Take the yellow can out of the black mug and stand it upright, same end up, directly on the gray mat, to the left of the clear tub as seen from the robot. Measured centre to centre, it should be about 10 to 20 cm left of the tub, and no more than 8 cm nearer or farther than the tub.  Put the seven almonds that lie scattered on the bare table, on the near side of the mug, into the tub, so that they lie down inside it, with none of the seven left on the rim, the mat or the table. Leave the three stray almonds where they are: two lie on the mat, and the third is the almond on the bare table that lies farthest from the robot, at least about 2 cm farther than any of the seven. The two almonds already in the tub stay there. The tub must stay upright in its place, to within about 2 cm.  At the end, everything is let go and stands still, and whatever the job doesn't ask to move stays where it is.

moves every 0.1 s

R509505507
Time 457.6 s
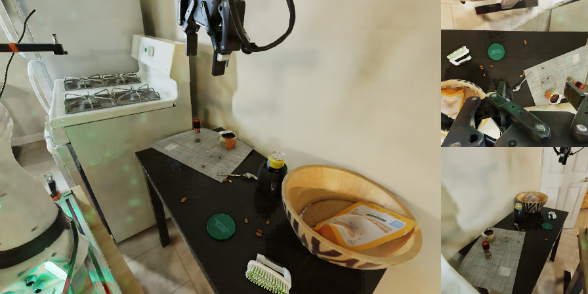C533 R496521344491598519443479579088e391464289

R519510514
R536520526499505500500
R549528536498509501500
R560537545495518502500
R568541550493525503500
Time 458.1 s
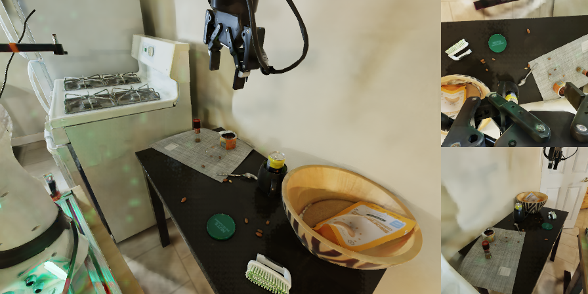C533 R508530353493598517452482586088e401461297

R571545552491531503500
R572547553490535503500
R572549552490537502500
R571550551491538501500
R569553549492537499500
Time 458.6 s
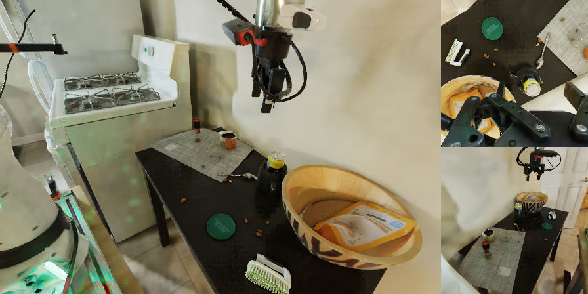C533 R532550370497600507493493600088e425461317

R567556548492535499500
R560559543494529499500
R555561540495523499500
R544558531498515499500
R535554525499509499500
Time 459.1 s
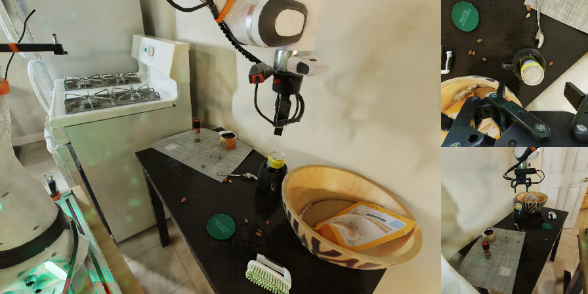C533 R550573383499600500523500597088e445471335

R523541517500505499500
R515530511501503499500
R509515508502503500500
R505503507502502500500
R504497506
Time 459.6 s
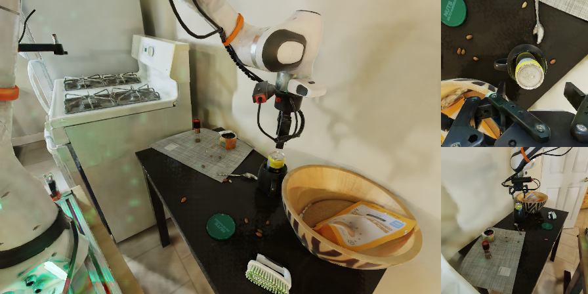C533 R554584386500600499525501597088e451477340

R504495505
R503496504
R502497503
R501498502
hold
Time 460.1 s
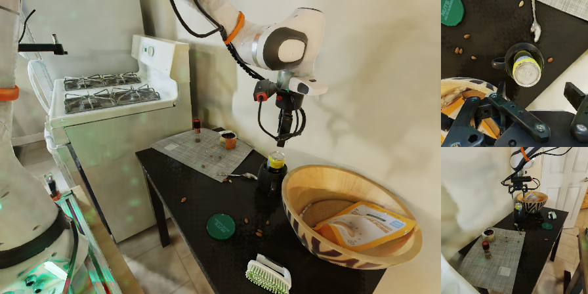C533 R555583386500600500526500597088e451477340

hold
hold
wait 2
R501511498
R502521496
R503535496
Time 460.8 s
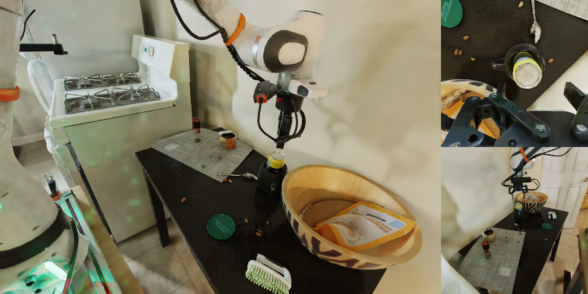C533 R555586386499600500527500596088e453478341

R504546497
R503548498
R501545499
R500535499
R500525499
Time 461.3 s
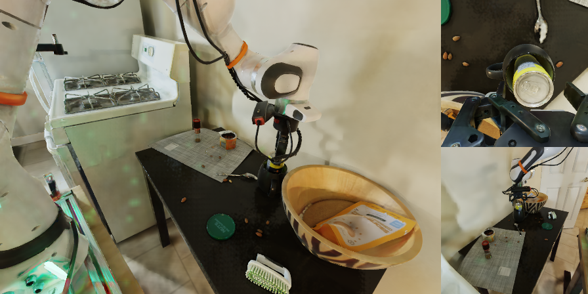C533 R556602386499600499529501596088e457484344

R500513498
R499505498501498498500
R499500498501497498500
R499499498501497499500
R498499498501497499460
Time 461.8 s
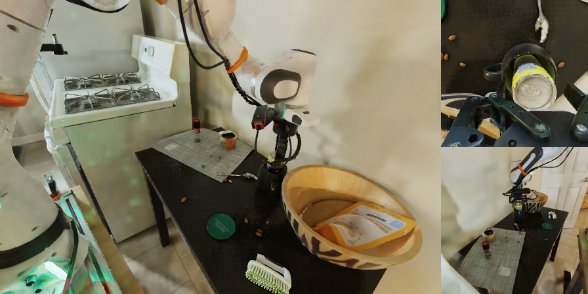C533 R556604386499600500529501596086e458485345

R498499498501497499460
R498499498501498499460
R497499498501498499460
R497498498500499500460
R497497499500499500460
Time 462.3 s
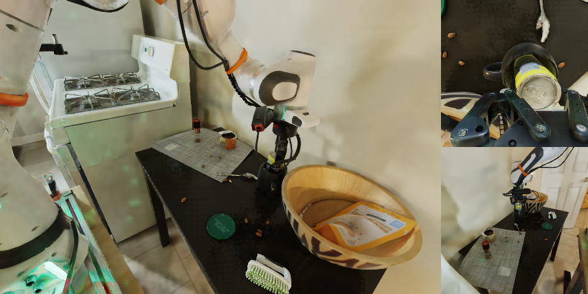C533 R556605386500600500527500596058e458485344

R497497499500500500460
R498497500500500500460
R499497500
R499497501
R500497501
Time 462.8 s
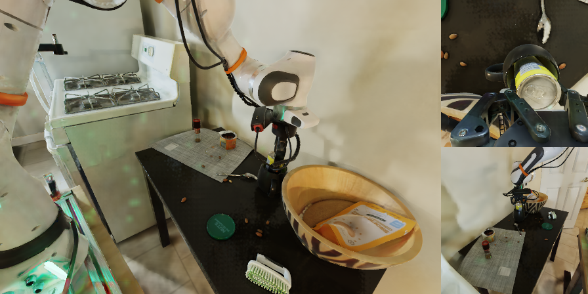C533 R555605385500600500527500596058e458484344

R500497501
R501497501
R501498501
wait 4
R500489499
R500478499
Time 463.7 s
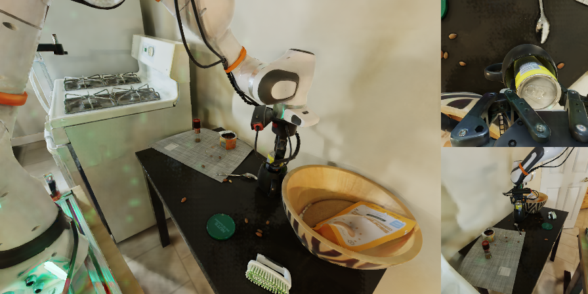C533 R555603386500600501526499596058e457483344

R500459499
R500443499
R501432498
R501428497
R498429499
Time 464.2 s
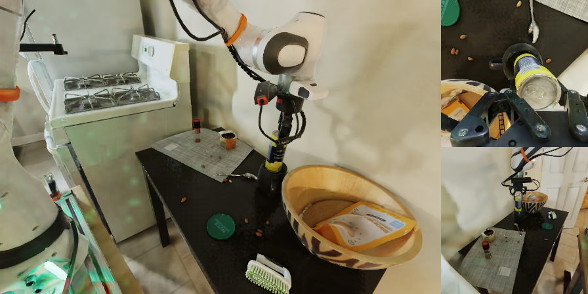C533 R555582387500600503526497597058e451477340

R494431501497501500490
R480438514497500500490
R467444526497499499490
R453461539497491499490
R442476546497483499490
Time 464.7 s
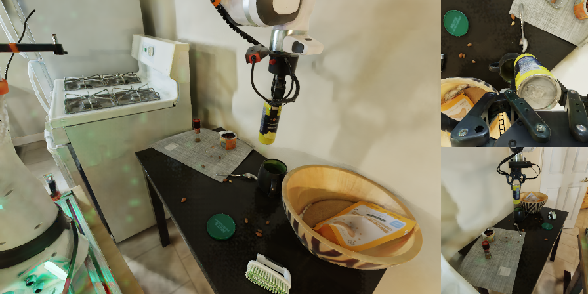C533 R544560396499600503518497598058e442470336

R436494549497474499490
R434507547497468499490
R438516544497463498490
R443520542498461497490
R447524542499460497490
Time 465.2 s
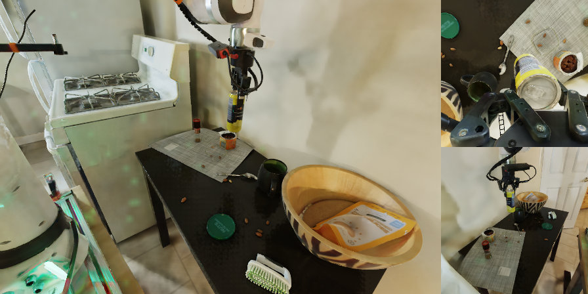C533 R518562417497600501476499597058e434467337

R448527542500459497490
R449531543500460497490
R449533544500461497490
R451538546500466497490
R453543548501471497490
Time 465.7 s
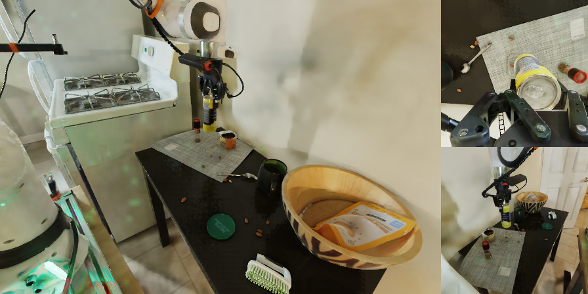C533 R494573434497600500433498574058e430468342

R457549548501481497490
R461554547500489497490
R469556541500495497490
R475556537500499497490
R485553529500501497490
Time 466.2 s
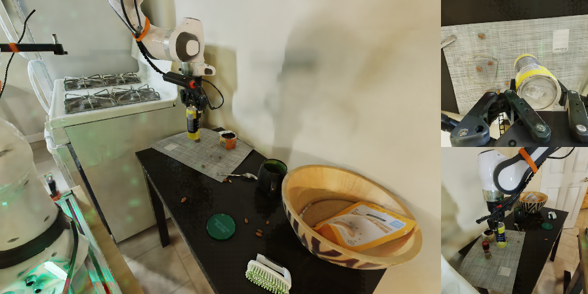C533 R476591448497600500423498563058e430473351

R493550524500502497490
R501541518501502497490
R506534514501503498490
R508524511501503498490
R508517509501502498490
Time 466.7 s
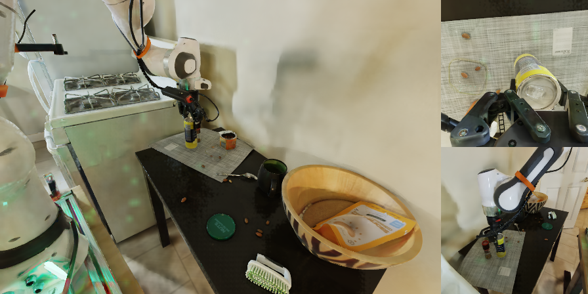C533 R473604451497600499423498564058e432478358

R508511508501502498490
R507509507501502498490
R507507507501502498490
R507506507501502498490
R507506507501502498490
R507506507501502498490
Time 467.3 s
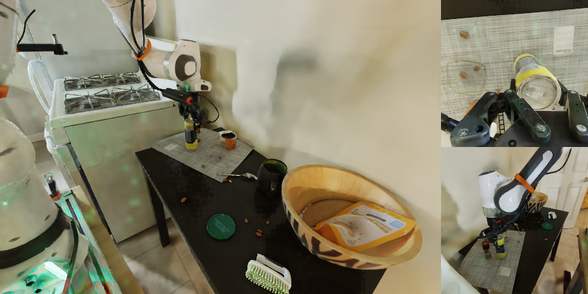C533 R473606451498600500423499564058e433479359

R506506506
R505504505
R503502504
R502500503
hold
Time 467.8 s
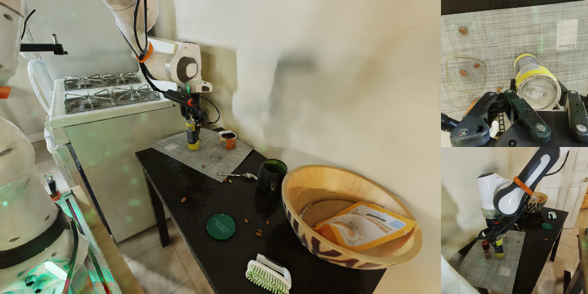C533 R475607453499600500424499565058e433480360

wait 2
R499499499
R499500498
R499500498
R499500498
R499500498
R499500498
R499500498
R499499498499500500530
R499499498499500500530
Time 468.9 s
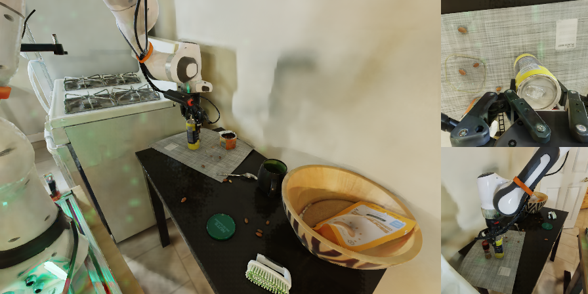C533 R475607453499600501424499565061e434480360

R499498498499500500530
R499498498499500500523
R499490498499500500514
R498482497499500500506
R498470497
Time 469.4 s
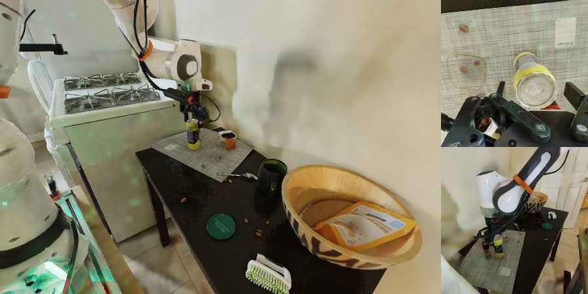C533 R475604453500600501424499565088e433479359

R498462496
R498460484
R498462472
R498475448
R498488427
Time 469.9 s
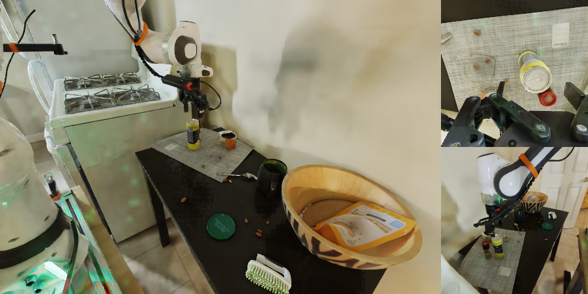C533 R476591448500600500425500566088e430473351

R497502410498499502491
R497509404498498503491
R496515403500498503473
R495518406501498503479
R493521408501498503461
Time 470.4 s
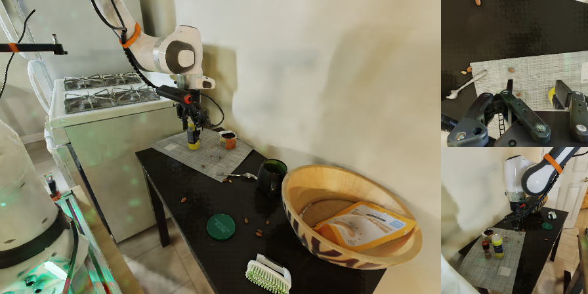C533 R478595414498600494425502566062e425464335

R493522410502498503470
R493526413502498502469
R494529416502499502478
R494532423503499502487
R495535430503498501500
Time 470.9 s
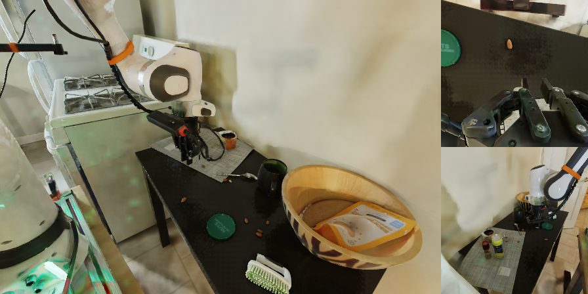C533 R477607383495600493425501567026e422461325

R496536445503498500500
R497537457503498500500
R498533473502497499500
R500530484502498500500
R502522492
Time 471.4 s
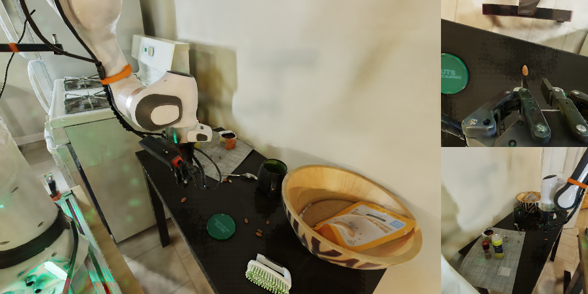C533 R475618370495600494425500566026e425462326

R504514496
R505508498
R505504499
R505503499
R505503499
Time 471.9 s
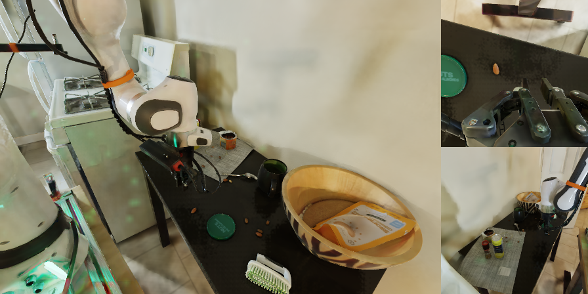C533 R475620369494600494425500566026e427463328

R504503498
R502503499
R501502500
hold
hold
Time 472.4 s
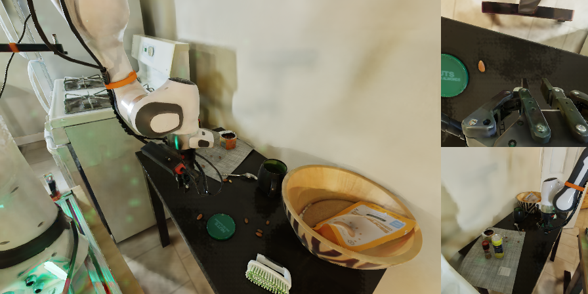C533 R476621369495600495424499565026e428463328

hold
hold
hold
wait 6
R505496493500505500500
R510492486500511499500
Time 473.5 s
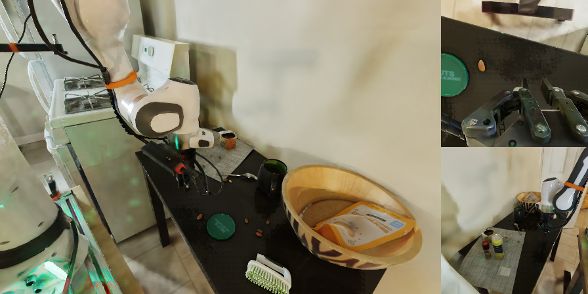C533 R477621368495600495425499566026e428463328

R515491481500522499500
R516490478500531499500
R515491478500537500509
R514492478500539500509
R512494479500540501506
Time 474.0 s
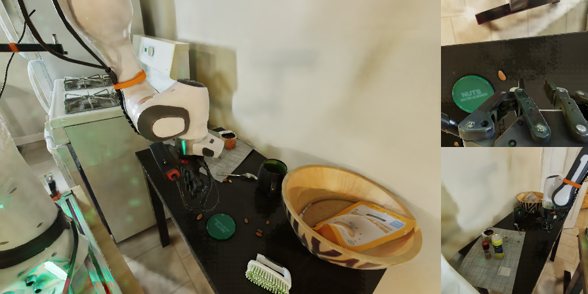C533 R484620361495600498456500590035e429463325

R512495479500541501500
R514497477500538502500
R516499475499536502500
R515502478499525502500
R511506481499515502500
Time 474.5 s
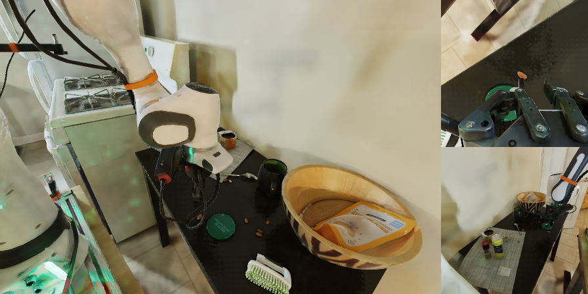C533 R490619353494600501496498600035e430463324

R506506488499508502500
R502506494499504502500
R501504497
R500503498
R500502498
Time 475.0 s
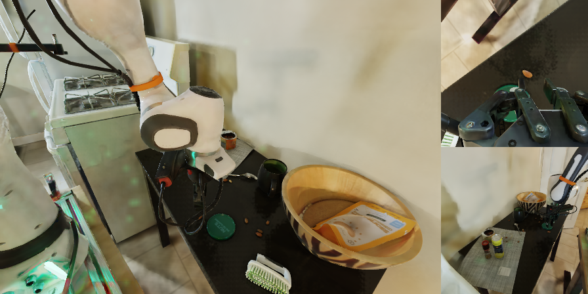C533 R491620351494600501500499600035e432463324

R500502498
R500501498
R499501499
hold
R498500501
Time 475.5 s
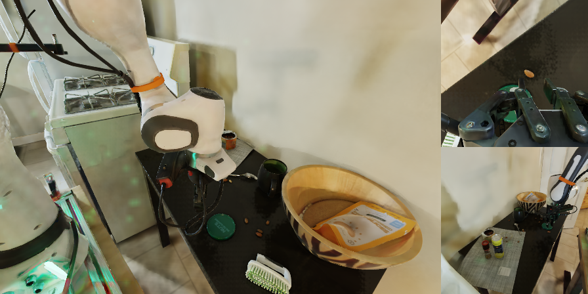C533 R491621350493600501501499600035e432463324

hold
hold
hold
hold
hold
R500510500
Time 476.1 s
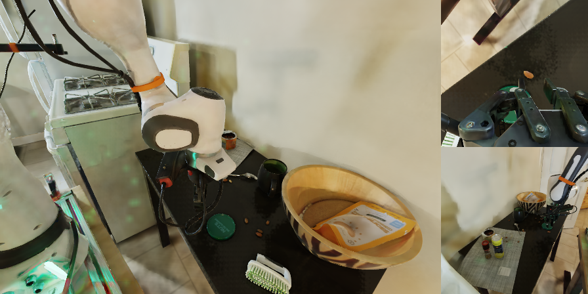C533 R491621351492600501501499600035e433464325

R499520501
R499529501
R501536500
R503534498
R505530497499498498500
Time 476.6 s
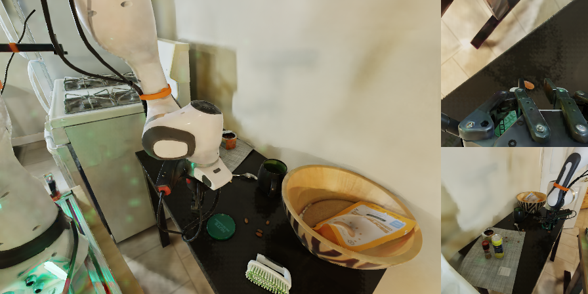C533 R488630352491600501502499600035e439467331

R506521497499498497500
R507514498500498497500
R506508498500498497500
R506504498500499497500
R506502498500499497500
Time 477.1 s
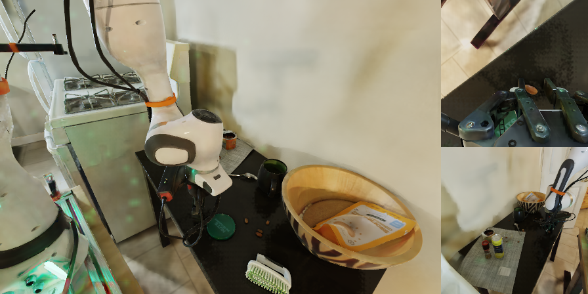C533 R489634351491600500502500600035e443470334

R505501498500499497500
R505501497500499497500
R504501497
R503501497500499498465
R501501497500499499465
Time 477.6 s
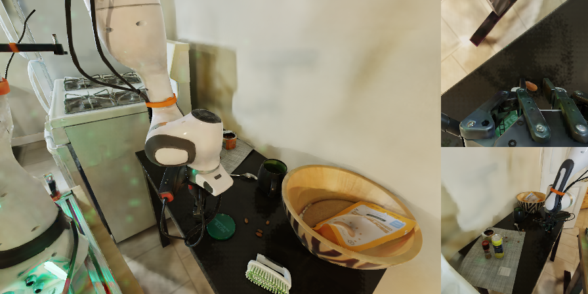C533 R490634352493600501502500600027e443470334

R499501497500499500468
R498502497500499500477
R498502497500499500484
R498502497500500500484
R498502497500500500484
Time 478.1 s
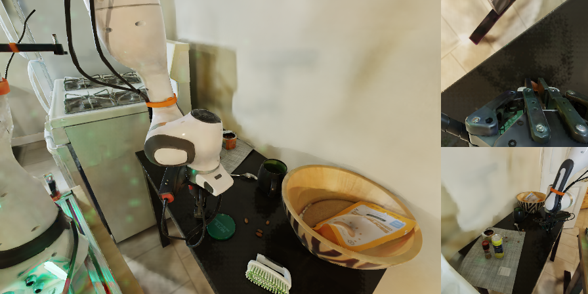C533 R491634351493600501501499600016e443470334

R498502498
R498502498
R498502498
R498502498
R498502498
R498502498
R498502498
R498502498
R497491501
R497480504
R494465520499499501490
R490451538500498501490
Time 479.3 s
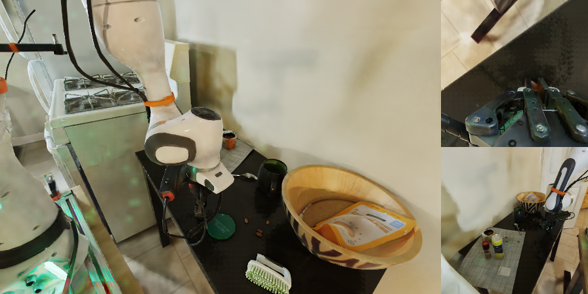C533 R491632352494600499499501600016e441469334

R487443562501496500490
R486441578502494499490
R490448586501492499490
R495456588501491499490
R502467589500490498490
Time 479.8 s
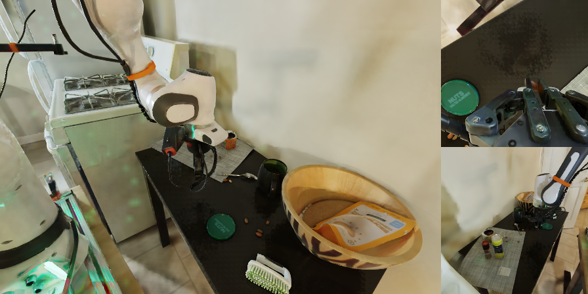C533 R487615382496600502487497599016e430465332

R509476589499489498490
R517488589497489498490
R523498590496489498490
R530511588496490498490
R534520586496491498490
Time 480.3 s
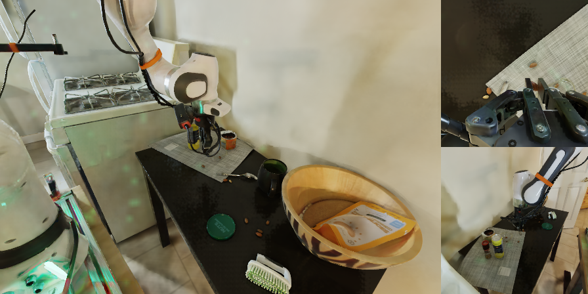C533 R492611414499600504471496596016e433471344

R535530574496494499490
R535537564496496500490
R529540547496498500490
R523539535496499500490
R515531523497500500490
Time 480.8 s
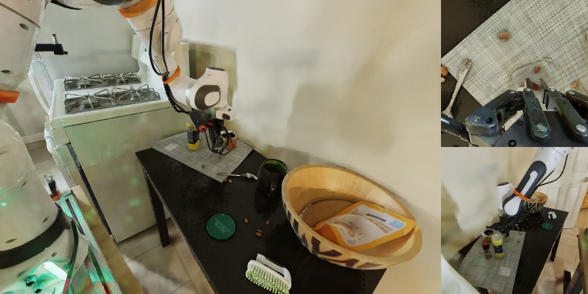C533 R502626432500600502467498594016e443486361

R510523516
R505509511
R503500508
R502494507500501500514
R501491507500501500511
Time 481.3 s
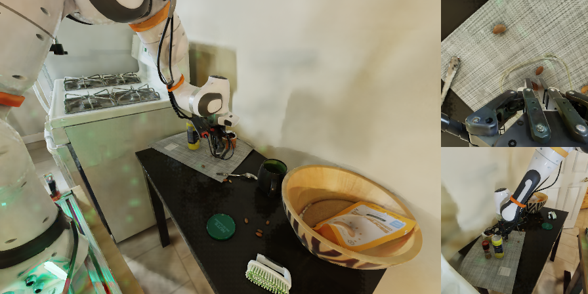C533 R503632433500600500466500594019e445491365

R501491507500501500511
R501492506
R500492506
R500493504
R499495502
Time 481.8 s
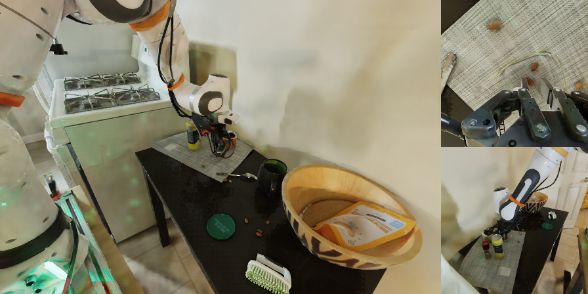C533 R504631435500600501466499594027e445491365

R499496499
R499497498
R500498497
R499498498
R499498498
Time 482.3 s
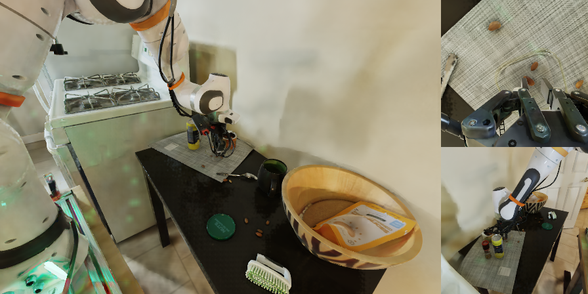C533 R504630435499600500467500594027e445491365

R499498499
R499498499
hold
hold
hold
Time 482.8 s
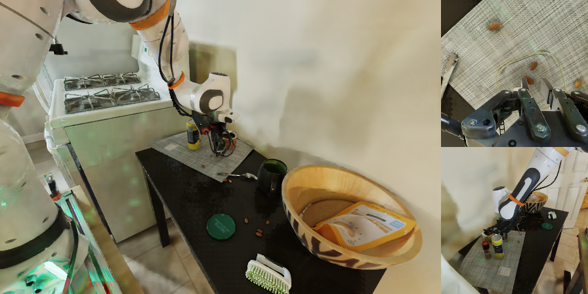C533 R504630435499600500467500594027e445491365

hold
R499501498
R499501498
hold
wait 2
R501487499
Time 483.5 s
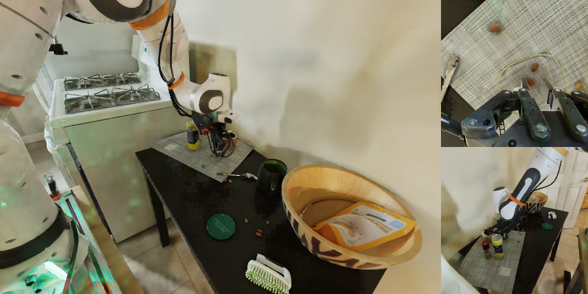C533 R503630435499600500467500594027e445490364

R501474498
R505455486500505500500
R507441474500511500500
R513441451500523500500
R516446433500532500500
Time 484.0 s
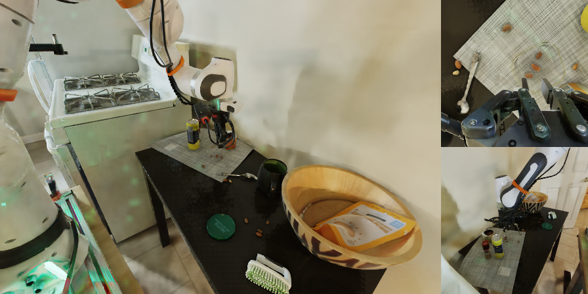C533 R507614428500600500480500598027e442481357

R516462422500538500500
R515476419500542501500
R513489422501543501500
R513496426502544501500
R515502430502544500500
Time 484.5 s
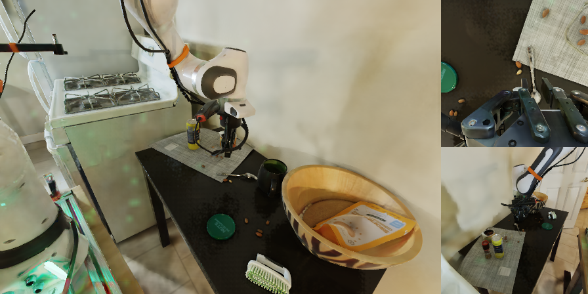C533 R515606396499600498533502594027e438471343

R519505431503545499500
R522509429503544498500
R524512425503543498500
R525516426503535498500
R526518428502528498500
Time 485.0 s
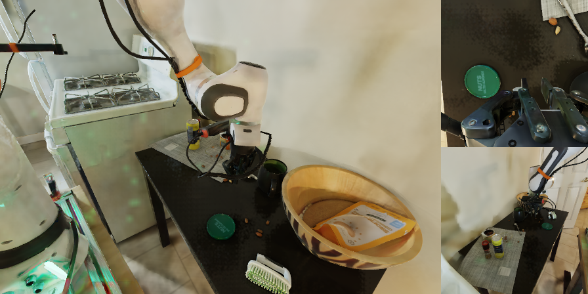C533 R521611366498600499575503566027e440469336

R525521440502517497500
R524524450502510497500
R521526468501504497500
R519527480
R516521492500499497500
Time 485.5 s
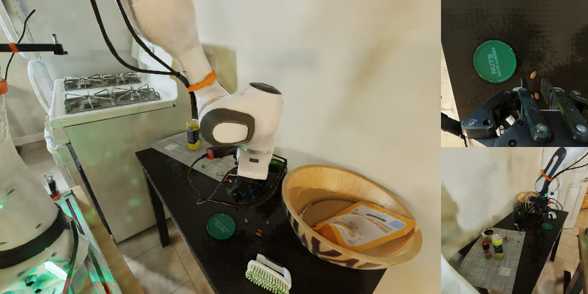C533 R525618348498600500583502555027e444471334

R515515500501498497500
R514508503501498497500
R515504504501498497500
R515502503501498497500
R515502503501498497500
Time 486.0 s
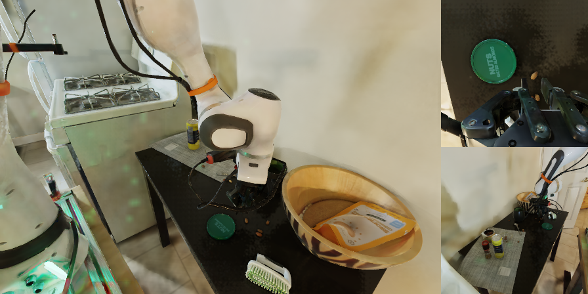C533 R525620348499600500583501556027e446472335

R513503502
R510504501
R506503500
R503502500
hold
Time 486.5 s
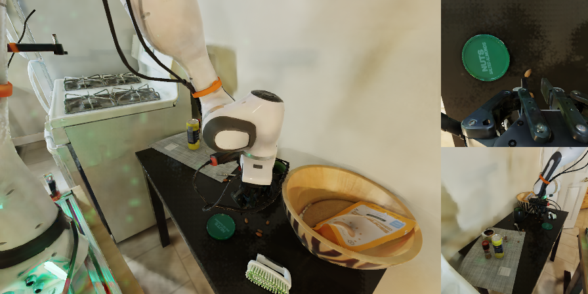C533 R528621349500600500582500557027e448473337

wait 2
R499498500
R499498500
R499498500
R499498500
R499498500
R499498500
R499498500
R498509499
R497520499
R498529498
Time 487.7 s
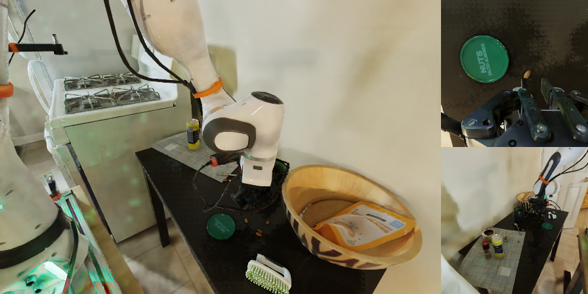C533 R528623349500600501582499557027e449474337

R498537497
R499537497
R500533497
R503525499
R504518500
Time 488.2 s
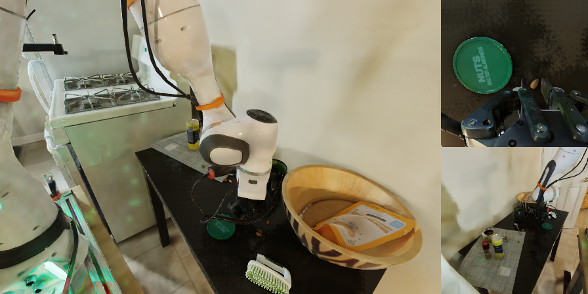C533 R527632348500600501582499557027e454479340

R505512500
R504508500
R503506500
R503506500
R502506500
R502506499
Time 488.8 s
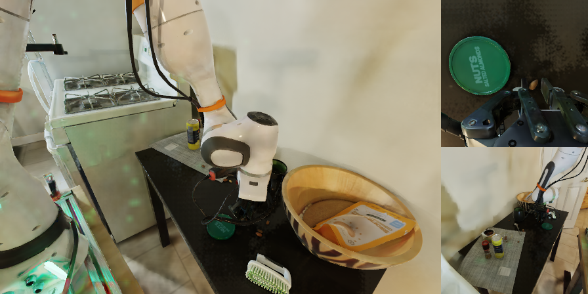C533 R527633349500600501582499557027e455480341

R502506499499500500473
R502505499499500500473
R501503500500500500476
R500502499500500500485
R498502499500500501492
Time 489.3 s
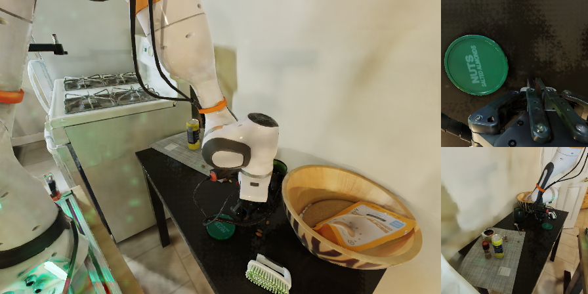C533 R528634349501600501582499557008e455480341

R498502499500500501492
R498502499500500501492
R498502499
R498502499
R498502499
R498502499
R498502499
R498502499
R498502499
R498502499
R497492502
R496482505
R492468521
R487455537
R479449559
R473448573
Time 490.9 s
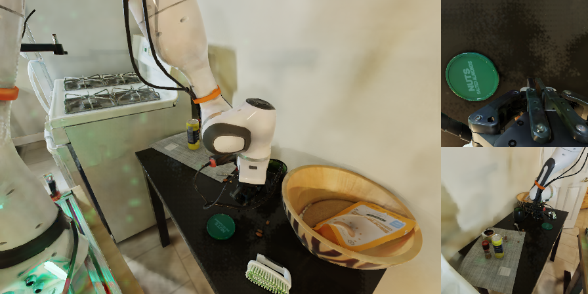C533 R527627360501600501581499558008e450478343

R468455580
R467462580499501501492
R470470574498489501492
R474476568498477501492
R479482559498468501492
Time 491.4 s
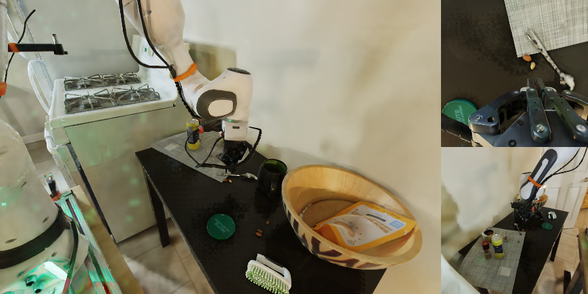C533 R516617392501600502572498570008e440474347

R482486552498462501492
R486490546497459500492
R487494543497458500492
R488497543497458500492
R488500544497457500492
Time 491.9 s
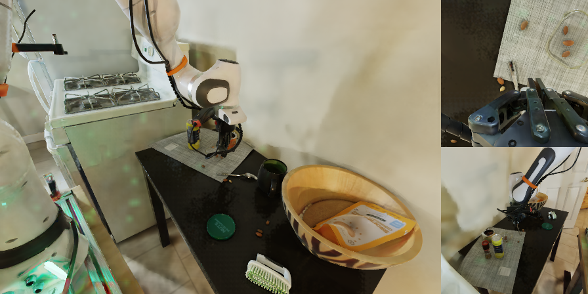C533 R510615412500600503527497596008e439477351

R489503546497457500492
R489506548497457500492
R490515548497460500492
R491522548497463499492
R495529537497474499492
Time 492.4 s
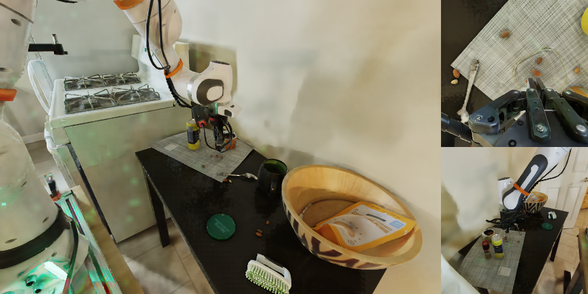C533 R504620431499600503476497597008e442483359

R498533528497484499492
R503529516497492499492
R506523509498496498492
R506511504499498498492
R504502501
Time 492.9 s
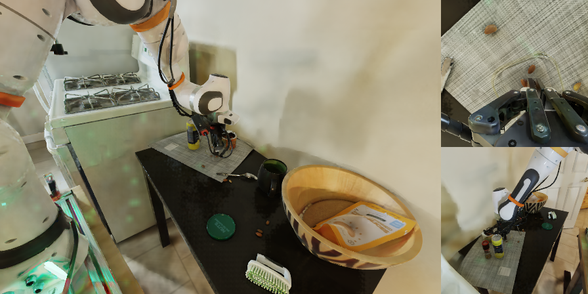C533 R502631436498600501468498595008e445492365

R503495500499498498514
R503495499499498498510
R502495499499499498509
R502495499
R502495499
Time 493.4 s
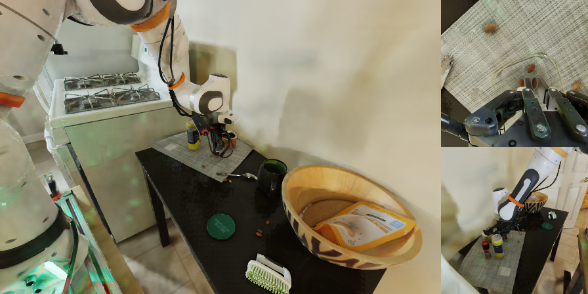C533 R503631436498600501467499594017e445492365

R502495499
R502496500
R501496500
R500496499
R500497499
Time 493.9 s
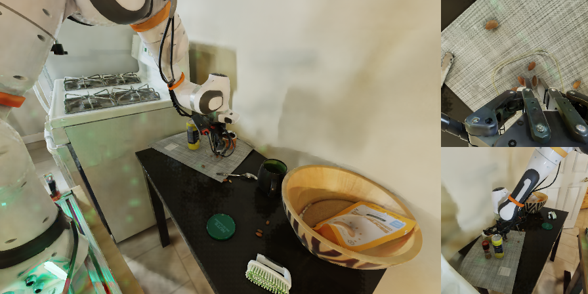C533 R503631436500600500466499594017e445492365

R499497499
R499498498
R499498498
R498499498
R498500498
R498500497
R498500497
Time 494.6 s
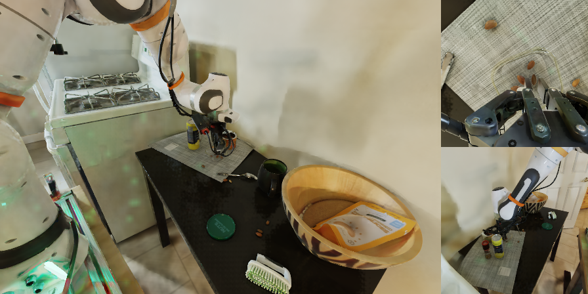C533 R504630436500600501467499594017e445491365

R498500498
hold
hold
hold
R501488498
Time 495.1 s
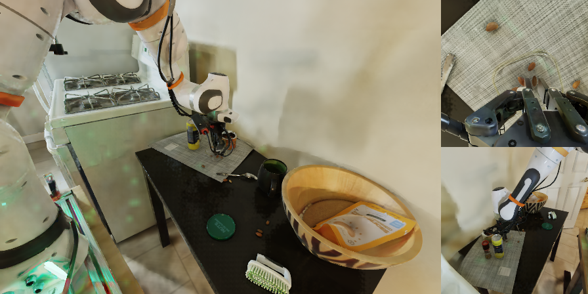C533 R503630436500600500467500594017e444490365

R502476496500502500500
R505462485500513500506
R507452475500524501506
R508456464500533501500
R508464458500538502500
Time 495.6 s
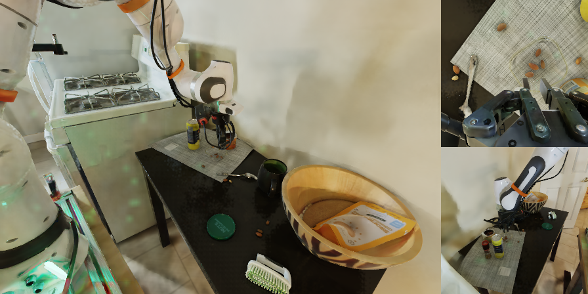C533 R508617429502600500490500600023e441483359

R507476455501541502500
R507486455501542503500
R507494455501542502500
R508498456501542502500
R511503454502542501500
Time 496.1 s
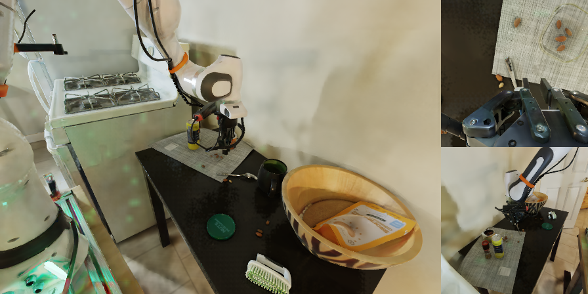C533 R513612410501600498543501590023e439477352

R514507453502542501500
R515514456503531500500
R515519460503521500500
R511522474503511499500
R509524486502506499500
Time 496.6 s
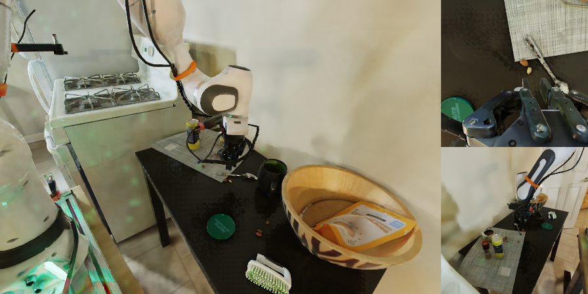C533 R517617393499600498570502571023e440476349

R507518497502502499500
R506514505
R507509508
R507507509
R507506509
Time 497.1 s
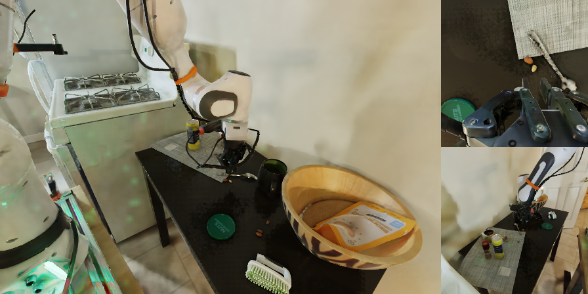C533 R517620391500600498572501570023e441476350

R507506509
R506506507
R506505505
R506503503
R504501501
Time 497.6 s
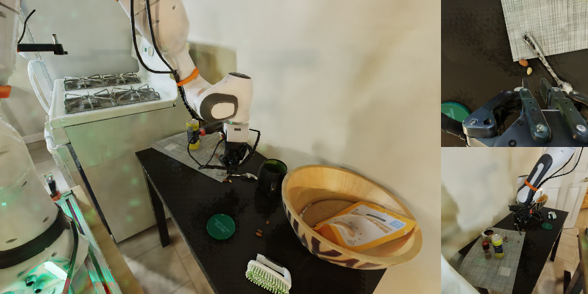C533 R518621393500600500571500570023e442478351

R502499501
hold
R498499500
R498499499
R498499499
R498499499
R498499499
R498499499
R498499499
R498499499
R497509498
R497519498
R497529498
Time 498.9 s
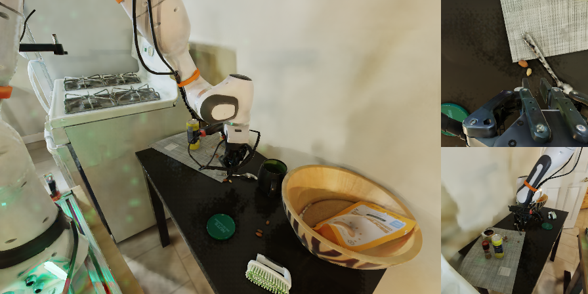C533 R518623393499600500571500570023e443479352

R500536498
R503534499
R505529500
R506520501
R507514503
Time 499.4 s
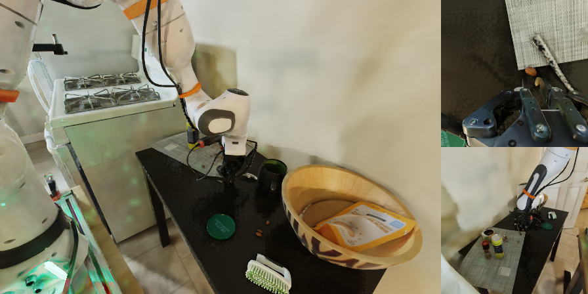C533 R516633392499600499571501570023e446483356

R507508504
R507505504
R506504503
R506504502
R505504502
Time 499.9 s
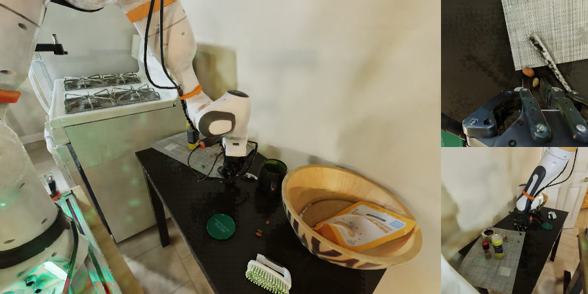C533 R518634392500600500571500570023e447484356

R504503501
R502502501500500500476
R501502500500500500476
R499502499500500500479
R498502498500500500489
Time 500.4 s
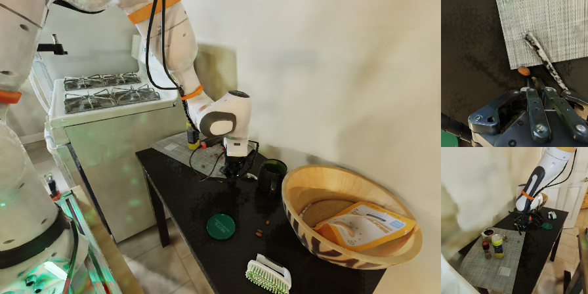C533 R519634393501600501571499570008e447485356

R498502498499500500492
R498502498499500500492
R498502498499500500492
R498502498
R498502498
R498502498
R498502498
R498502498
R498502498
R498502498
R498502498
R496492499
R495482500
R489465507
R482448514
R472434530
R463426542501500501492
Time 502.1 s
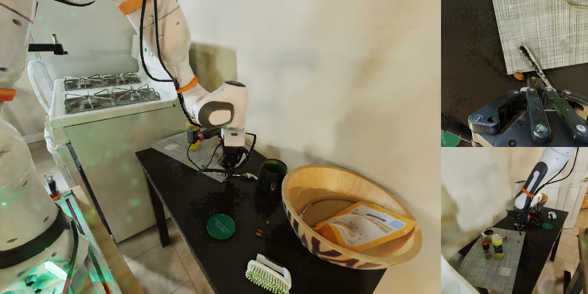C533 R516626399501600500570499572008e443481356

R462435545501489502492
R465448542500477501492
R475465535499469501492
R483477532499463501492
R490487530499461501492
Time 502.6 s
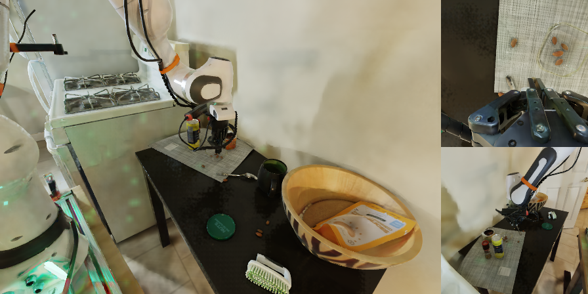C533 R504614416501600501543499590008e435476354

R495493530499460501492
R500501530499459500492
R503507530498459500492
R506517528498459500492
R507523527499460500492
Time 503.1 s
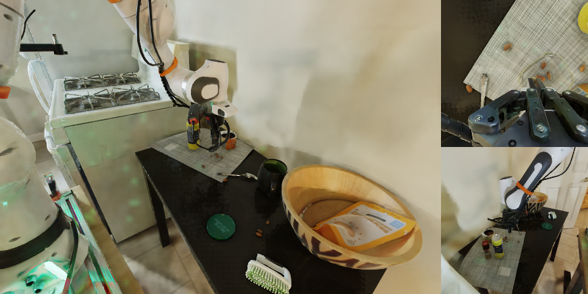C533 R501618427499600501492499600008e438481358

R509528522499468500492
R511529518500476499492
R512523514500486498492
R512516511500492498492
R510505508501496498492
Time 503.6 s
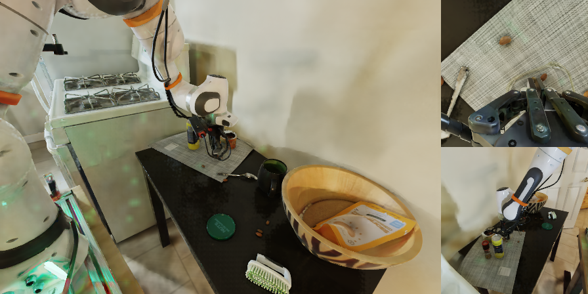C533 R501631430498600499468500595008e443489364

R508496505501498498492
R507490504501498499514
R507488504501499499510
R507488504501499499509
R506488504
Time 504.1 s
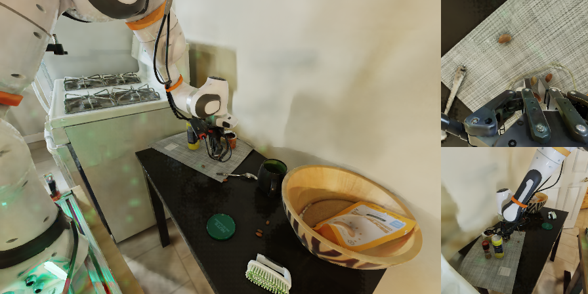C533 R501633430498600499468500595018e444490365

R506488504
R506488504
R506489503
R503491501
R500493499
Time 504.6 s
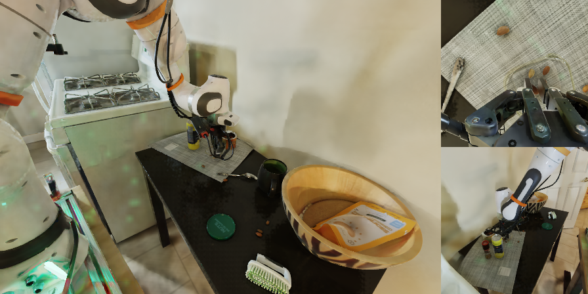C533 R503631432500600501467499594017e444490364

R498495498
R497497497
R496498497
R497500497
R497500497
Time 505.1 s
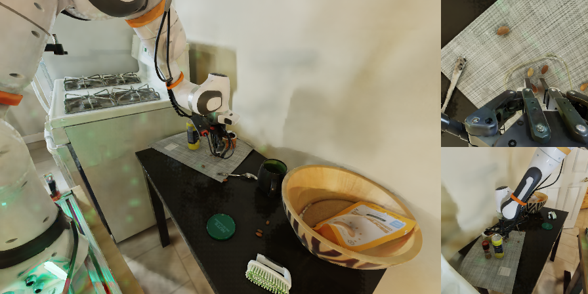C533 R503630432500600500467499594017e444489364

R498500497
R499500498
hold
hold
R500488499
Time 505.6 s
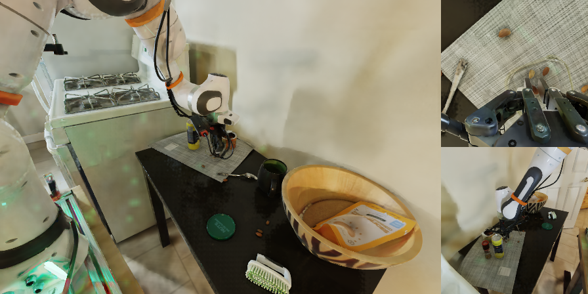C533 R503630431499600500467500594017e443488363

R501477498
R502460487500499499500
R504447476
R507445454500497499500
R509447436501495499500
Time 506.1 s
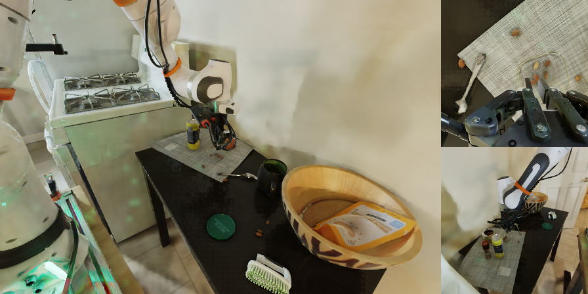C533 R505615425500600500465500594017e440480355

R512460421501494499506
R513471413501493498506
R514483412501491498513
R517490415502490497509
R521497418503490496507
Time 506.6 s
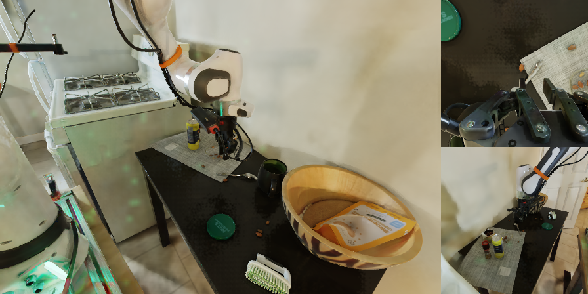C533 R511606393500600500457500590033e436469338

R524501420504490496500
R528504421503491495500
R530507423503491495500
R533510426503492496500
R536512428504493496500
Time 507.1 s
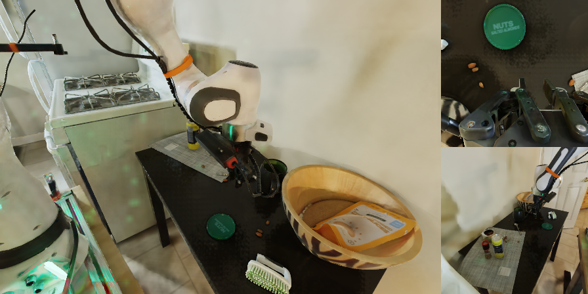C533 R519609361502600501446500584033e438466328

R538516433503495496500
R540519437503497496500
R538524448501498496500
R537528457501499497500
R534528472500500497500
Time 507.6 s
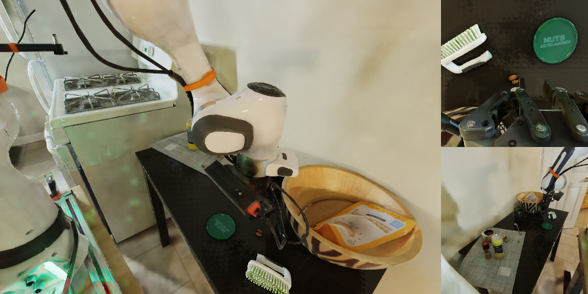C533 R527615338503600504444498583033e443468324

R531528484500500497500
R526521495500500497500
R522515501500500497500
R520509503500500497500
R519505502500500496500
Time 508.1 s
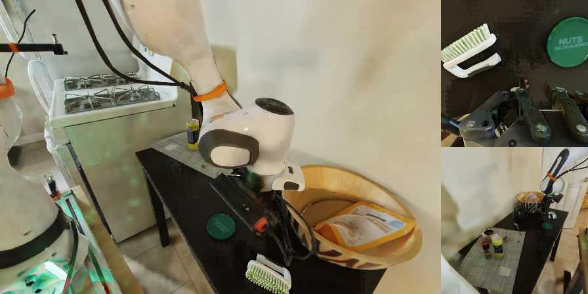C533 R530620335502600504443498582033e449471326

R519504501501500496500
R518504501501501496500
R515504500
R510504500
R505503500
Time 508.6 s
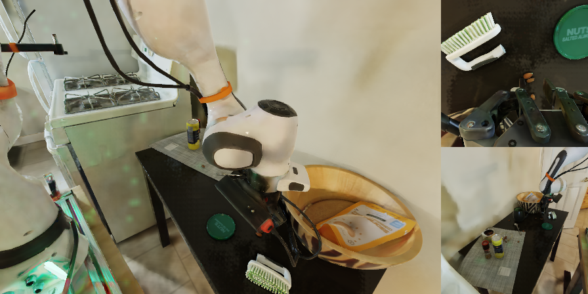C533 R534621335505600504444499583033e451472327

R502502500
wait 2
R499498500
R498498500
R498498500
R498498500
R498498500
R498498500
R498498500
R498508502
R497518503
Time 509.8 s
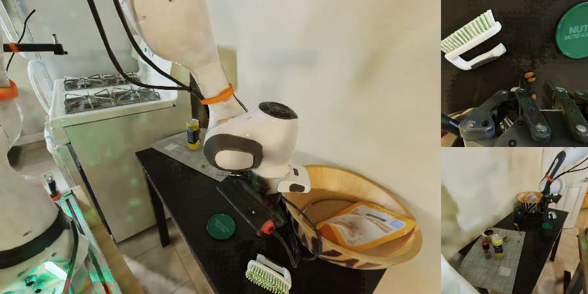C533 R535622336506600505444499583033e452473327

R498528502
R499536500
R501536499
R503532499
R505524500
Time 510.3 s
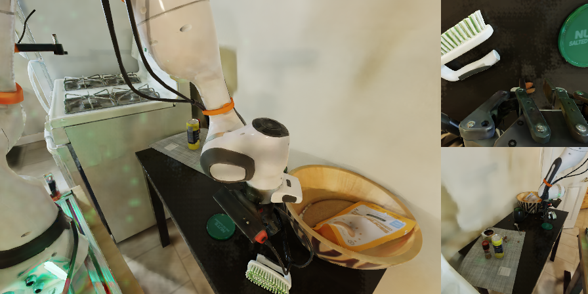C533 R533631336506600505444499583033e457477328

R507518500
R506512500
R506508500
R505507500
R504506500
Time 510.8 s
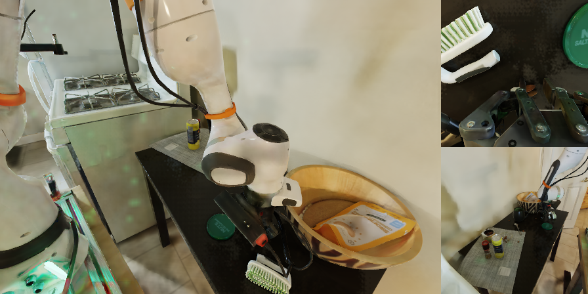C533 R534633336506600505444499583033e460479329

R504506500
R504506500
R503506500499500500467
R502505500499500500467
R501503500499500500470
R501501501499500500479
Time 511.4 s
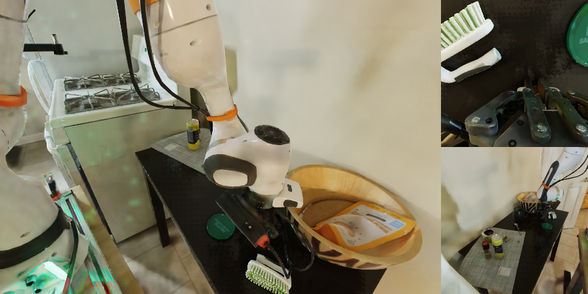C533 R535634336506600505444499583016e461480329

R500501500499500500483
R499501500499500501483
R499501500499500501483
hold
hold
hold
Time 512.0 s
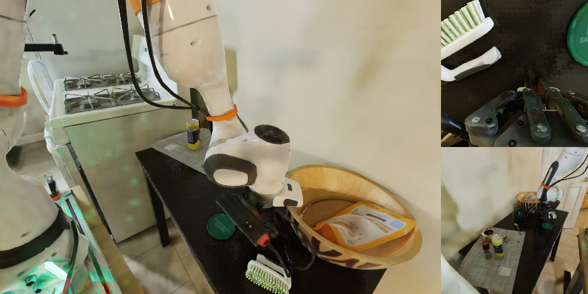C533 R535634336506600504443500582016e461480330

R499501499
R499501499
R499501499
R499501499
hold
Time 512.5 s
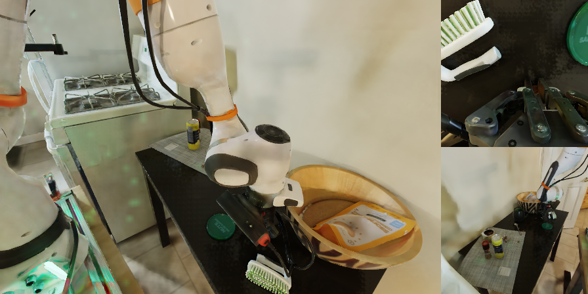C533 R535634336505600504443500582016e461480330

hold
hold
R496491501
R493481504
R484468516
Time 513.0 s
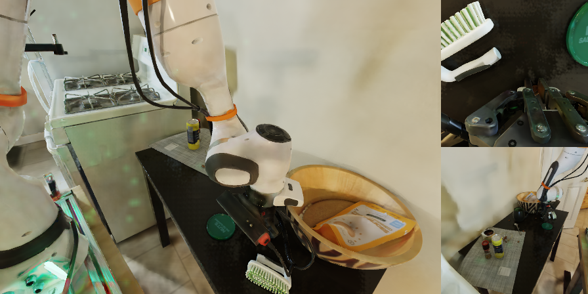C533 R535634336504600503444500583016e459480331

R475454529
R464444548502502499490
R454439561502504499490
R449442570503506500490
R447447574503507501490
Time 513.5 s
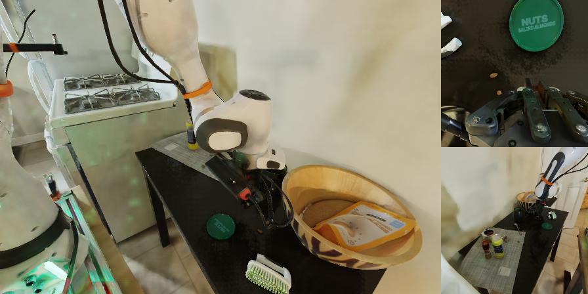C533 R525620356504600501447501585016e446472334

R451454574502507501490
R456460574502508501490
R462466575501509501490
R467470577501509502490
R474475581501508502490
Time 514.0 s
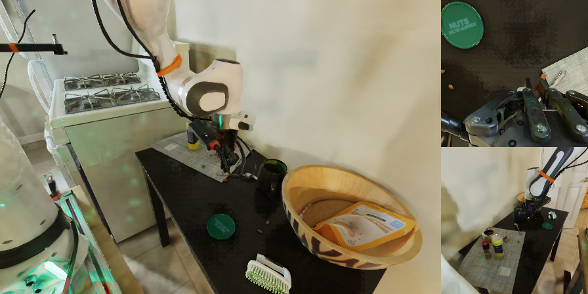C533 R510610386502600500456501590016e436468337

R479480585501508502490
R485490587501508501490
R490500588500507501490
R495515585500506501490
R499526583500505502490
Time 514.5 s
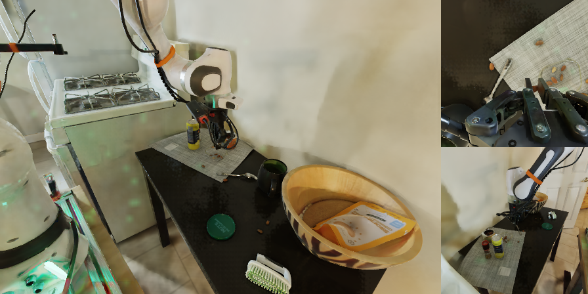C533 R503608416501600500464501593016e435474349

R502538570500503502490
R504545558501502502490
R504545541
R504541530502501502490
R503529523504501501490
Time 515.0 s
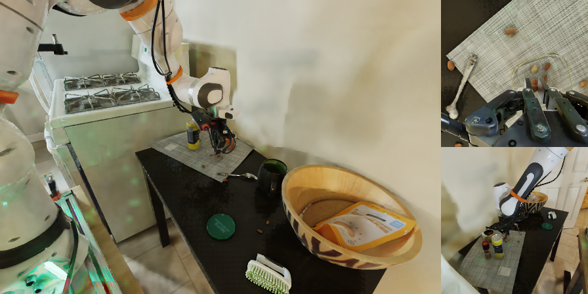C533 R504626431500600496466504594016e441488364

R502519519505501501490
R500507515505501501490
R498498512505501501490
R497495511505501501514
R497495510505501501514
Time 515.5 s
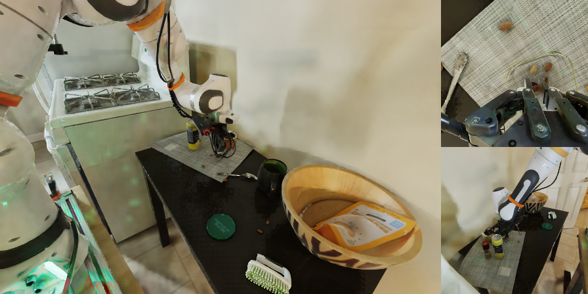C533 R505631432500600496466504594020e443492367

R497495510505501501514
R497494510505501501507
R497493511505501501500
R497493509505500501500
R498494505503500500500
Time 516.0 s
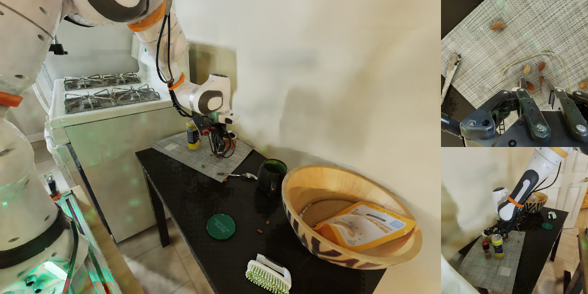C533 R504631434500600499467501595030e443492367

R499495501
R499495498
R498496498
R498497497
R497498497
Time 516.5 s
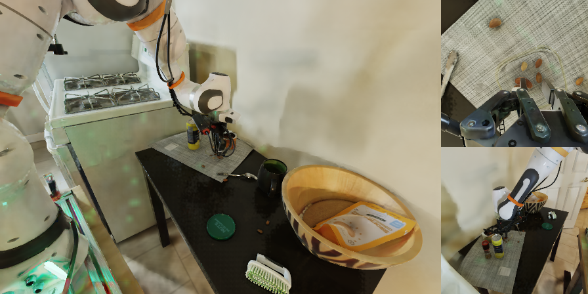C533 R505630435500600500467500594030e443491366

R497500496
R498500497
R499500498
hold
hold
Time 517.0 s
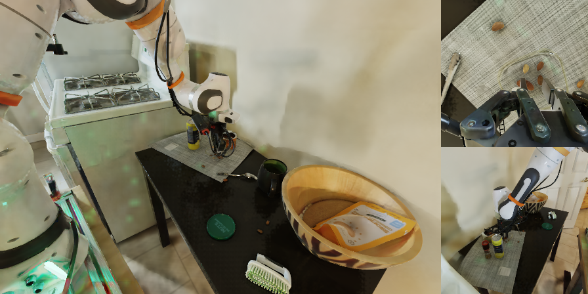C533 R504629434500600500467500594030e443490366

hold
R501489499
R501478498
R504461488500502500500
R506447477499503500500
R512444455498507500500
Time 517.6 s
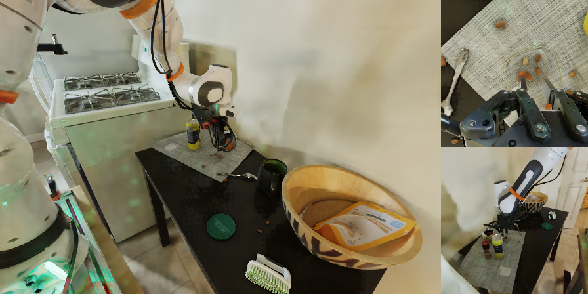C533 R506620433501600502469498595030e441485361

R516446438498511500500
R519458422498515499494
R520470414497517499494
R520483412497520499495
R520490413497521498500
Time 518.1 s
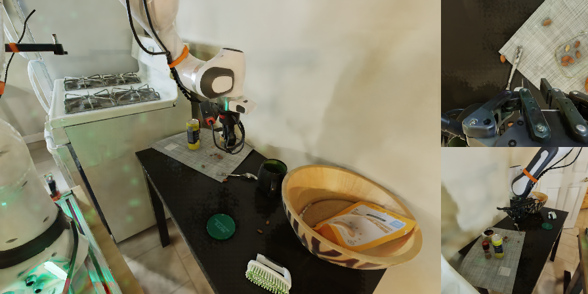C533 R515607405501600501486499599024e438473347

R522497416498522497500
R524501418499522496500
R525504420499522495500
R526506420499521495500
R527509422499519496500
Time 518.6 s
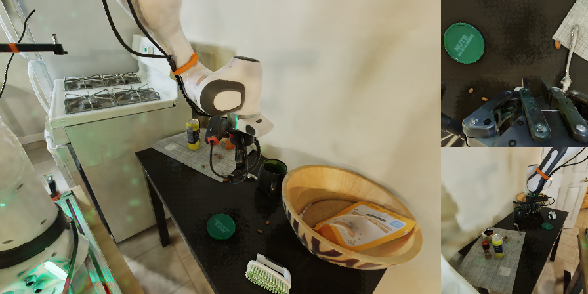C533 R523609373504600500512500599024e439469337

R528511423499518496500
R528514429499513497500
R527517434500509497500
R526521445500505498500
R525524453499502498500
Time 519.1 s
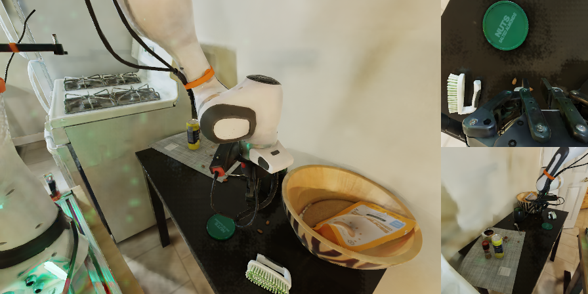C533 R531614346505600500527499596024e443469332

R521526469
R518526482
R516520494
R515513500
R515507502
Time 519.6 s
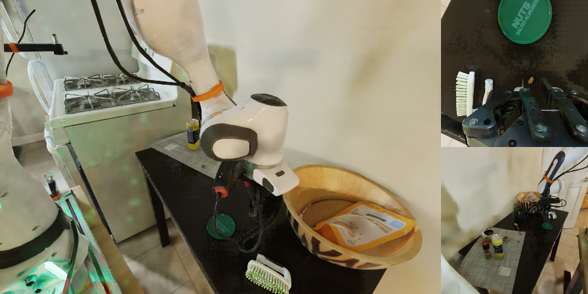C533 R532620339505600499527499596024e448472333

R515503502
R515502501
R513503501
R508504500
R504503500
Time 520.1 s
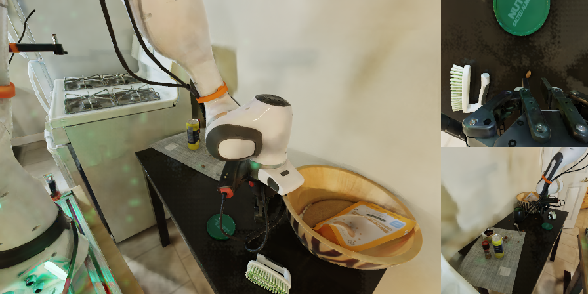C533 R536621340507600499527500596024e450474334

R501502500
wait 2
R499498500
R499498500
R499498500
R499498500
R499498500
R499498500
R498498500
R501508500499500496500
R503518499498500492500
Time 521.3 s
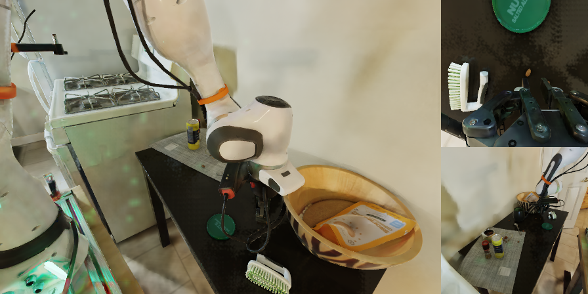C533 R537621340509600498527499596024e451475335

R502528498498500494500
R500537497498500497500
R501536496
R504531496
R506523497
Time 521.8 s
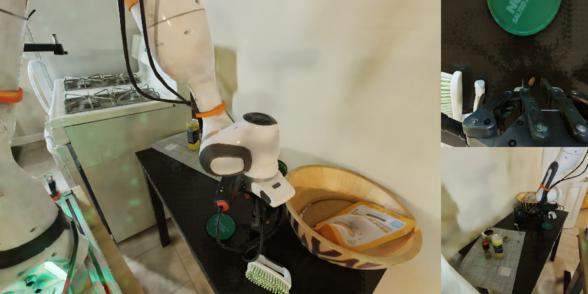C533 R536631339513599497527499596024e456479337

R507516499
R506511500
R504508501
R503506501
R502506500
R502506500
R502506500
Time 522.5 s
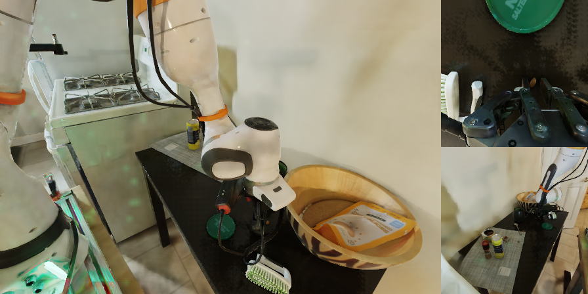C533 R537633339513599497527499596024e458481338

R502506500499500500476
R502505500499500500476
R501503500500500500479
R501501500500500500488
R500501500500500500491
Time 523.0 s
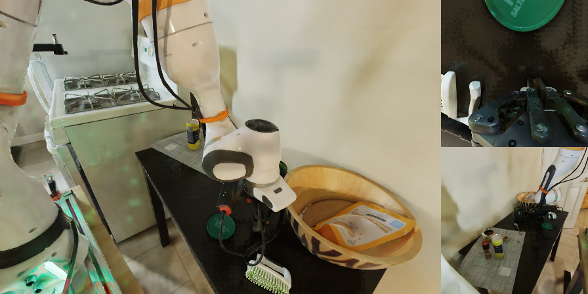C533 R538634339513599497527500596008e458482339

R499501499500500500491
R496491503500500500491
R493481506
R484468522500498501491
R474457536
R460452555500495503491
R450452568500492505491
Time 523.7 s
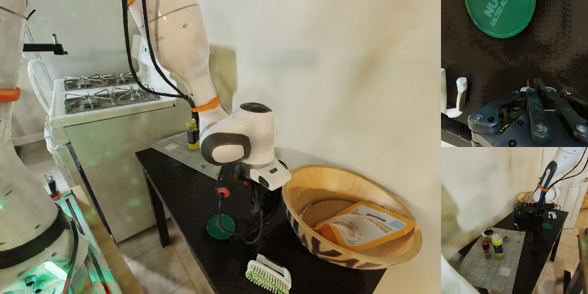C533 R535626351514599497521500598008e451478342

R445458574500489506491
R446464574500487507491
R450471572499486507491
R455476571499486507491
R461481574498485507491
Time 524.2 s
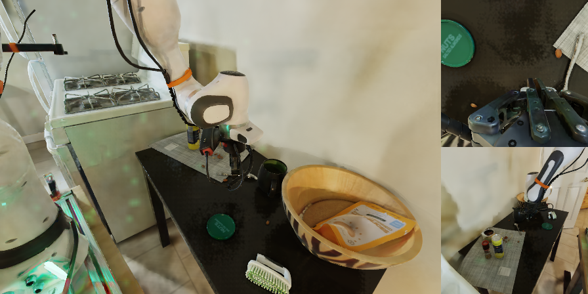C533 R518616383508600500500500600008e439472344

R465484577498485506491
R470489578498485506491
R474495579498486505491
R479504578497488504491
R482512578497489504491
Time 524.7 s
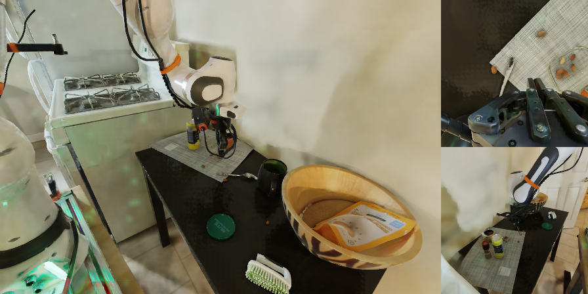C533 R507613415502600503479497598008e436476352

R487522570497493503491
R491529562497497502491
R496534546497500501491
R499536533497502501491
R501531519497503501491
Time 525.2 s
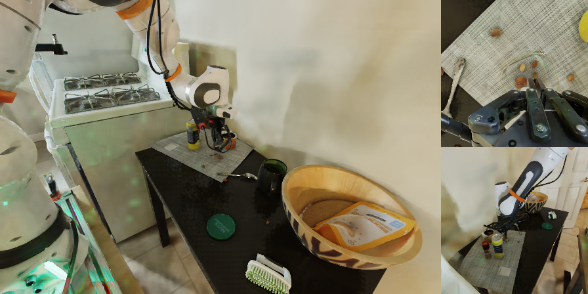C533 R502625435500600502472498596008e439487364

R502524511497503501491
R501513504498503500491
R500503501499503500491
R499497500499503500514
R499494500499503500510
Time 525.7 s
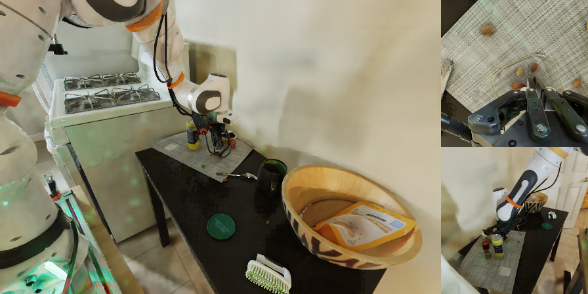C533 R503631436499600501472499596012e441492368

R499494500499503499509
R499494500499503500500
R499495499499503500500
R498495499
R498496498
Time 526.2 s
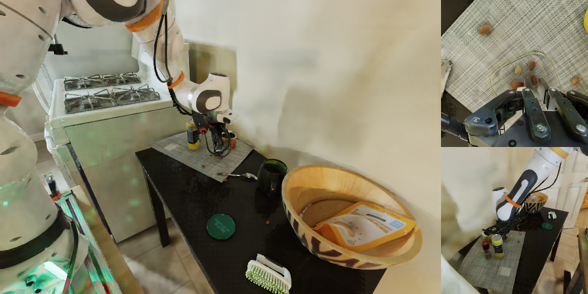C533 R503630437500600501474499597018e441492368

R498496498
R498496497
R498496497
R499497497
R500498497
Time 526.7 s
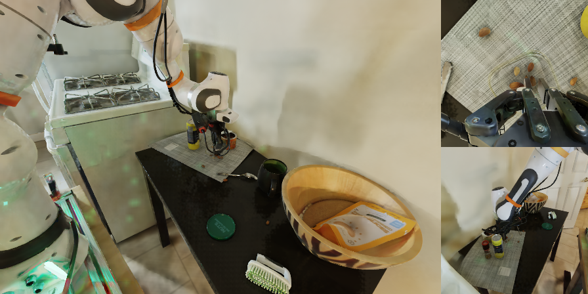C533 R502629437499600500475499597018e441492368

R501499497
R501500497
R500500498
hold
hold
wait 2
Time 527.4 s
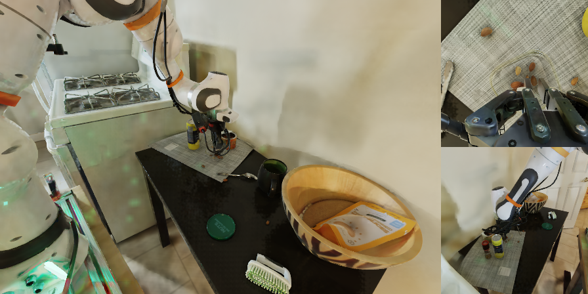C533 R502629437499600500475500597018e440491368

hold
R502489496
R503477493
R508465477501500498500
R513458462502500497500
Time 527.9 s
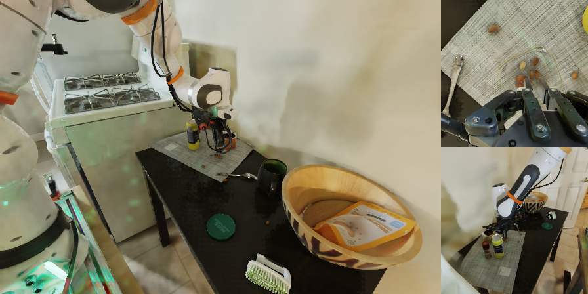C533 R505624434501600500475500597018e440488365

R518460441502499495500
R522466428504497492500
R525476420505495489508
R525483416506494488508
R525489415506493487506
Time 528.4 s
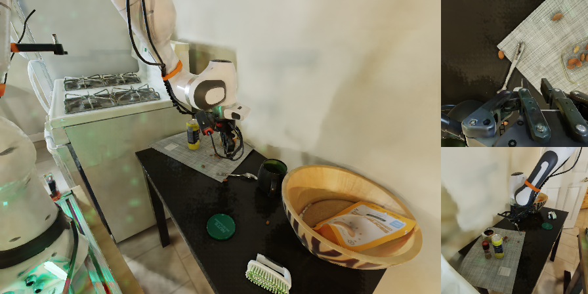C533 R516614406512599502475501597026e437475351

R526492417506493486500
R528494418506493485500
R529496420506493485500
R532498420505493485500
R534500421505494486500
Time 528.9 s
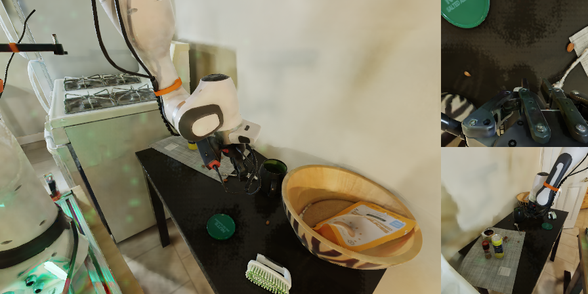C533 R526614374528595509470500596026e441470337

R535502426504495489500
R536504429503496491500
R536507440502496493500
R534512450501497495500
R529517470501497496500
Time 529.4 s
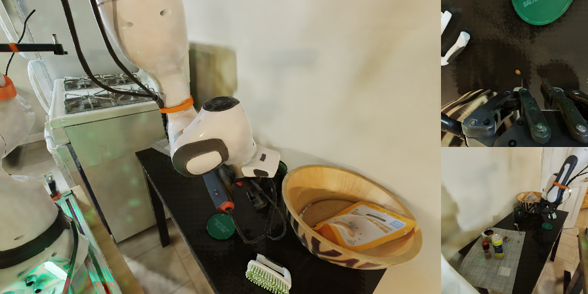C533 R535617347535593511469500595026e450471322

R526520486501497497500
R523516500501497497500
R520511506501497497500
R518506506501497497500
R516503505501497497500
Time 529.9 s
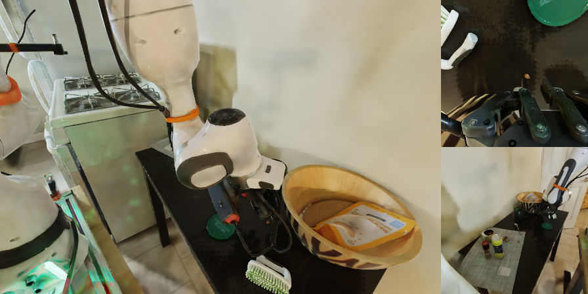C533 R537621345534593512469500595026e455474320

R516502503501497497500
R515502502501498497500
R513503500501498497500
R509503500
R505503501
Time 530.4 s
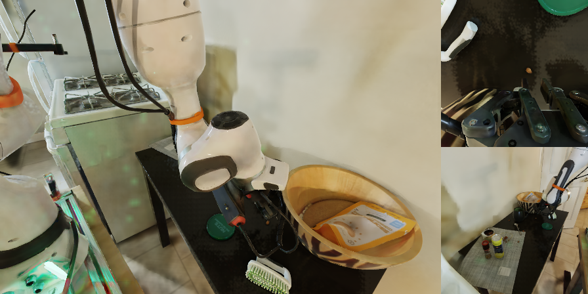C533 R541621345537592513467500594026e458476319

R502501501
hold
R499498501
R498498500
R498498499
R498498499
R498498499
R498498499
R498498499
R498498499
R501507500
R504517501
R507526502
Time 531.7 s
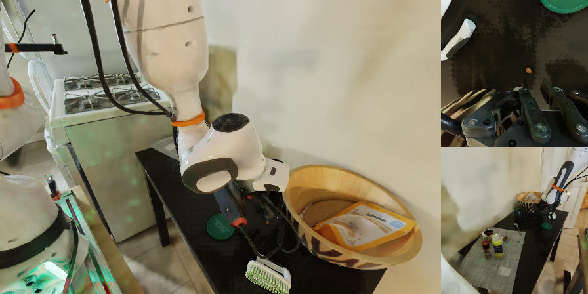C533 R541623346537592514466499594026e459477319

R512534504
R514534504
R515532504
R514525503
R512520503
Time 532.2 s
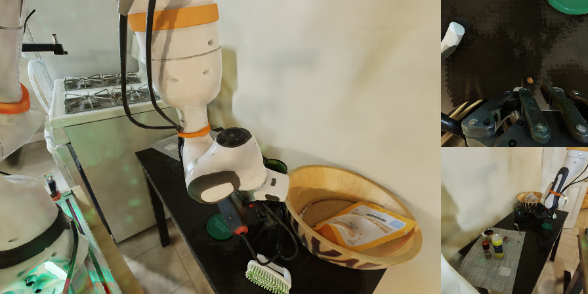C533 R543631347536592514466499594026e466483320

R510514502
R508510501
R507508500
R506507500
R505507500
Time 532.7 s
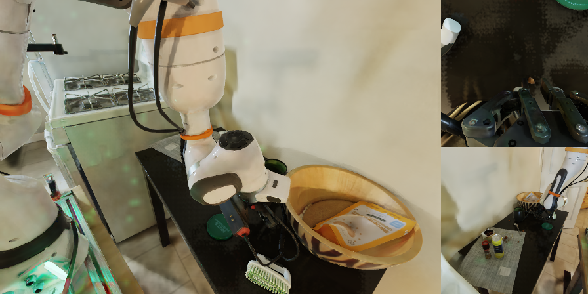C533 R545632347537592514466499594026e467485321

R504507500
R504507500499500500474
R503505500499500500474
R502503500499501500477
R501501500500501500486
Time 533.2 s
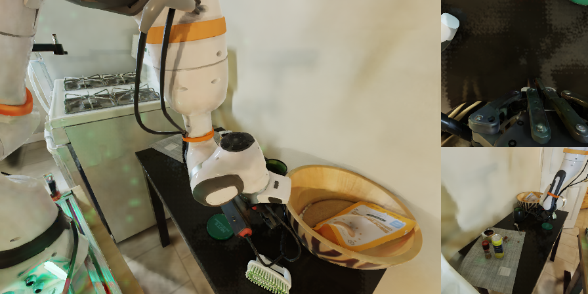C533 R546634347537592513466500594007e468486322

R499501499500501501493
R499501499500501501493
R499501499500501501493
hold
R498501500
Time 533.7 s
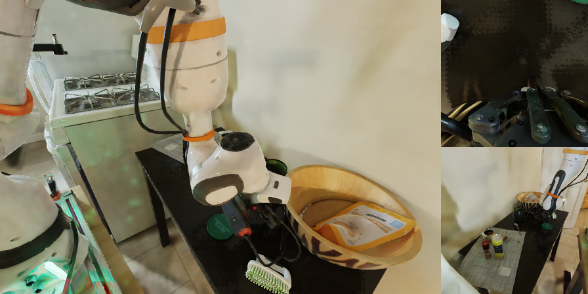C533 R546634347537592513467500594007e468486323

R498501500
R498501500
R498501500
R498501500
R498501500
R498501500
R494492502
R489483504
R479471518
R470459532
R462452551
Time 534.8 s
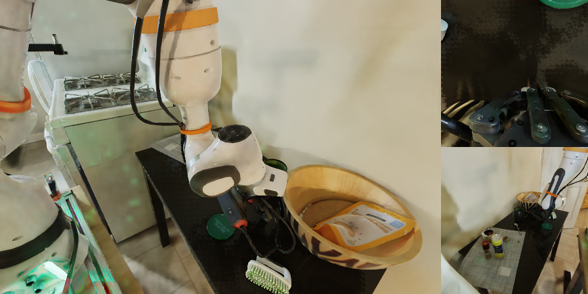C533 R542630353536593513466500594007e464483327

R457449564
R455453572
R456458576
R458465576500500501493
R461471575499499504493
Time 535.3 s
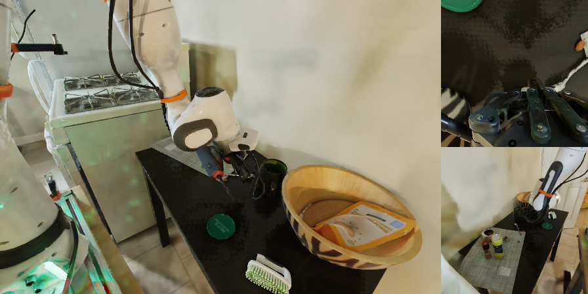C533 R527619382534593512463502593007e443475345

R465477575496496509493
R470480577494494512493
R474485577493492514493
R479490577492491515493
R483500574491491514493
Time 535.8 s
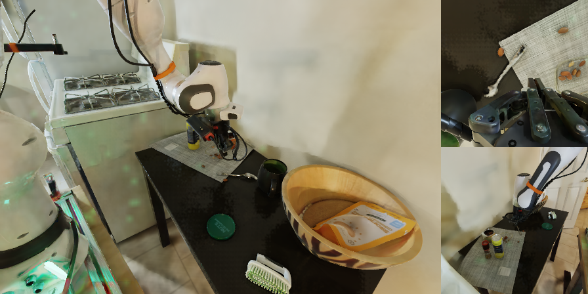C533 R510613412513599508451500587007e431475355

R486509573491491513493
R490521566493493510493
R493530560494495507493
R500537544496499504493
R504539533
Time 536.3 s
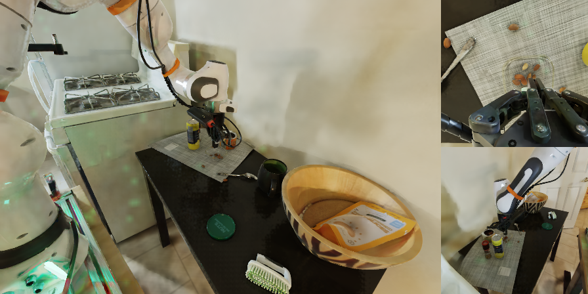C533 R501621434499600500441499581007e433486366

R508533520
R510526512500503499493
R510513507501504499493
R509504504502504498493
R509498504503504498514
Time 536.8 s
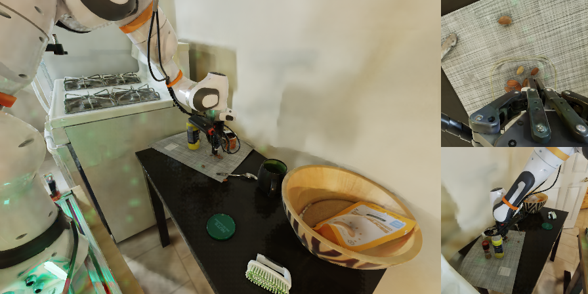C533 R501630437498600498441501581007e435493372

R508495504503503498510
R508495504503503498509
R508495504503503498500
R508495504503503498500
R508495504503503498500
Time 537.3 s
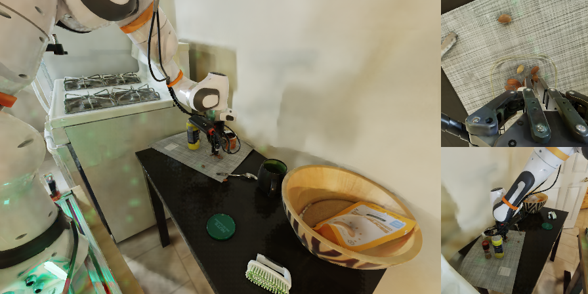C533 R502630437498600499442500581016e436493372

R506495503502503498500
R504496502
R501496500
R499497499
R499498498
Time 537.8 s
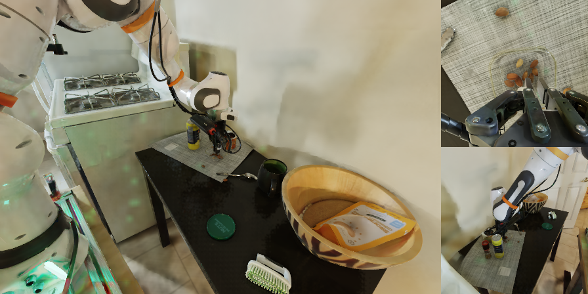C533 R503629439499600501444499583016e437493371

R499499498
R499500497
R499500497
R499500497
R499500497
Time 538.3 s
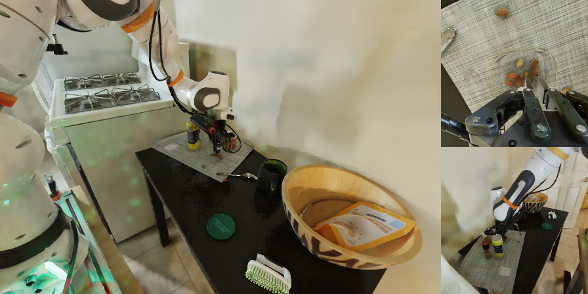C533 R503629438500600500443500582016e437493371

R499500498
hold
hold
hold
R501489499
R501479498
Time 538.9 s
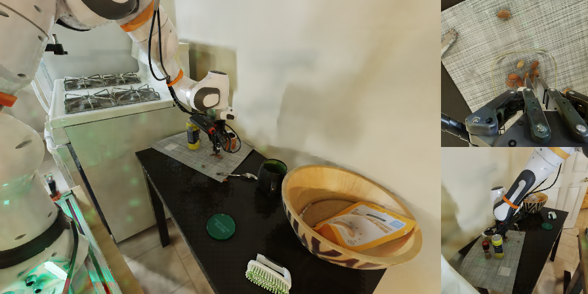C533 R503628438500600500443500582016e436492370

R503465488500496500500
R504454476499493501500
R507454454499488501513
R509458436499482502513
R509472422499479503510
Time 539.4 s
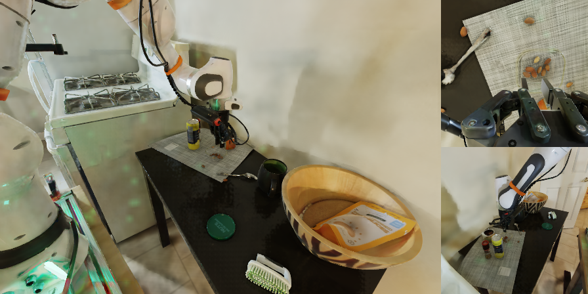C533 R507615427502600501434501576028e435482361

R509484415499478503500
R509497420499480502500
R509506428500482501500
R507515444501487500500
R507520456501491499500
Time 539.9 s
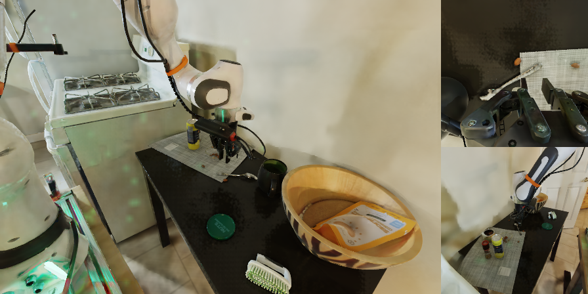C533 R511615399499600499421500561029e437474349

R505521473501495499500
R503521486501496500500
R503514498502497500500
R505510503
R506507505
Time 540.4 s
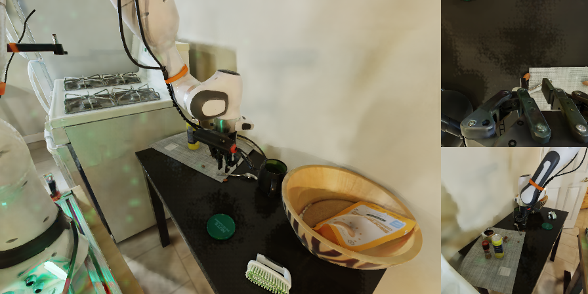C533 R510619393500600499419500559029e439474348

R507506504
R507506504
R508506503
R507505503
R506504503
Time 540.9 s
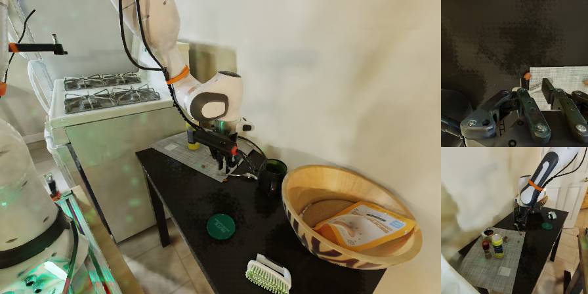C533 R511620393500600500419499558029e439475348

R505502503
R504501503
R502500502
hold
hold
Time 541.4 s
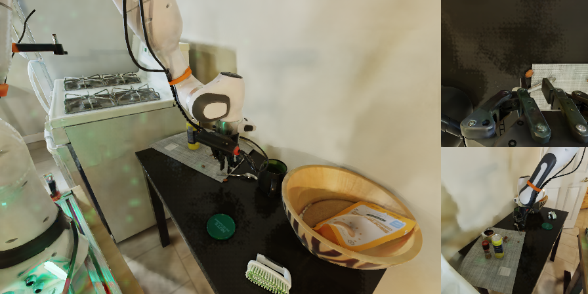C533 R513621394500600500418500558029e440476350

R498499499
R498499499
R498499499
R498499499
R498499499
R498499499
R498499499
R498507499503509504493
R497516499506517508493
R498526498505514508500
R501532497502508505500
R503531500500503502500
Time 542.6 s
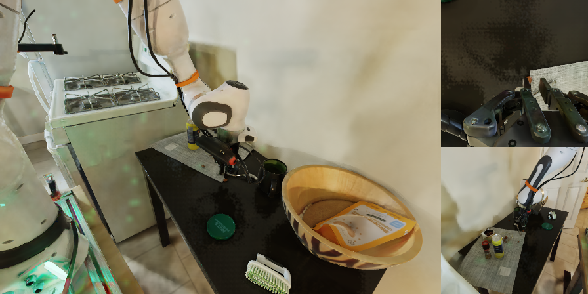C533 R511627393493600506428491568022e444478350

R504528503
R505521505
R506515504
R507509503
R507505503
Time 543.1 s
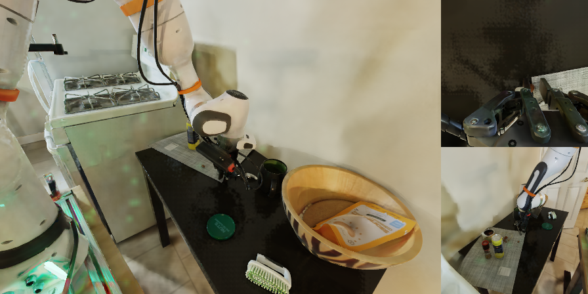C533 R510633393492600506428490569022e447482353

R507503502
R506503502
R505503502
R505504501
R504504501500500499477
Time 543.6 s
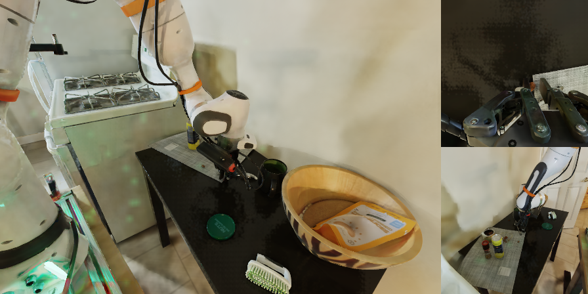C533 R511633394493600506428491569020e447482353

R503503501500500499477
R502502501500500500481
R501501500500500500489
R500501499500500500489
R500501499500500500489
hold
R499491500
R498482501
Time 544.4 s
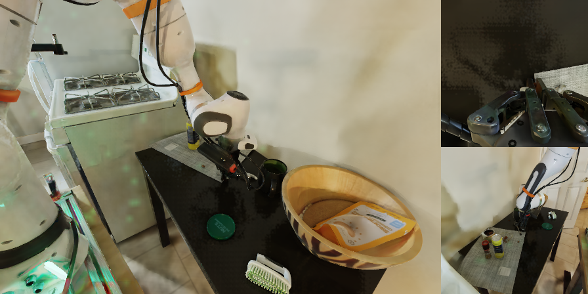C533 R512633394493600506428491569010e447482353

R494465509
R489450515499500499490
R480438530497501499490
R473432542496503499490
R472441556495504499490
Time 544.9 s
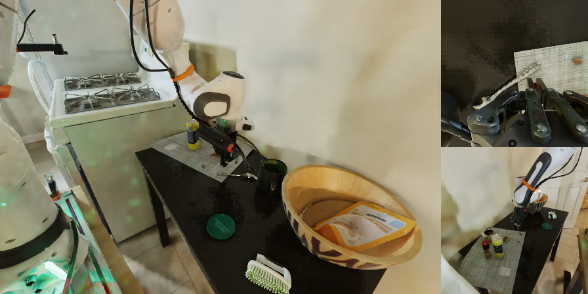C533 R510619406496600506427493568010e441478352

R475454563495504498490
R485480563494504498490
R496503559494504498490
R505526545493504498490
R511542534493504498490
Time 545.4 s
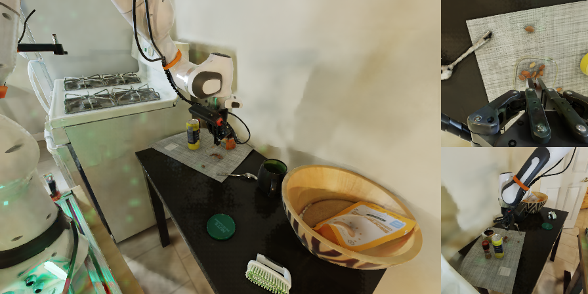C533 R504614430498600505428495569010e436480358

R511546521494503499490
R510543514495503499490
R508531509497503499490
R506521507499503499490
R503508504500503499490
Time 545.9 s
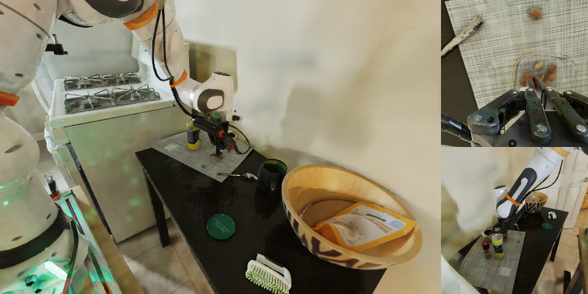C533 R506630433499600500428499569010e440491368

R500500502500503500490
R499495502500503500514
R498494502500503500510
R498494502500503500509
R498494501
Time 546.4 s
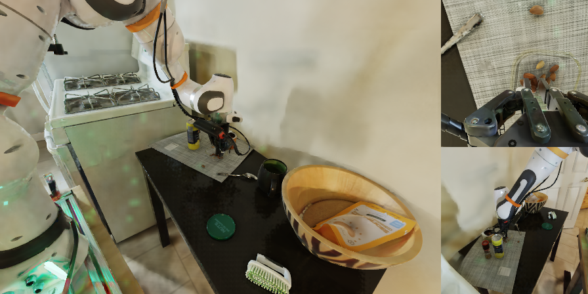C533 R507630433499600500428499570020e441492369

R498494501
R498494501
R498494501
R498495500
R498495499
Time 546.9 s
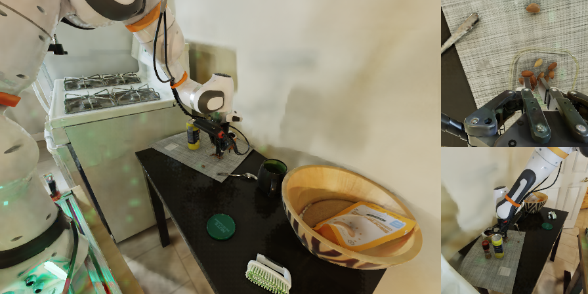C533 R507630434500600501430499572020e441492369

R498496498
R498497498
R497498497
R497499496
R497500496
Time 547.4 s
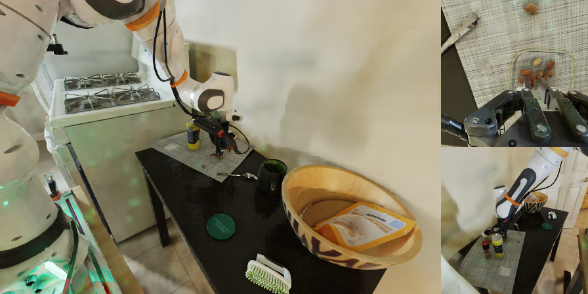C533 R507629434499600501430499572020e440492368

R498500497
R498500497
R499500498
hold
hold
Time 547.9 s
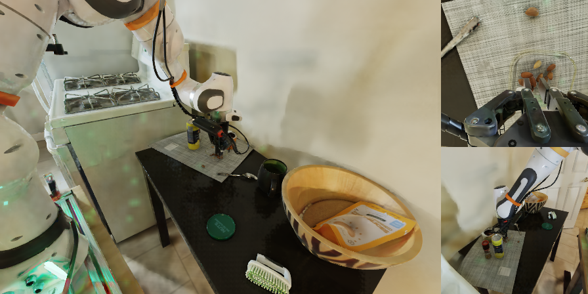C533 R506629434499600500430499571020e440491368

hold
R501490501
R501480501
R502462501
R503449501
R505439502500500500521
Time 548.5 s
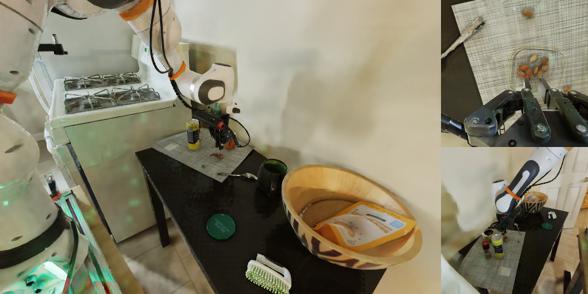C533 R506619435499600500430499571021e439487365

R506436503500500500521
R508443504500500500531
R509451506500500499522
R510465507499500499520
R510476508499500499511
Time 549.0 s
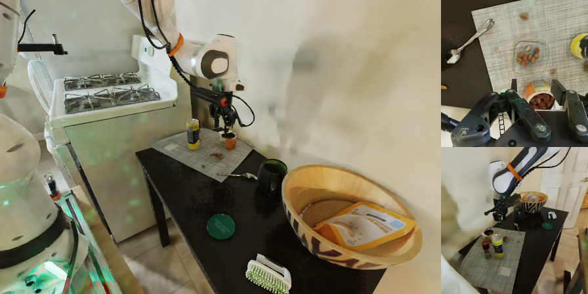C533 R508598435499600501430499571058e435479358

R508488507
R507496506
R506500505
R506501505
R506501505
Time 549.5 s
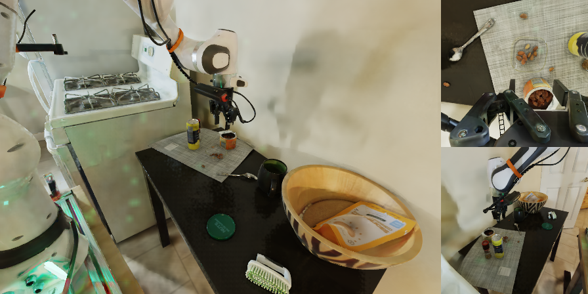C533 R508596436499600501430499571060e435479357

R506502505
R506503504
R504504503
R503504502
R501503502
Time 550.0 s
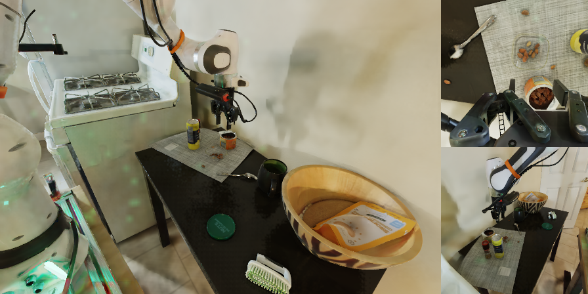C533 R510596437500600500430500571060e435480358

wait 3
R499498499
R499499499
R499499499
R498499499
R498499499
R498499499
R498499499
R498499499
R498499499
R498499499
R498499499
R498499499
R498499499
hold
hold
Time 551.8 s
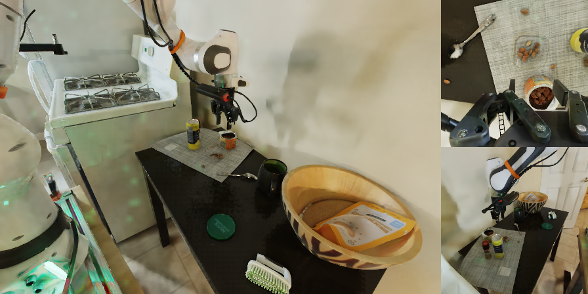C533 R510596437500600500430500571060e435480359

hold
hold
hold
hold
hold
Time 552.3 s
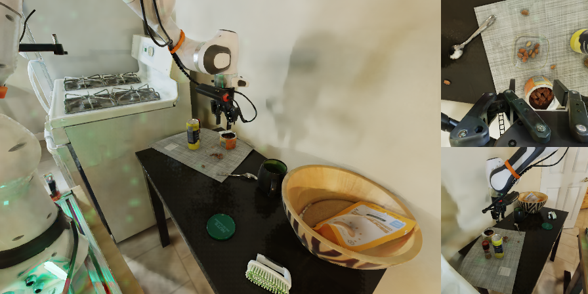C533 R510596437500600500430500571060e435480358

done
